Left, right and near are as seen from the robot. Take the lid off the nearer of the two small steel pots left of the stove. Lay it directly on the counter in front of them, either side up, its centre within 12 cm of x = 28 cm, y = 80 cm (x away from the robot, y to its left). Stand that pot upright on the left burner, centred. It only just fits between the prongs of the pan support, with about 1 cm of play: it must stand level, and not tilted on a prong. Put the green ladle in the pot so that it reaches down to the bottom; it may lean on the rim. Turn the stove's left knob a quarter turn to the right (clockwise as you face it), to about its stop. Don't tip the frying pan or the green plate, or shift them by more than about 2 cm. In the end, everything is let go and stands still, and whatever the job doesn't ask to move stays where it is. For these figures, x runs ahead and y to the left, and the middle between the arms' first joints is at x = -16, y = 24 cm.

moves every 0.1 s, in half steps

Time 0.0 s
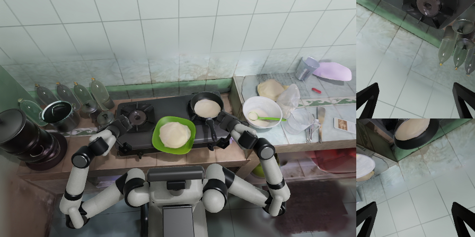C559 R556699371497562579411463526089e600729285 L433701365498564577415540465089e398729274

L502500502e500500500
L510500505498504494500e498500504
L516500509499508486500e498500508
L521498515497512478500e495500510
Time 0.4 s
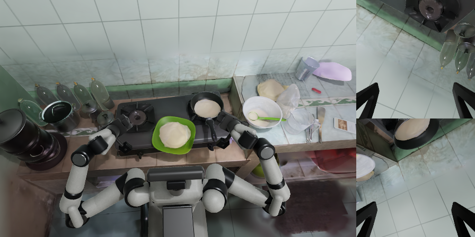C559 R556699371497562579411463526089e600729285 L433702366501565576416542465089e397729274

L529492520498516470500e493498514
L533488522498518464500e491496518
L539484524496520458500e491496522
L539476528497522452500e489494523
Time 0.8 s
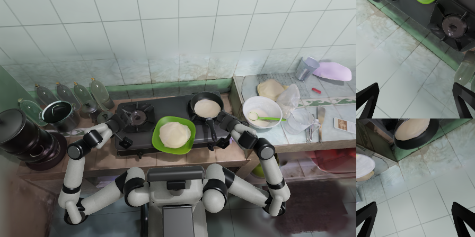C559 R556699371497562579411463526089e600729285 L440700371530563572427564474089e396729278

L536470532495522448500e489494527
L532464536495520444500e489494527
L526458539493516438500e488494529
L518454545493514434500e488492529
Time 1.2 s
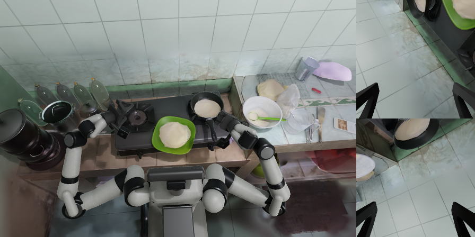C559 R556699371497562579411463526089e600729285 L445694379562547563457587478089e394728283

L505454552492510431500e490492530
L493456560490506431500e490490532
L482460569486502429500e490490532
L470468577484496429500e490488532
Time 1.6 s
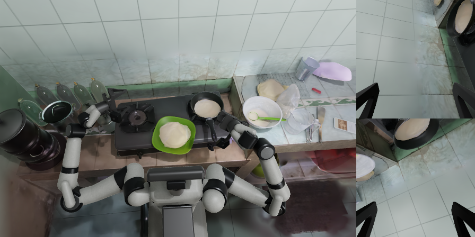C559 R556699371497562579411463526089e600729285 L442687392580516558504595469089e392726289

L456480584482490429500e492488530
L443494589480484431500e493488528
L433516595477480435500e495488528
L429534594475476439500e495486528
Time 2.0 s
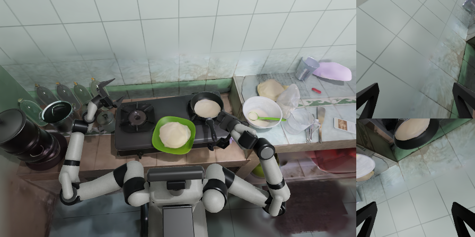C559 R556699371497562579411463526089e600729285 L429690411573488568551575458089e390724294

L421554594471470440500e495486526
L417574586469466446500e497486522
L416594576466464452500e497486520
L417610564464462458500e497484518
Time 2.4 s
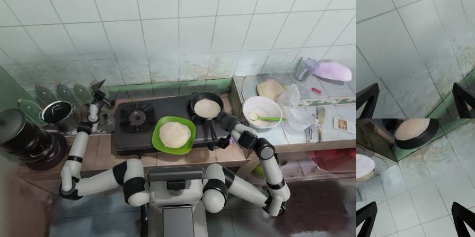C559 R556699371497562579411463526089e600729285 L414706426551483584581544460089e390723298

L419622548464462462500e499484516
L422628532464460468500e499484514
L425634516463460474500e499484512
L430630500463462480500e499484510
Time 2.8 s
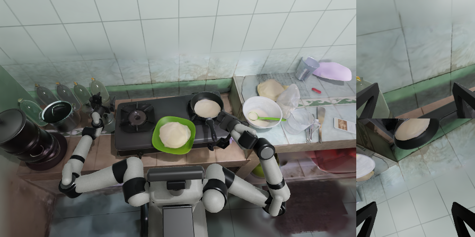C559 R556699371497562579411463526089e600729285 L396738433519503598597511481089e389720301

L435626485465464484500e500486508
L441618473467466486500e500486506
L448612465466468490500e500486506
L454598462470470494500e500488504
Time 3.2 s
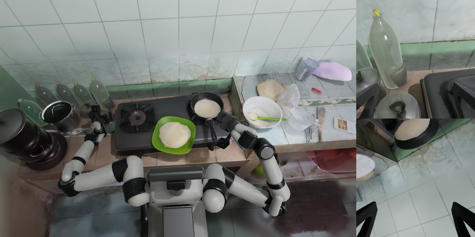C559 R556699371497562579411463526089e600729285 L384765427497526596600500503089e390718302

L460578460476474497500e500488504
L468564462478480497500e500490502
L474550467482484499500e500492502
L481534475488488499500e500492502
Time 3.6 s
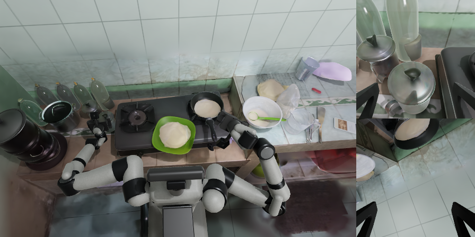C559 R556699371497562579411463526089e600729285 L378778419485540591599500516089e390716302

L491520485492492500500e500496502
L496502496e500498502
L500494502
L502496502
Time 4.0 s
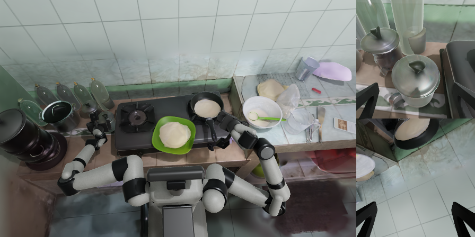C559 R556699371497562579411463526089e600729285 L376780418483542589598501518089e390716302

hold
hold
hold
hold
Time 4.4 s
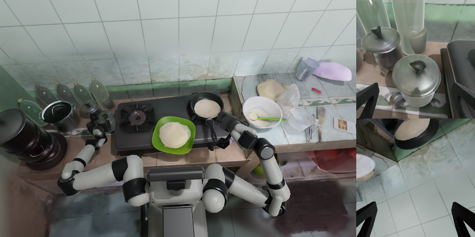C559 R556699371497562579411463526089e600729285 L376780418483543589598501519089e390716303

hold
L501514516502494500491
L500530532504490500491
L503552552506484498477
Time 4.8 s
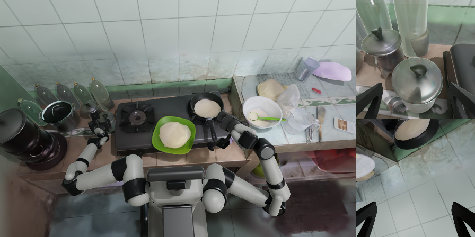C559 R556699371497562579411463526089e600729285 L375783422478541588597502524076e392724305

L503564564506480498483
L507556566504486496488
L507536564504494498500
L499518552
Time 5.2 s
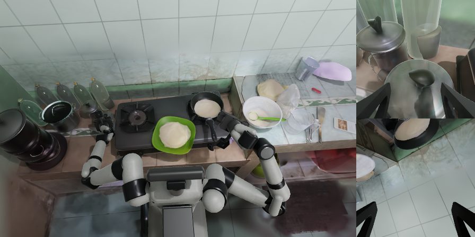C559 R556699371497562579411463526089e600729285 L373794432468540586594501535060e402740315

L502516540
L507512528
L505506520
L505502512
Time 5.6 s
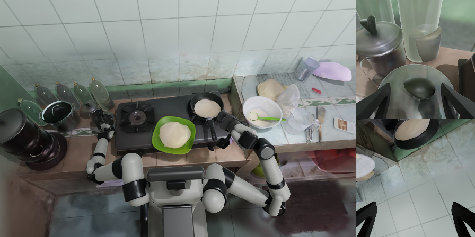C559 R556699371497562579411463526089e600729285 L372796437468539586594501534060e405742320

L506500506e506510500
L506500504e504510498
L506500504
L512508503
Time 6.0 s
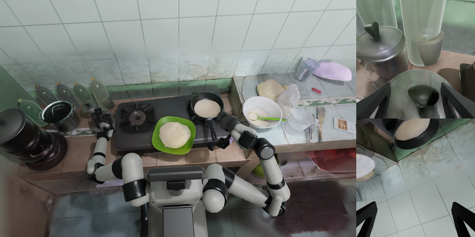C559 R556699371497562579411463526089e600729285 L371794438467538586594501535060e406742320

L510508501
L506504500
L502504500
hold
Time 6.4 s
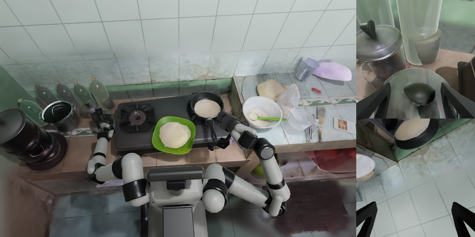C559 R556699371497562579411463526089e600729285 L372795438469539587594501534060e406743320

hold
hold
hold
L500500500500500500460
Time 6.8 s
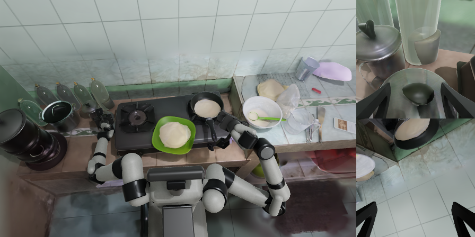C559 R556699371497562579411463526089e600729285 L372795438469539587594501533054e406743320

L500500500500500500460
L500498500500500500460
L500500500500500500464
L500500500500500500464
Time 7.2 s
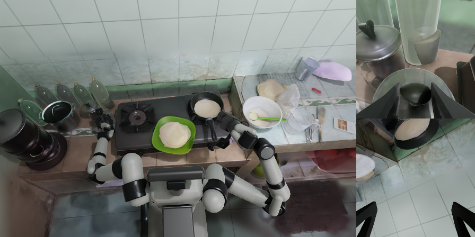C559 R556699371497562579411463526089e600729285 L372795438469539587594501533036e406743320

L500500500500500500464
L500494500
L500488500
L500470496
L494454494
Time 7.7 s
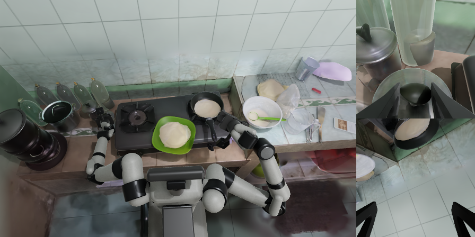C559 R556699371497562579411463526089e600729285 L374793438471539588595500531036e405742319

L474454467
L457462440
L433486404498494502490e452472415
L420502386498494504490e453464409
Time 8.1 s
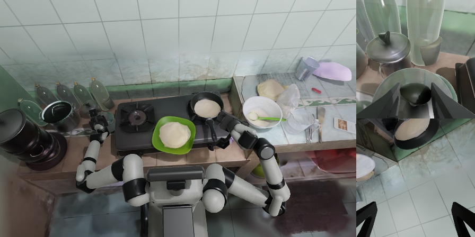C559 R556699371497562579411463526089e600729285 L367784426471538588595499532036e396735307

L424522378
L434528382
L449550409
L461572434
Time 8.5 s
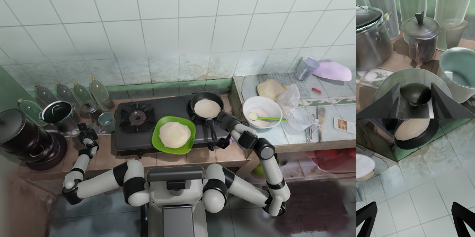C559 R556699371497562579411463526089e600729285 L355790407469538587594501533036e391729296

L480602459
L488628469
L501618486500498494490
L504592498504498494490
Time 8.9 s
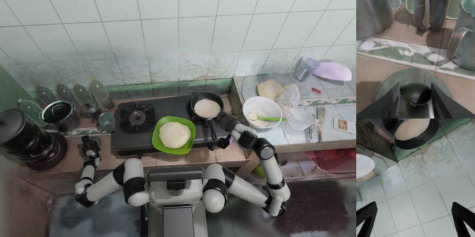C559 R556699371497562579411463526089e600729285 L353817399470542585594501533036e399744296

L497544512508498500490
L497522516506498500490
L499514510
L500510508
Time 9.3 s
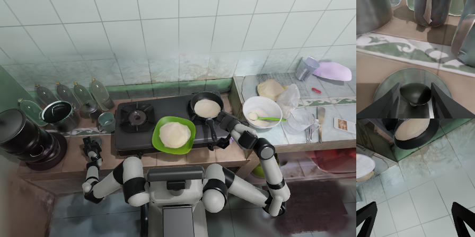C559 R556699371497562579411463526089e600729285 L352821400469540586594501534036e403750300

L500506502
L502504498
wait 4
L498502498
L500504498
hold
hold
L500500500500500500520
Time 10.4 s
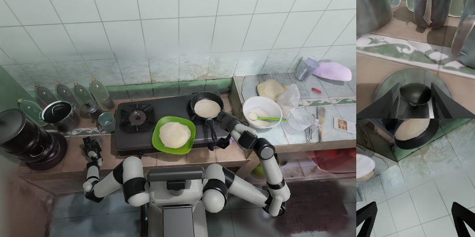C559 R556699371497562579411463526089e600729285 L352821401469539587594501534036e404751301

L500500500500500500520
L500500498500500500519
L498498500
L496496502
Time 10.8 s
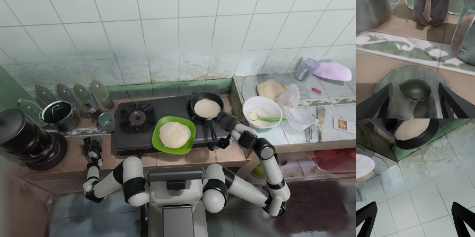C559 R556699371497562579411463526089e600729285 L352822400469540586594500534055e403750300

L498494504
L498496504
L498466502
L500438502
L500418504496512502500
L498418500492522504500
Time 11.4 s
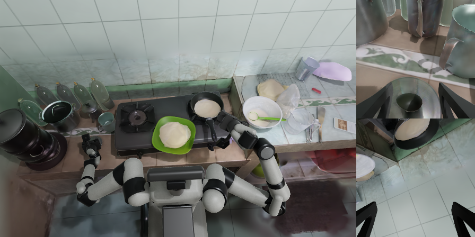C559 R556699371497562579411463526089e600729285 L354810402474539588596499529055e398743296

L510434507490538503505
L524462507486550501505
L526474507484552501506
L522470507484552501500
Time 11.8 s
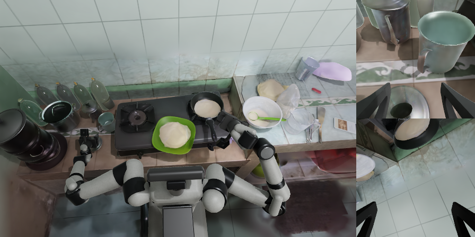C559 R556699371497562579411463526089e600729285 L360803404504548588600500495061e392731296

L517468511488546501505
L515464515492538502500
L509478511494526502500
L508486506496518500500
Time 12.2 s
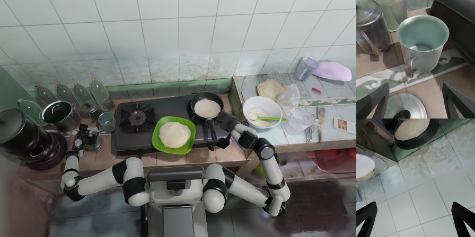C559 R556699371497562579411463526089e600729285 L362797406524553582596501471064e391727299

L506496502498508500500
hold
hold
hold
L503524518496502502500
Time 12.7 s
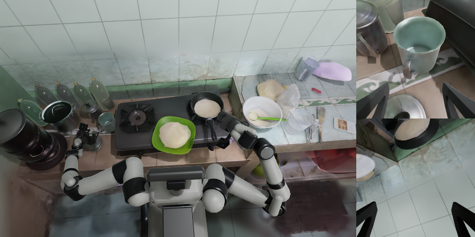C559 R556699371497562579411463526089e600729285 L362797406525554580595502469064e392729301

L506546534492506502500
L521556555494506498500
L532558568496506498500
L533540564
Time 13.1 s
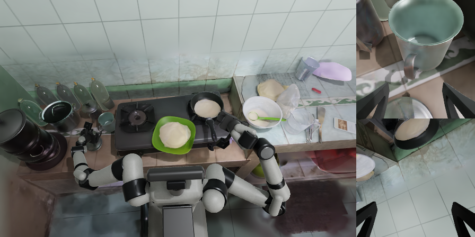C559 R556699371497562579411463526089e600729285 L363810413526560576594501467064e400738313

L531524554504504494500
L522508539506502496500
L515502527
L509496517
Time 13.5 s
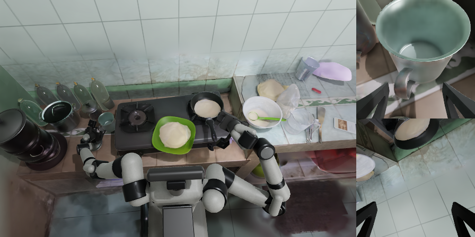C559 R556699371497562579411463526089e600729285 L366813419527558577594500466064e406740324

L506498506
L504498502
L502496502
hold
L502498502500502500460
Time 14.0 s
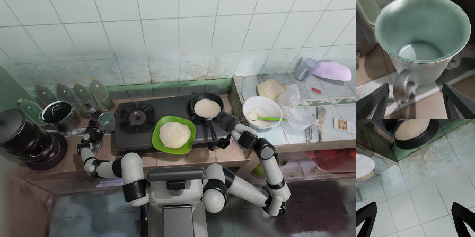C559 R556699371497562579411463526089e600729285 L366813420528558576594500466058e407740325

L502498502500502500460
L502498502500500500460
L504500502500500500469
L500500502500500500485
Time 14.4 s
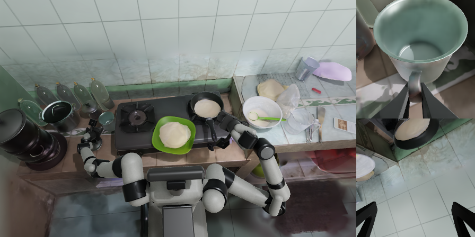C559 R556699371497562579411463526089e600729285 L367813420529558576594500465013e407740325

L496500500500500500487
L498502498500500500487
L500502496500500500487
L500494498
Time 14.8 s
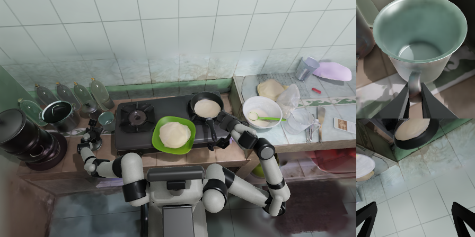C559 R556699371497562579411463526089e600729285 L367813420529558577594500465013e407740326

L498486500
L494462498
L490440493
L482410493
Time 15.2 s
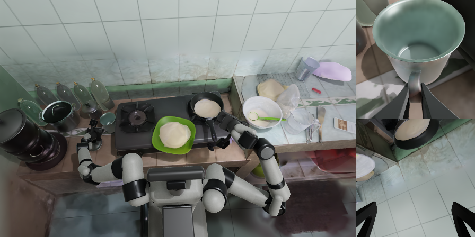C559 R556699371497562579411463526089e600729285 L370811418531559574593496464013e402738318

L470386498504496506490
L476370503506498506490
L482368503506500504490
L488368501
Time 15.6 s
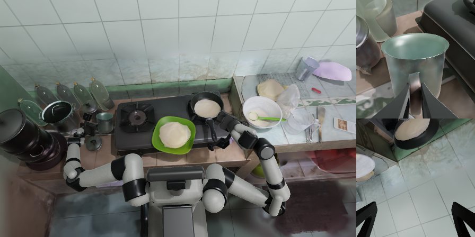C559 R556699371497562579411463526089e600729285 L368788416530559575593497465013e392722308

L488366501504498504490
L494368506504498506490
L499372510504500506490
L525396521506500504490
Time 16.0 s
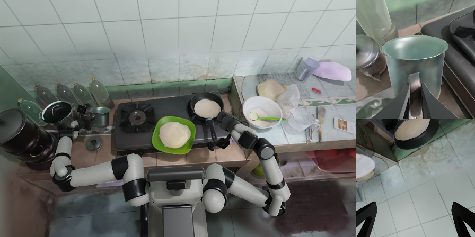C559 R556699371497562579411463526089e600729285 L369768416529560574594497465013e389706304

L544412534506500504490
L576438548506502502490
L591454557506504500490
L591460561510504501490
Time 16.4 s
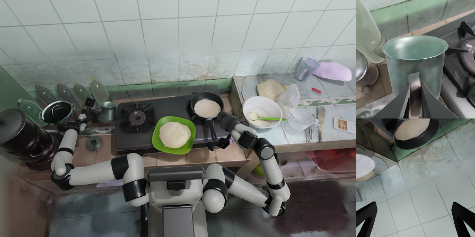C559 R556699371497562579411463526089e600729285 L381762421530561573593497465013e389703305

L579460556510504501490
L566470540508504498490
L558474531506506496490
L541482518504506496490
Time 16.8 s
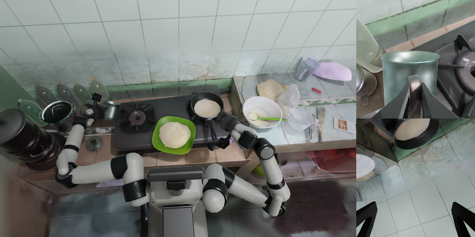C559 R556699371497562579411463526089e600729285 L389759428526561575594501466013e390707308

L531484514506506494490
L526486509506506496490
L524488509504504496490
L522488507504504496490
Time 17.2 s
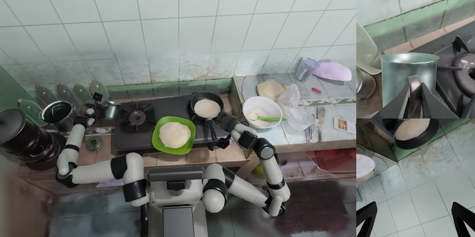C559 R556699371497562579411463526089e600729285 L390758429527560575594502465013e390708308

L522488507504504496490
L520488507504504496490
L518488507504504496490
L518488507504504496490
L502490508504494496490
L485490509504486496490
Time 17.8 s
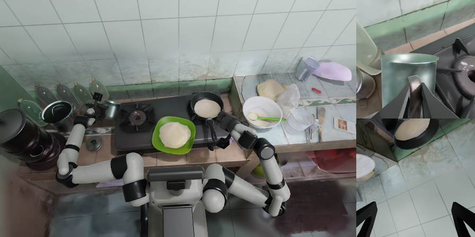C559 R556699371497562579411463526089e600729285 L390758429526559576595501467013e390708308

L457494510502474498490
L433498511502464500490
L419502510502460502490
L415500510504460504490
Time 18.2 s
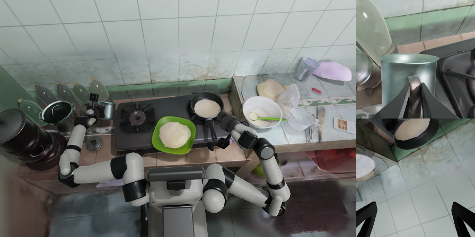C559 R556699371497562579411463526089e600729285 L382761430511559580599498487013e391712309

L433516509504468504490
L450534507504476504490
L466562506502484504490
L474576505502490504490
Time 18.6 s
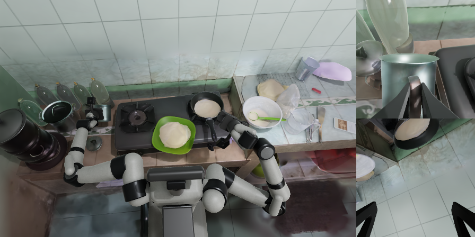C559 R556699371497562579411463526089e600729285 L376772431501559581600498501013e393719312

L480582503502492504490
L480582503502492504490
L482560505502494504490
L486540505502496504490
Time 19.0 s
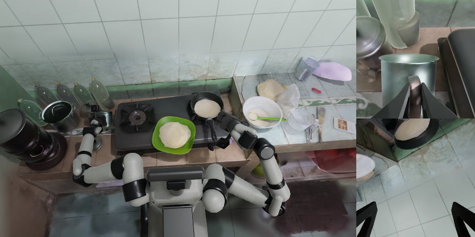C559 R556699371497562579411463526089e600729285 L374788430497560580600498505013e396729314

L488516507504498504490
L484510507504498506490
L482510505504498506490
L484510503
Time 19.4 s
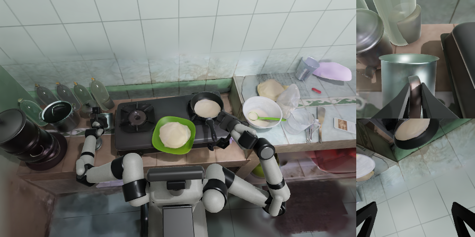C559 R556699371497562579411463526089e600729285 L374794431496559581600499506013e398732315

L488500503
L488498501
L486498499
L486498499
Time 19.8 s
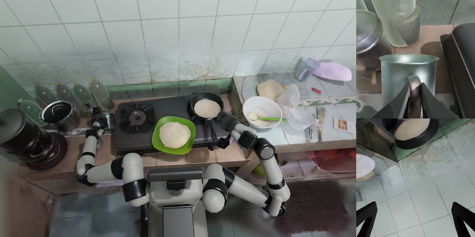C559 R556699371497562579411463526089e600729285 L374795432496558581600499506013e398733315

L486496499
L488496499
L488496499
L486498499
L490496499
L490496499
L492496500
L494496500
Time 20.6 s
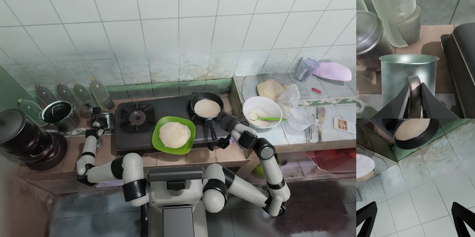C559 R556699371497562579411463526089e600729285 L373795432496558581600500506013e399733316

L496496502
L496496500
hold
hold
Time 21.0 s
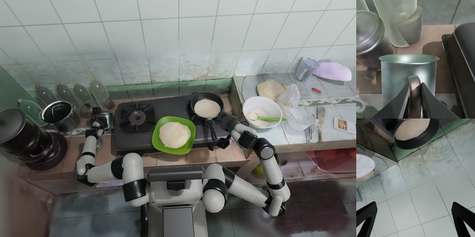C559 R556699371497562579411463526089e600729285 L373795432495558581600500506013e398733315

hold
L498502494
L499506490
L503512476
L506516462
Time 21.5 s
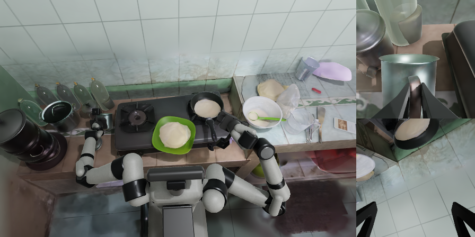C559 R556699371497562579411463526089e600729285 L373795430496557582600500505013e398733314

L505524450
L501532444
L501540440
L501544440
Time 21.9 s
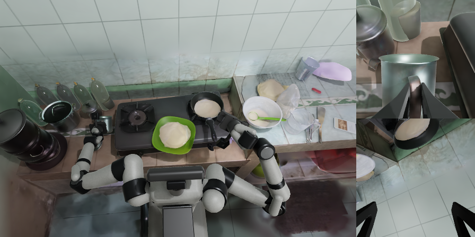C559 R556699371497562579411463526089e600729285 L373795422496554584600501505013e394730306

L501558438492498498490
L503568436490498497490
L505572438490498497490
L507584436488498497490
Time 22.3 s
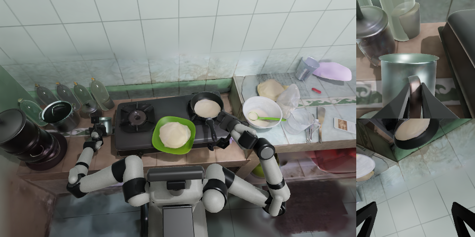C559 R556699371497562579411463526089e600729285 L374795418496550587600502503013e393729303

L505592436484498495490
L505600434482496495490
L505604434480496495490
L508608432478496495490
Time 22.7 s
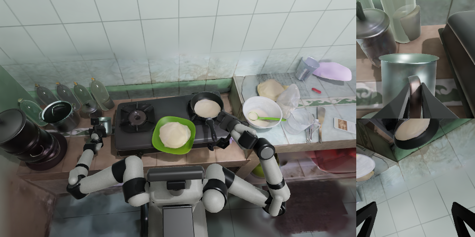C559 R556699371497562579411463526089e600729285 L373795417496547588600502504013e393730302

L508610430476496495490
L510610430474498495490
L510610430474496493490
L510610430474496493490
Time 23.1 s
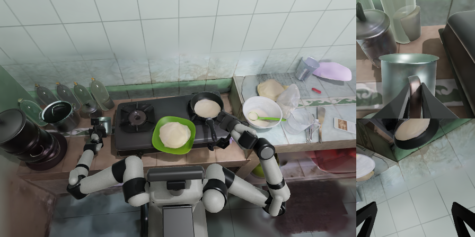C559 R556699371497562579411463526089e600729285 L373796417496546589600503503013e393730302

L510610430474496493490
L510610430474496493490
L510610430474496493490
L510610430474496493490
L510610430474496493490
L510610430474496493490
L511600443476496491490
L512588455481494489490
L512592467493494490490
L515594479507496490490
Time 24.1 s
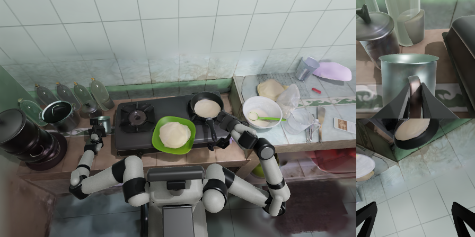C559 R556699371497562579411463526089e600729285 L371796418494544590600502506013e394732302

L519600475502498492490
L500500500500500500490
L500500500500500500490
L506508496
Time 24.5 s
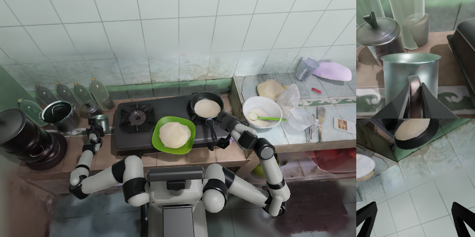C559 R556699371497562579411463526089e600729285 L368795419492541591600506506013e394733302

L513520491
L510508495e498498496
L506508496
L506508496
L510502495502502494490
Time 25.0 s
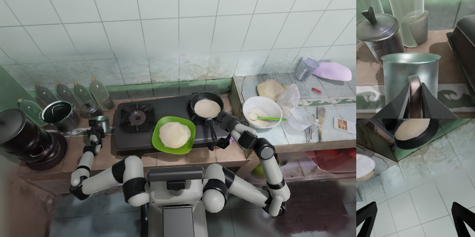C559 R556699371497562579411463526089e600729285 L369796418492541591600505506013e394734301

L516498493504502492490
L517502489520502493490
L515508489532502496490
L509524486542502498490
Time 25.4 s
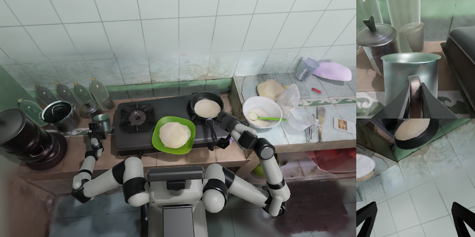C559 R556699371497562579411463526089e600729285 L371796416495526597600501505013e396739299

L509538484542500498490
L508532494530498498490
L512522507514500497490
L513516515
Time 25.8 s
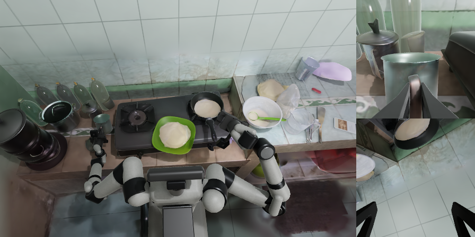C559 R556699371497562579411463526089e600729285 L371801415493509599600500507013e404751300

L509518511
L510516507
L510518503
L510516499
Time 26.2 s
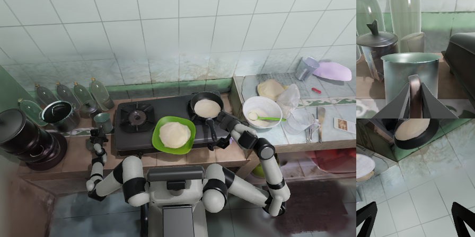C559 R556699371497562579411463526089e600729285 L371801417494508600600500506013e406752303

L510516497
L510516497
L508518496
L510514497
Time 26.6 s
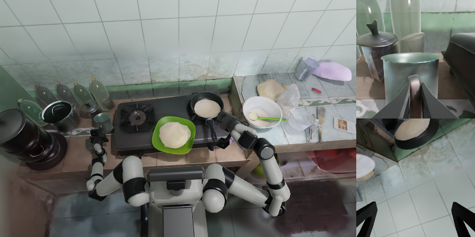C559 R556699371497562579411463526089e600729285 L371801417494507600600500506013e406753303

L508510498
L504508498
L504506498
L506506500
L502506500
L504504500
L502504498
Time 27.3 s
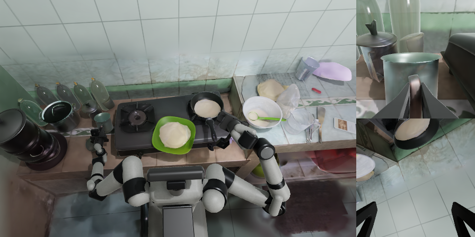C559 R556699371497562579411463526089e600729285 L371801417494507600600500506013e406753303

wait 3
L502506494496500500509
L503510490492500500500
L501520480486500499500
L493522474482496499500
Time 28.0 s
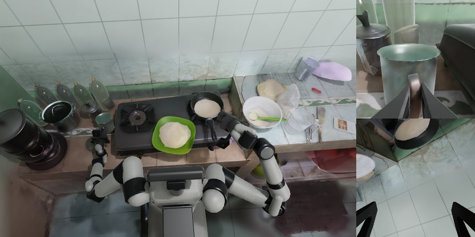C559 R556699371497562579411463526089e600729285 L374804416497513599600499503014e405752301

L489516475484496501500
L487506481488496501500
L489504485488496501500
L489502487488496501500
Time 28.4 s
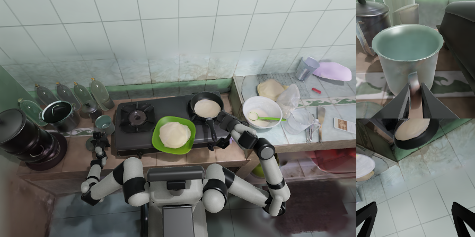C559 R556699371497562579411463526089e600729285 L374810410497527596600499503014e401747298

L487504489490496501500
L487504489492496502500
L489508487494496500500
L489510487496496500500
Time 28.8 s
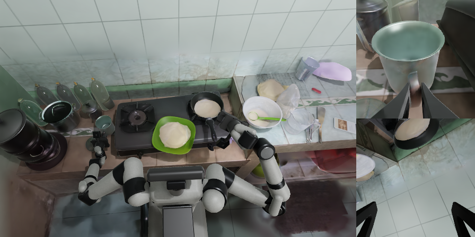C559 R556699371497562579411463526089e600729285 L374810410498531595600499503014e399745297

L491510489
L493510490496496500500
L493510490496496500520
L493510490496496500520
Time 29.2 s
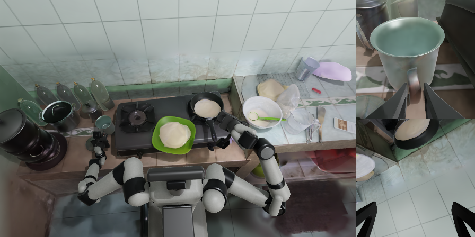C559 R556699371497562579411463526089e600729285 L374811409498533594600499502020e399745297

L490502493500494500514
L486490503504494502500
L484488503504494502500
L492490504
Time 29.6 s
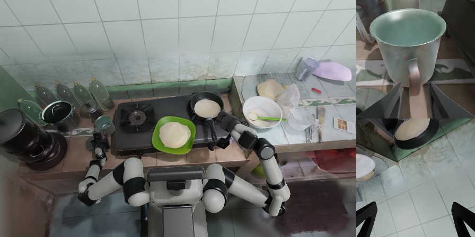C559 R556699371497562579411463526089e600729285 L374814407497534594600499504033e399745297

L494494502
L494496506490500499500
L495498510478500499500
L495494514468500500500
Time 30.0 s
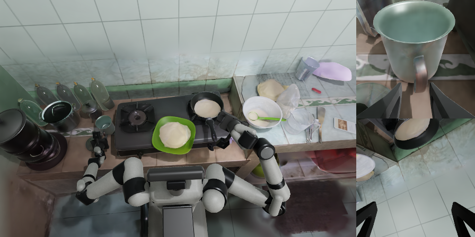C559 R556699371497562579411463526089e600729285 L372815407496542591600499505033e398742298

L499490518468502500500
L497494514476502501500
L497494510484500501500
L502500504492500500500
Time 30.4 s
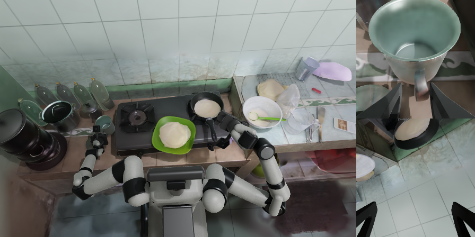C559 R556699371497562579411463526089e600729285 L372813410496557582600500505033e395736302

hold
L504504498
L504504498
L504504498
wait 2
L508500506500498500493
L513498515502496502493
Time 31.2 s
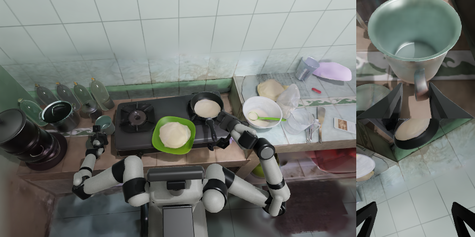C559 R556699371497562579411463526089e600729285 L372813410496558581600500505031e395736302

L511500511502496502469
L508496508502500500474
L498496504500500502487
L498496504500500502487
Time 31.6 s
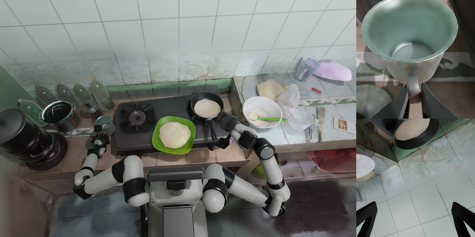C559 R556699371497562579411463526089e600729285 L374814411494558581600499507013e396737303

L500496504500500502487
L500496504
L498496502
hold
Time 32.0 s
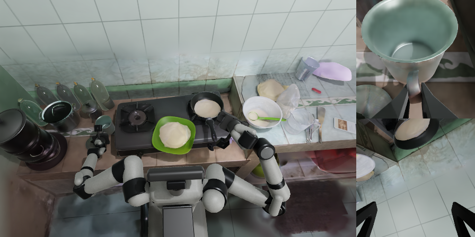C559 R556699371497562579411463526089e600729285 L374814411494558581600500507013e396737303

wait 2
L500492502
L500486502
L500462502
L498444502
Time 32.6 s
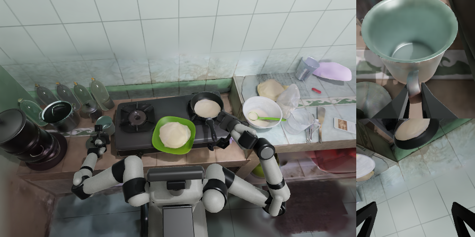C559 R556699371497562579411463526089e600729285 L375812410495560580600500507013e394733302

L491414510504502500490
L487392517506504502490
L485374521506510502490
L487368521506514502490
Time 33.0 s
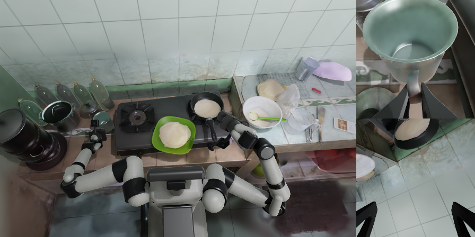C559 R556699371497562579411463526089e600729285 L374796410497561579600499504013e390719301

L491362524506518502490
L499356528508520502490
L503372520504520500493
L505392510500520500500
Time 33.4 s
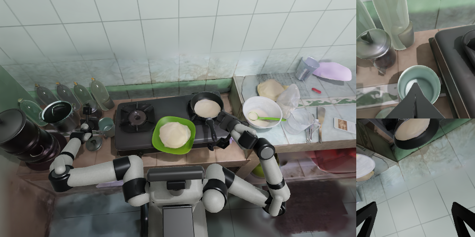C559 R556699371497562579411463526089e600729285 L373771415505557582600502493000e389699303

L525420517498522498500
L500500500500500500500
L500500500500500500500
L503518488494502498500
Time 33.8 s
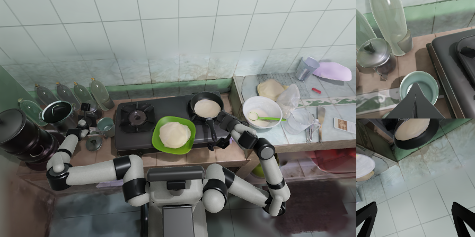C559 R556699371497562579411463526089e600729285 L373764416508558581599502488000e390694303

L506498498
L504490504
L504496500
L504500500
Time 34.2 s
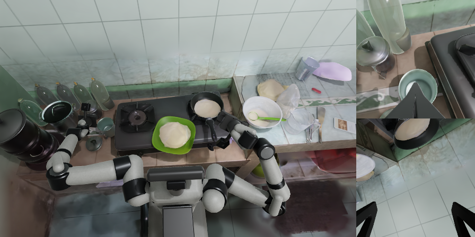C559 R556699371497562579411463526089e600729285 L373763416509558581599502488000e390693303

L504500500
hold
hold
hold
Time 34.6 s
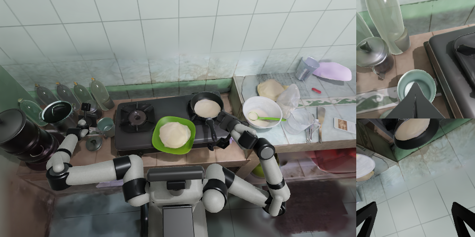C559 R556699371497562579411463526089e600729285 L374763416510558581599502486000e390694303

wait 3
L508520498490504503514
L514542499480510507508
L526576499467516510513
L530610492457520512506
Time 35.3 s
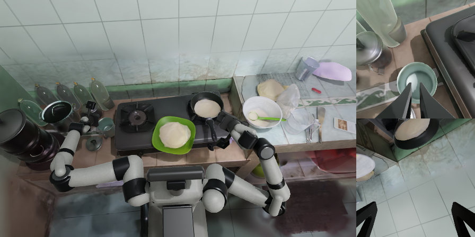C559 R556699371497562579411463526089e600729285 L376767418511568572597508478009e389702303

L540620492455520510514
L548606503457520510511
L547576519463522510516
L537558526467520512511
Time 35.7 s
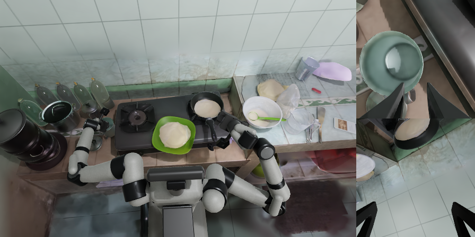C559 R556699371497562579411463526089e600729285 L382794414511591540591506459029e394722314

L527554525480512509507
L529554526490506501500
L521556519
L515556517
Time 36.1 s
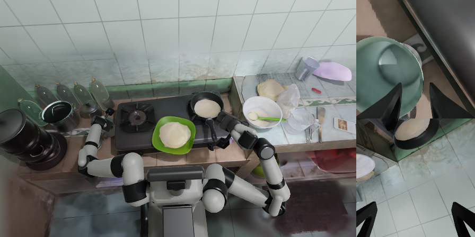C559 R556699371497562579411463526089e600729285 L384803418509594533590506456033e400726323

L517548517
L517542515
L513526513
L510518509
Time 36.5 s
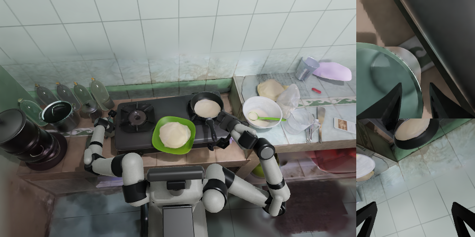C559 R556699371497562579411463526089e600729285 L386811420510594532590506456033e404731327

L510508507
L512504505
L512502503
L510502503
L508502502
L508502502
L510502505
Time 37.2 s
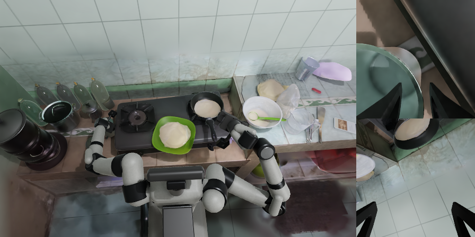C559 R556699371497562579411463526089e600729285 L385812420510594532590506456033e405731328

L508502502
L506502500
L506502500
L512498505500502500491
L516496507500504500491
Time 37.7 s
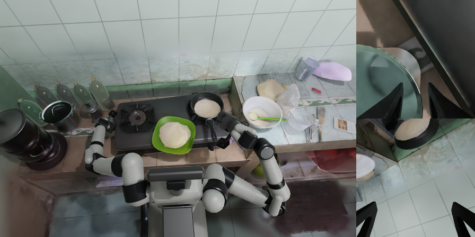C559 R556699371497562579411463526089e600729285 L386812420510594532590506456027e405731328

L514498505500502500470
L510500501500502498476
L500500500500500500500
L500500500500500500506
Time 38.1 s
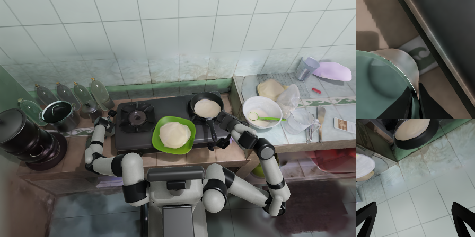C559 R556699371497562579411463526089e600729285 L384811421508594532590507457007e405731328

L500504500500500500506
L500506498500500500505
L498504498
L496502498
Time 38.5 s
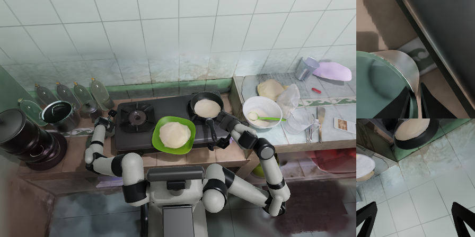C559 R556699371497562579411463526089e600729285 L385812421509594533590507456012e405731329

L496502498
L494502498498500498500
L494500500
L498500498498500496488
L496498500498500498488
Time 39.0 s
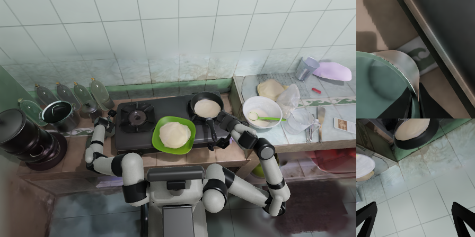C559 R556699371497562579411463526089e600729285 L385812421510594532590505456007e406731329

L498500498498500498493
L500500500500500500493
L498498500500500500493
L494492500
L492486500
L490482495
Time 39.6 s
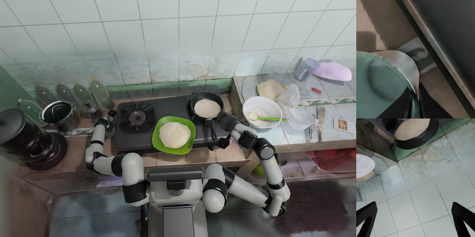C559 R556699371497562579411463526089e600729285 L385812421511594531590504456007e406731329

L490474499
L486468503
L484466507
L483468509
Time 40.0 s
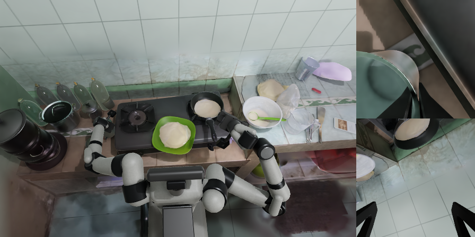C559 R556699371497562579411463526089e600729285 L385811419512595530589503455007e405730328

L483472511
L485476511
L487478509
L487478509
L487480509
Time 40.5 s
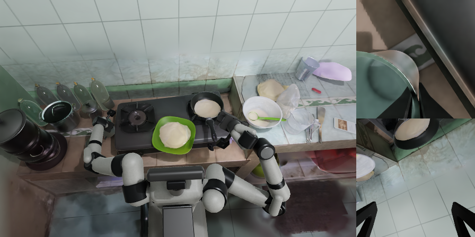C559 R556699371497562579411463526089e600729285 L385809420512595530589503455007e404729328

L489482509
L492488506
L494494504
L496496502
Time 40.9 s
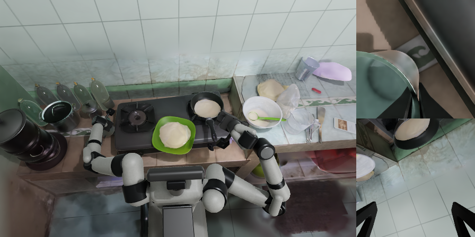C559 R556699371497562579411463526089e600729285 L384808420511594531589504456007e404728328

hold
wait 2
L498482500
L498464500
L496436502
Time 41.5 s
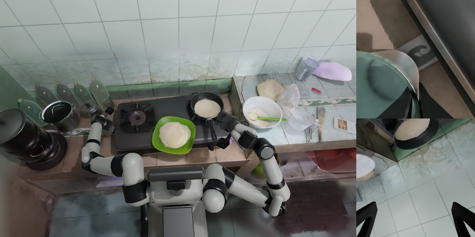C559 R556699371497562579411463526089e600729285 L383805420511594531590504456007e403727328

L496420502
L500400502
L500388500
L500382500
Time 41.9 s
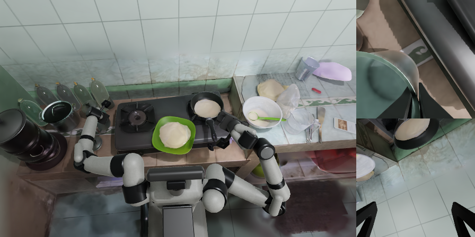C559 R556699371497562579411463526089e600729285 L383783421511594531590504456007e399715325

L498380500
L506390500
L512398499500504500493
L542428500500512500493
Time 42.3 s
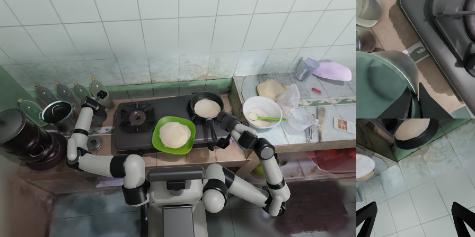C559 R556699371497562579411463526089e600729285 L385761421511594532589505455007e397705324

L564454501500516502493
L592484501498520500493
L602500499498524500493
L594504501500522500493
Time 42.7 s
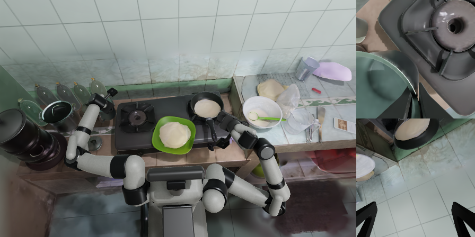C559 R556699371497562579411463526089e600729285 L402757421515594529582504442007e397701323

L580502502500520500493
L552500505502512502493
L536500506502508502493
L514502505
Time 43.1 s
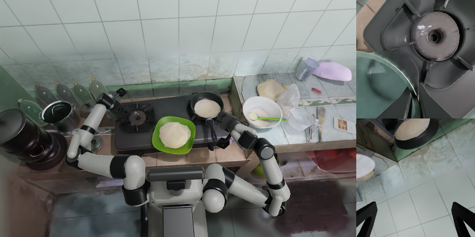C559 R556699371497562579411463526089e600729285 L412756421518594528577504436007e398702324

L506504502
L502504502
L502504502
L502506502
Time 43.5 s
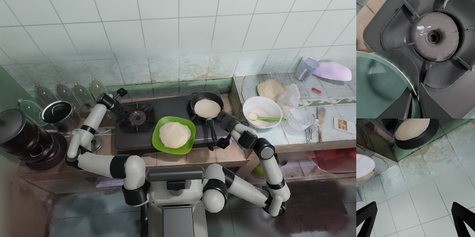C559 R556699371497562579411463526089e600729285 L412756421518594528576505436007e398701324

L500506502
L500504502
L502504500
hold
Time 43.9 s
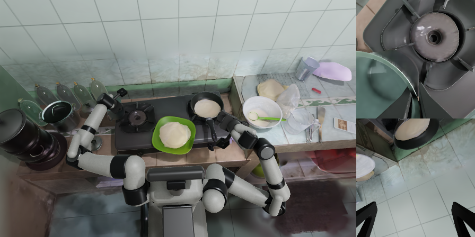C559 R556699371497562579411463526089e600729285 L412756421518594528576505436007e398702325

hold
hold
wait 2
L522500501
L544500500
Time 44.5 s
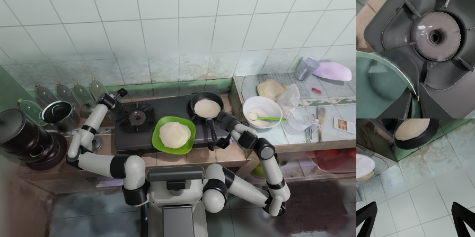C559 R556699371497562579411463526089e600729285 L413757421516595528577506437007e399702325

L582500500
L606500500
L618498500
L616498500
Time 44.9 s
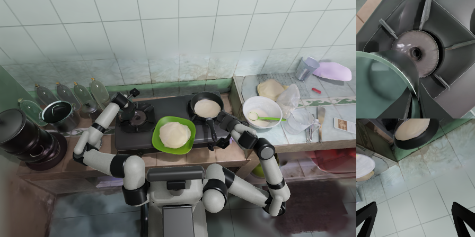C559 R556699371497562579411463526089e600729285 L432757421516595528577506436007e402707331

L592506501
L572514502e523518525
L538530500e511512511
L512536499
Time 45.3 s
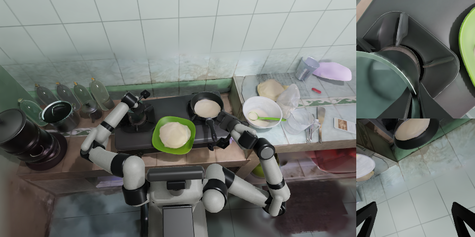C559 R556699371497562579411463526089e600729285 L444761421517594528576506435007e406711335

L500534502
L500534498
L500528500
L502524502e498492498
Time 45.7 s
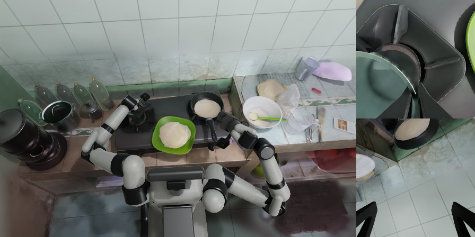C559 R556699371497562579411463526089e600729285 L443767421517595528577506436007e406714335

L502522502e500488500
L504512500
L496504504
L498508502
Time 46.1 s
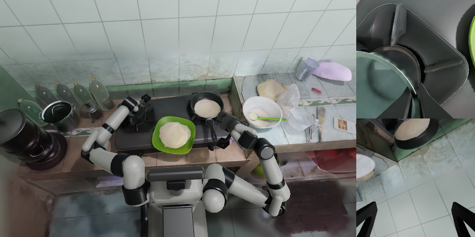C559 R556699371497562579411463526089e600729285 L444770421517595528576505436007e406713335

L498506500
L498504500e498492498
L498506498
hold
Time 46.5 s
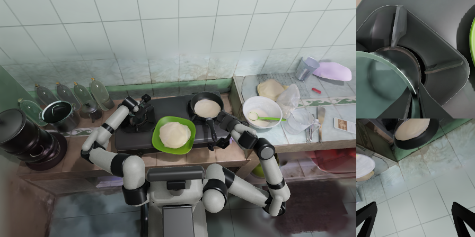C559 R556699371497562579411463526089e600729285 L444770421517594529576506435007e406712335

L500504498
L498504498
L500504498
L500504498
L500502498
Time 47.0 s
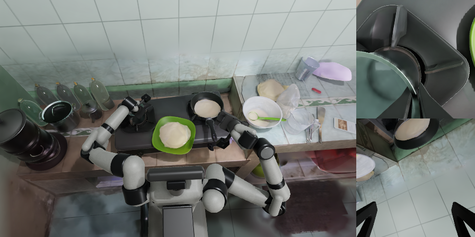C559 R556699371497562579411463526089e600729285 L444770422517594529576506436007e406712335

L500502498
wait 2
L500502498500500500525
L500500498500500500525
L502502498498500500521
L502502498
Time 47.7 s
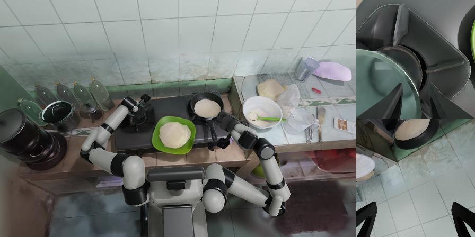C559 R556699371497562579411463526089e600729285 L443769422517594529577506436031e406712335

L504500500
L504504498
L504504498
R526512505502504506500 L500486494
R552522511501510512500 L497468488
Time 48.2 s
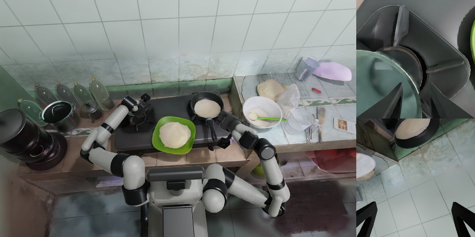C559 R557699371497561579411462526089e599729284 L443769422517594529577506436031e406712335

R587540517501516520493 L489442483
R607548520505518524493 L483426481
R619556520505522528490e466562470 L476440465513500489500e455454442
R617554518505522528494e469556482 L473466446521502479500e437462403
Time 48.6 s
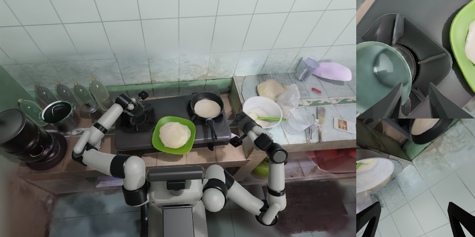C559 R580711376498560580424447538078e593740276 L444755416525591534575504434031e400703326

R615544518507522526491 L450506427525498473505
R615542518507520524495 L445530413528498469505
R615550520505520526492 L447542403528496467506
R613548520505520526494e489532521 L449536405530494468500e517364397
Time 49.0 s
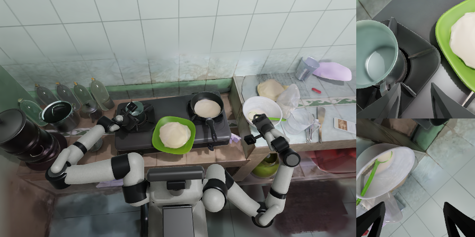C559 R601720380499558581439435546069e591746275 L439757404544575550574501433036e391690303

R613546520507520524491e492528532 L449538405528488467506e530396431
R613542520507520524495 L458532416528486467500
R613542520507520524492 L476532427528484467507
R613546522507520524494 L480540429526478467505
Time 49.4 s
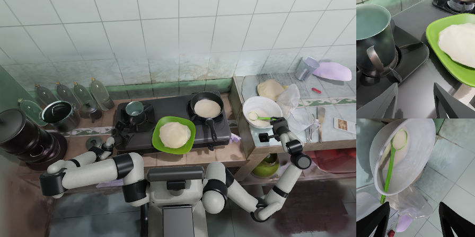C559 R627732384502555583462423552057e590749282 L433763385555545570580494440044e395679294

R611544524507520524491 L482546431524474467507
R609540526507518524495 L487548433522474465505
R595534525505516520493 L497548438522474463507
R583528522503514516500 L499550438520474461505
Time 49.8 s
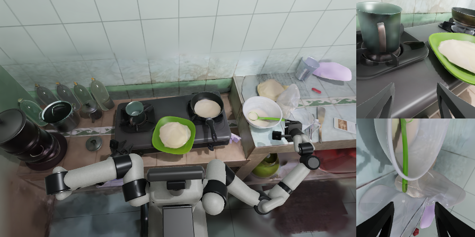C559 R649743388504554584484417554047e594747289 L430771373549518585587482454052e393692295

R555514517503508510500 L503550444518474459507
R535504512504504504500 L503550450516476459505
R514498507 L504554458512476457506
R502496506 L508552460510478454500
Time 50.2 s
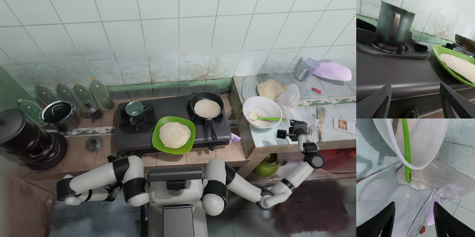C559 R655744389505553585489416553046e596745292 L429781364534496594586461467059e391713294

R498496504 L512550467511480452505
R498496504 L509550474511480452500
R500496502 L511550481507482452500
R500496502 L517550481503484450500
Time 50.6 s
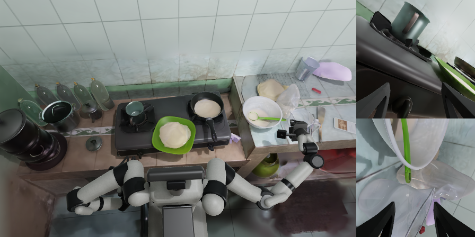C559 R655744390505553585488416553046e596745292 L430790360517481597573437475062e395732287

R498498502 L517552485503484448500
L517554487501484448500
L517552489503484446506
L514548493503486448506e544560434
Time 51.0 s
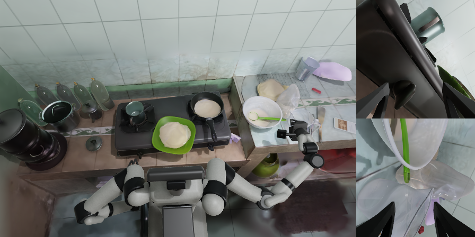C559 R655744390505552585488416553046e596745292 L432800358501478597552417480064e400743279

L512542493502486454505e545552436
L515540487500488460500
L511534489499490472500
L504514498503494484500
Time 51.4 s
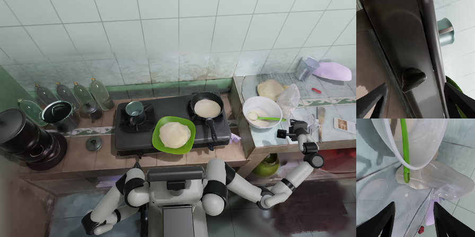C559 R655744390505552585488416553046e596745292 L435808356486479597527405484068e408751269

L498502504504498494500
Le509506484
Le509504484
hold
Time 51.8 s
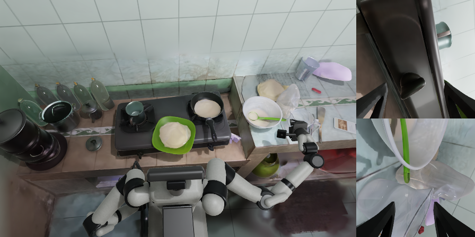C559 R655744390505552585488416553046e596745292 L433807358485476596527406481068e409752267

L504504496
hold
hold
hold
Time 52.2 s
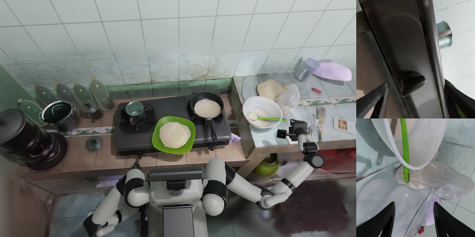C559 R655744390505552585488416553046e596745292 L434808357485477596527406481068e409752267

hold
hold
R502510508510496497500
R501522518519492491500
R503540526531486486500
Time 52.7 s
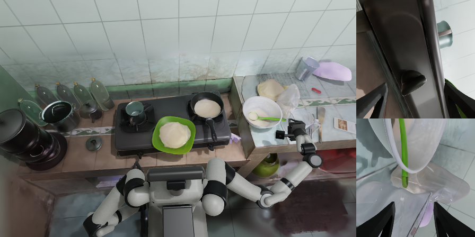C559 R655747393503544590480412544046e596745294 L434808357485477596527405481068e409752267

R504546530541482482500
R502544536537484486495
R502532540531486488495
R504508542520492491500
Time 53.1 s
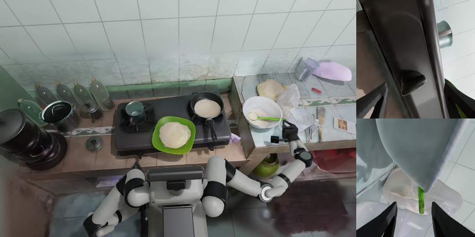C559 R654759400495524597469407521041e596745301 L434808357485477596527405481068e409752267

R508490542508500494500
R508480534504502496500
R505486524
R510494509
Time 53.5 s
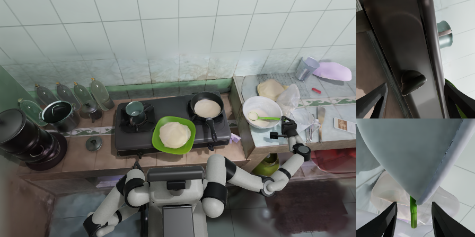C559 R654757405494520598467407517041e598741305 L434808357485477596527405481068e409752267

R508496502
R506498500
R506498500
R506496500
R506498500
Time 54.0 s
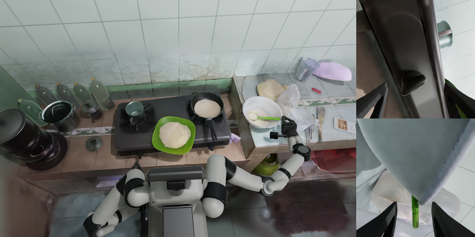C559 R654757406495521598467407518041e598741305 L434808357485477596527405481068e409752267

R504498500
hold
hold
hold
R502496498500500500481
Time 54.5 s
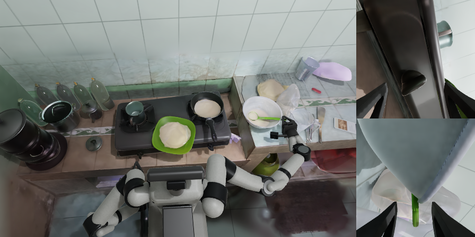C559 R655757406495520598467407518041e598741305 L434808357485477596527405481068e409752267

R502496496500500500481
R500496498500500500469
R500498498500500500480
R498500498500500500490
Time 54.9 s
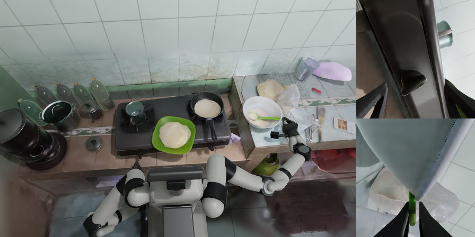C559 R655756405495520598466407517011e598741305 L434808357485477596527405481068e409752267

R498502500500500502490
R498504498500500502490
R498494500
R498486500
R494462500502500506490
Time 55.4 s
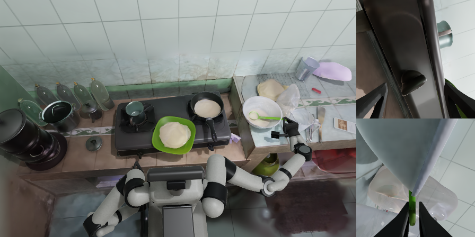C559 R655754405496520598467407518011e598741305 L434808357485477596527405481068e409752267

R490442499503500510490
R488422501507500514490
R486418501509498519490
R486424501509498517490
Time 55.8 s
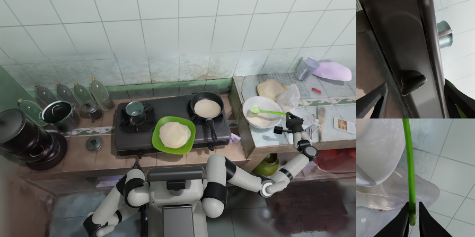C559 R654739405495516599477404514011e597742305 L434808357485477596527405481068e409752267

R488428501509498515490
R490452501505500510490
R492470500504500506490
R496488500
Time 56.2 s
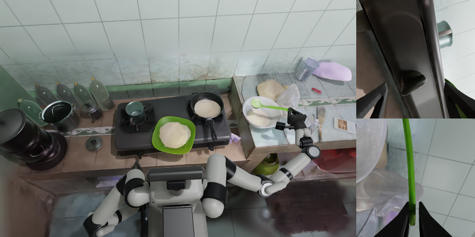C559 R652731405493512599482402510011e597742305 L434808357485477596527405481068e409752267

R502496500
hold
hold
R498498504e500500502
R491504516500500502490e498500508
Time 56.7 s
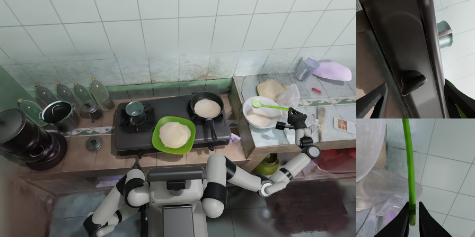C559 R652730406493511599483402510011e597742306 L434808357485477596527405481068e409752267

R480510533498498504490e497500514
R467518554494496504490e497498522
R454520568494494504490e496498530
R442518581494492504490e494498536
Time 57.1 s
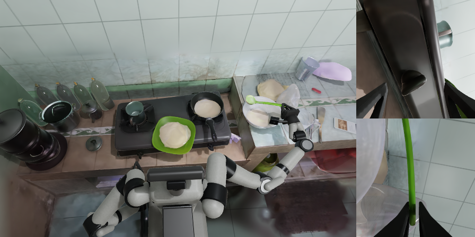C559 R644734417490514598485402513011e596742310 L434808357485477596527405481068e409752267

R427518594494490506490e492496540
R410514603494490504490e490496544
R390506608494488502490e487494547
R372498609494486500490e485492551
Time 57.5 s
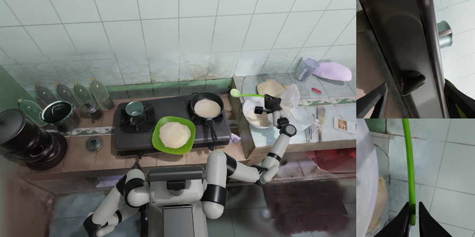C559 R625739437482520596486402517011e594741318 L434808357485477596527405481068e409752267

R354492608494484498490e483488555
R336480606496482496490e481482557
R319470597498480496490e479478559
R305460584500478494490e477474559
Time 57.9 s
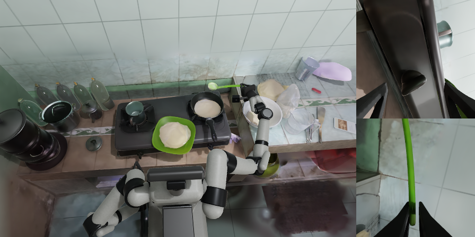C559 R596738455472524593483404520011e591739328 L434808357485477596527405481068e409752267

R294454569503478490490e475470557
R287448553503478488490e473468555
R284442533505476488490e471464553
R283438513507476486490e469462550
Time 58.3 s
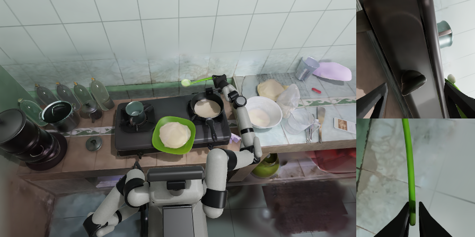C559 R548731466457527586471406515011e585732339 L434808357485477596527405481068e409752267

R288440493509476484490e470460544
R293444475511476487490e470458540
R310450462511478487490e470458536
R322458449511480487490e470458532
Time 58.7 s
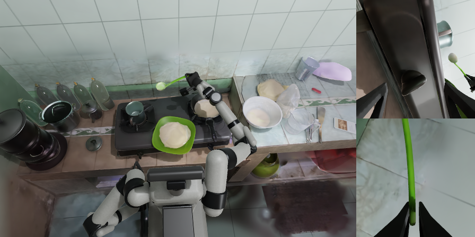C559 R507723461446527580460408504011e579724347 L434808357485477596527405481068e409752267

R339462441511482487490e472460529
R357470434509482486490e473462525
R377476435509484486490e475464521
R397482438509486488490e479468517
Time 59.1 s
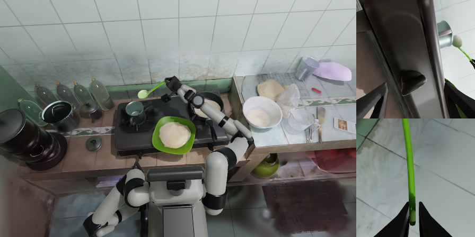C559 R480720448440528575452413494011e574717351 L434808357485477596527405481068e409752267

R417488444509488490490e481472513
R436492453506490492490e485478509
R456494466504494494490e490484507
R473494479e494490504
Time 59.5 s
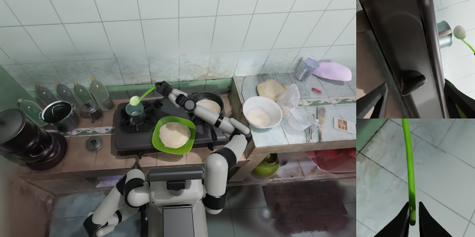C559 R469719439437528572449415488011e572713353 L434808357485477596527405481068e409752267

R486496491e496494502
R494498498
hold
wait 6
R492518500502500494490
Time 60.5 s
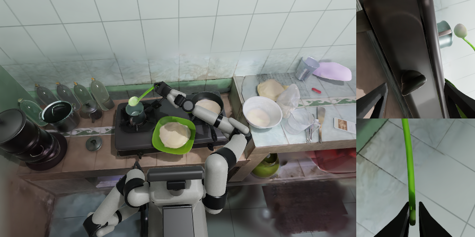C559 R467719439437528572448416487011e571713353 L434808357485477596527405481068e409752267

R484536501503500486490
R470560500503498478490
R462568502507498472490
R452562493508498468490
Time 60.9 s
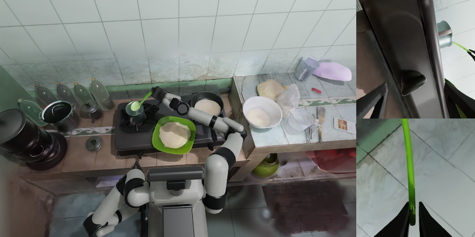C559 R462731439442536573434426485011e566713356 L434808357485477596527405481068e409752267

R449554487508498466490
R454536490510498470490
R460534490507498476490
R472534495505500482490
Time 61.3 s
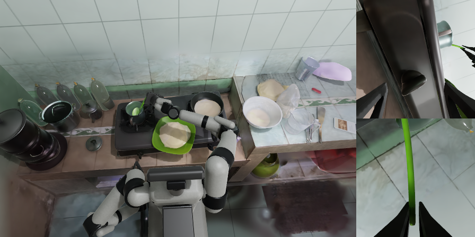C559 R454739437449542575422440481011e559712358 L434808357485477596527405481068e409752267

R476532495503500484490
R488522497501500490490
R494514500500500492490
R500508502
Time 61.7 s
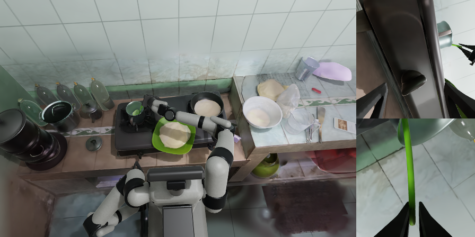C559 R451743436452545576418446480011e555713359 L434808357485477596527405481068e409752267

R500506500
R502504500
R502504500
R502504500
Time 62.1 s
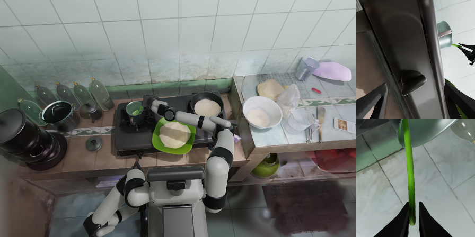C559 R450744436452545576418447480011e554712359 L434808357485477596527405481068e409752267

R502504500
R502504502
R502504500
R502504500
hold
R500502500500500500540
R500500500500500500540
R500500500500500500539
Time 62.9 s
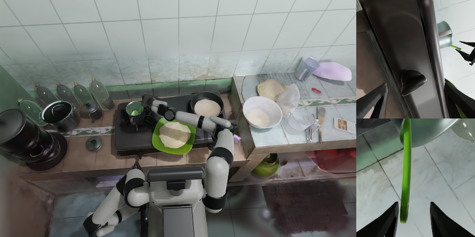C559 R451744436453545576417447480044e554712359 L434808357485477596527405481068e409752267

R500498498500500502519
R498498498500500502506
hold
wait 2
R509490486
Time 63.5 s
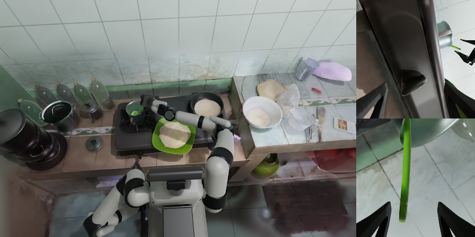C559 R451744436452545576418447480055e555712359 L434808357485477596527405481068e409752267

R517482473
R542474460
R563470453
R578468460
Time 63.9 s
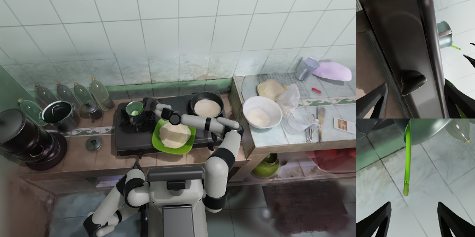C559 R456739427451545575418447478055e563709356 L434808357485477596527405481068e409752267

R584474468
R569484482
R547488488
R518494493
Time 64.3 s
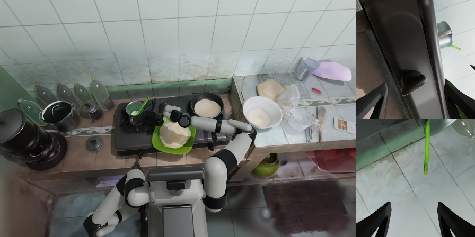C559 R468736422453545576417448480055e574704350 L434808357485477596527405481068e409752267

R506494498
hold
hold
hold
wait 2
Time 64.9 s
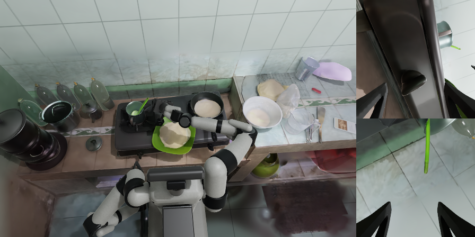C559 R469736422453545576417448480055e575704350 L434808357485477596527405481068e409752267

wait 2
L504502506500498494500e506506494
L513502527501498482500e527522481
L521502549502498470500e554538465
L525496559502498466500e574548456
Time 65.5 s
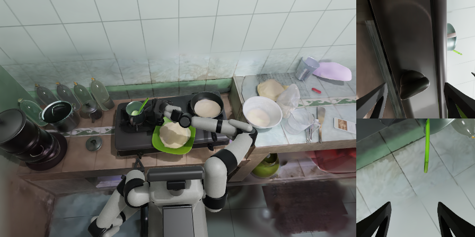C559 R469735422453545576417447480055e575703350 L436808363483478596516403481068e414756264

L519498553500498470500e582546456
L508502538497498480500e576536462
L503502522497498490500e553522477
L502500506e525508489
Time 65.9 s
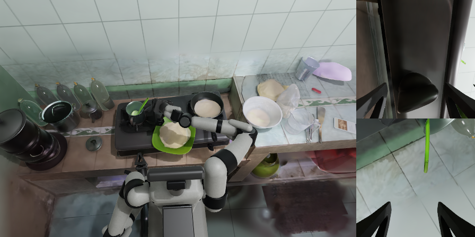C559 R469735422453545576417447480055e575703350 L438808371479482596502402482068e428763257

L500500500
hold
hold
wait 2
L500500502500500500460
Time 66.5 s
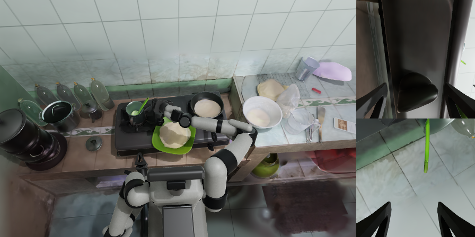C559 R469735422453545576417447480055e575703350 L439808371479482596501402482068e429763256

L500500500500500500460
L500500500500500500460
L500500500498500500460
L500502500498500500460
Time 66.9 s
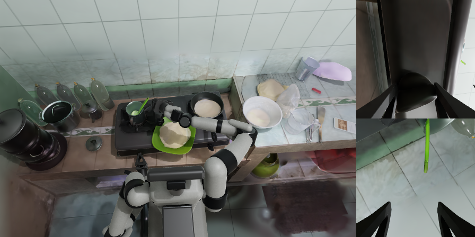C559 R469735422453545576417447480055e575703350 L439808371479482596501402482043e429763256

L500502500500500500460
L500502500499500512490
L502500500497502524490
L502500500496502542490e473496527
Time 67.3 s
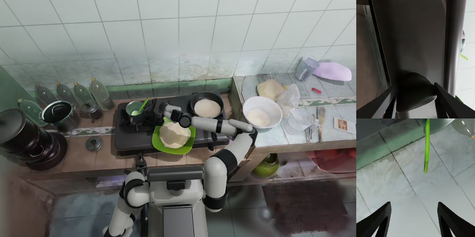C559 R469735422453545576417447480055e575703350 L439808371481481596513402484043e428764257

L502500500495500554490e466496538
L502500502493502560490
L502500502493502556490
L500500502493500556490
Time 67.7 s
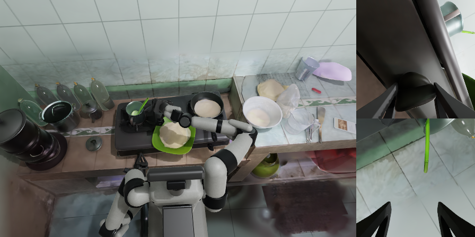C559 R469735422453545576417447480055e575703350 L439808371489479597550415488042e423763264

L500500502495500558490
L500502502493500556490e470494544
L500502502493500556490e468490544
L500502502493502556490
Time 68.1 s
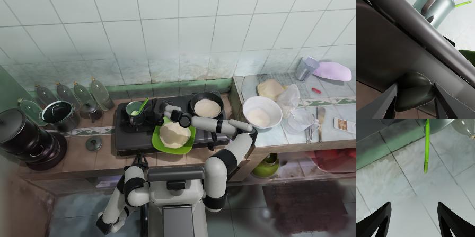C559 R469735422453545576417447480055e575703350 L439808371496480598577437491042e419763270

L500502502493502556490
L500502502493500556490
L502504500493500556490
L500504500493500556490e512502465
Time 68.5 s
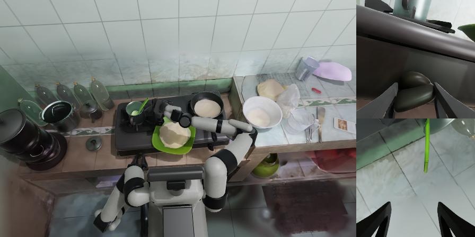C559 R469735422453545576417447480055e575703350 L440808371505485599597478492042e417761271

L500506500491500556490e521504453
L500508498491500548490
L500506498494498542490
L500506500495500528490e528508467
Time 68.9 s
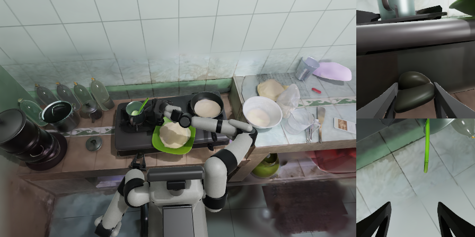C559 R469735422453545576417447480055e575703350 L440808371508491599599509493041e419762264

L500506500495500518490e534512468
L498504500497500510490
hold
hold
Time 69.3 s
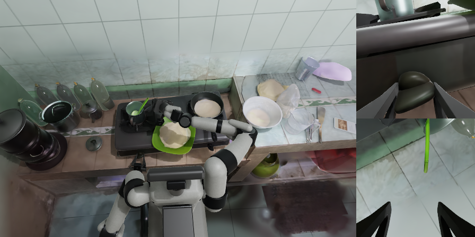C559 R469735422453545576417447480055e575703350 L440808371508492599599514493040e423763260

hold
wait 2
L498502502500502502524
L498502500500502502524
L498502500500500500523
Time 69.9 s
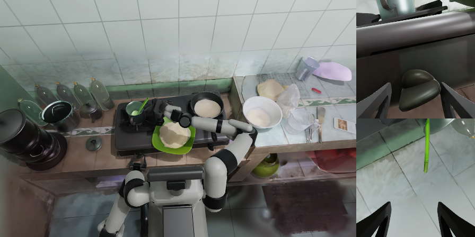C559 R469735422453545576417447480055e575703350 L439809371508493599599516494061e423763260

L508500500500502498505
L506498500
L504498500
hold
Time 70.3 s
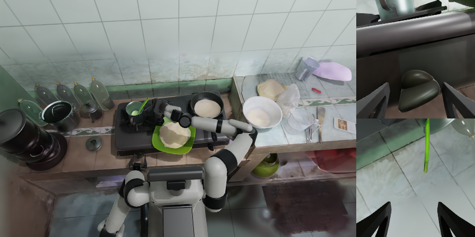C559 R469735422453545576417447480055e575703350 L439809371508493599598516493063e423763260

L503500482
L504500466
L503502450e533494450
L501502442e545494440
L504502454
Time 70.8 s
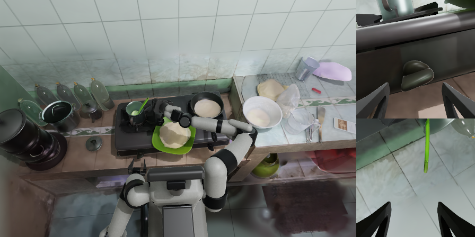C559 R469735422453545576417447480055e575703350 L439809362508493599598516493063e428762253

L506502468
L501498486e509496488
L498494498
L500494500
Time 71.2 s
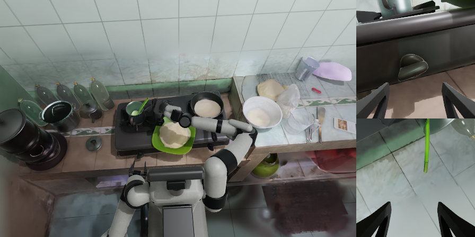C559 R469735422453545576417447480055e575703350 L440810360508494599599515493063e430761250

L500494500
L500496500
hold
hold
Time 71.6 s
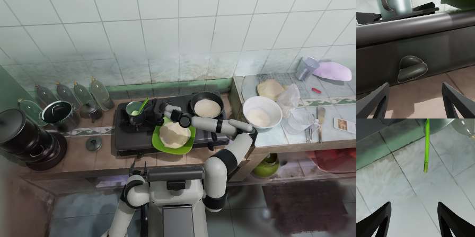C559 R469735422453545576417447480055e575703350 L440809360508493599599515493063e430761250

hold
hold
hold
hold
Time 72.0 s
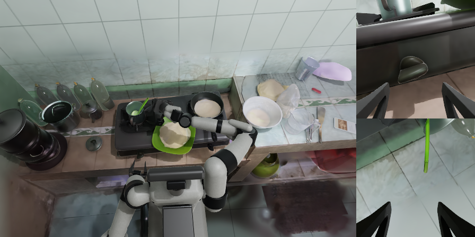C559 R469735422453545576417447480055e575703350 L440809360508493599599516493063e430761250

hold
hold
hold
hold
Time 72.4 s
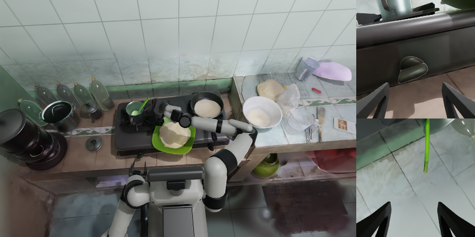C559 R469735422453545576417447480055e575703350 L440809360509493599599516493063e430761250

hold
hold
hold
hold
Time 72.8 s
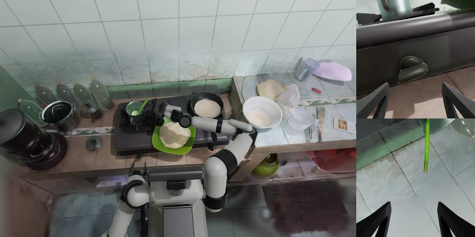C559 R469735422453545576417447480055e575703350 L440809360509493599599516493063e430761250

done
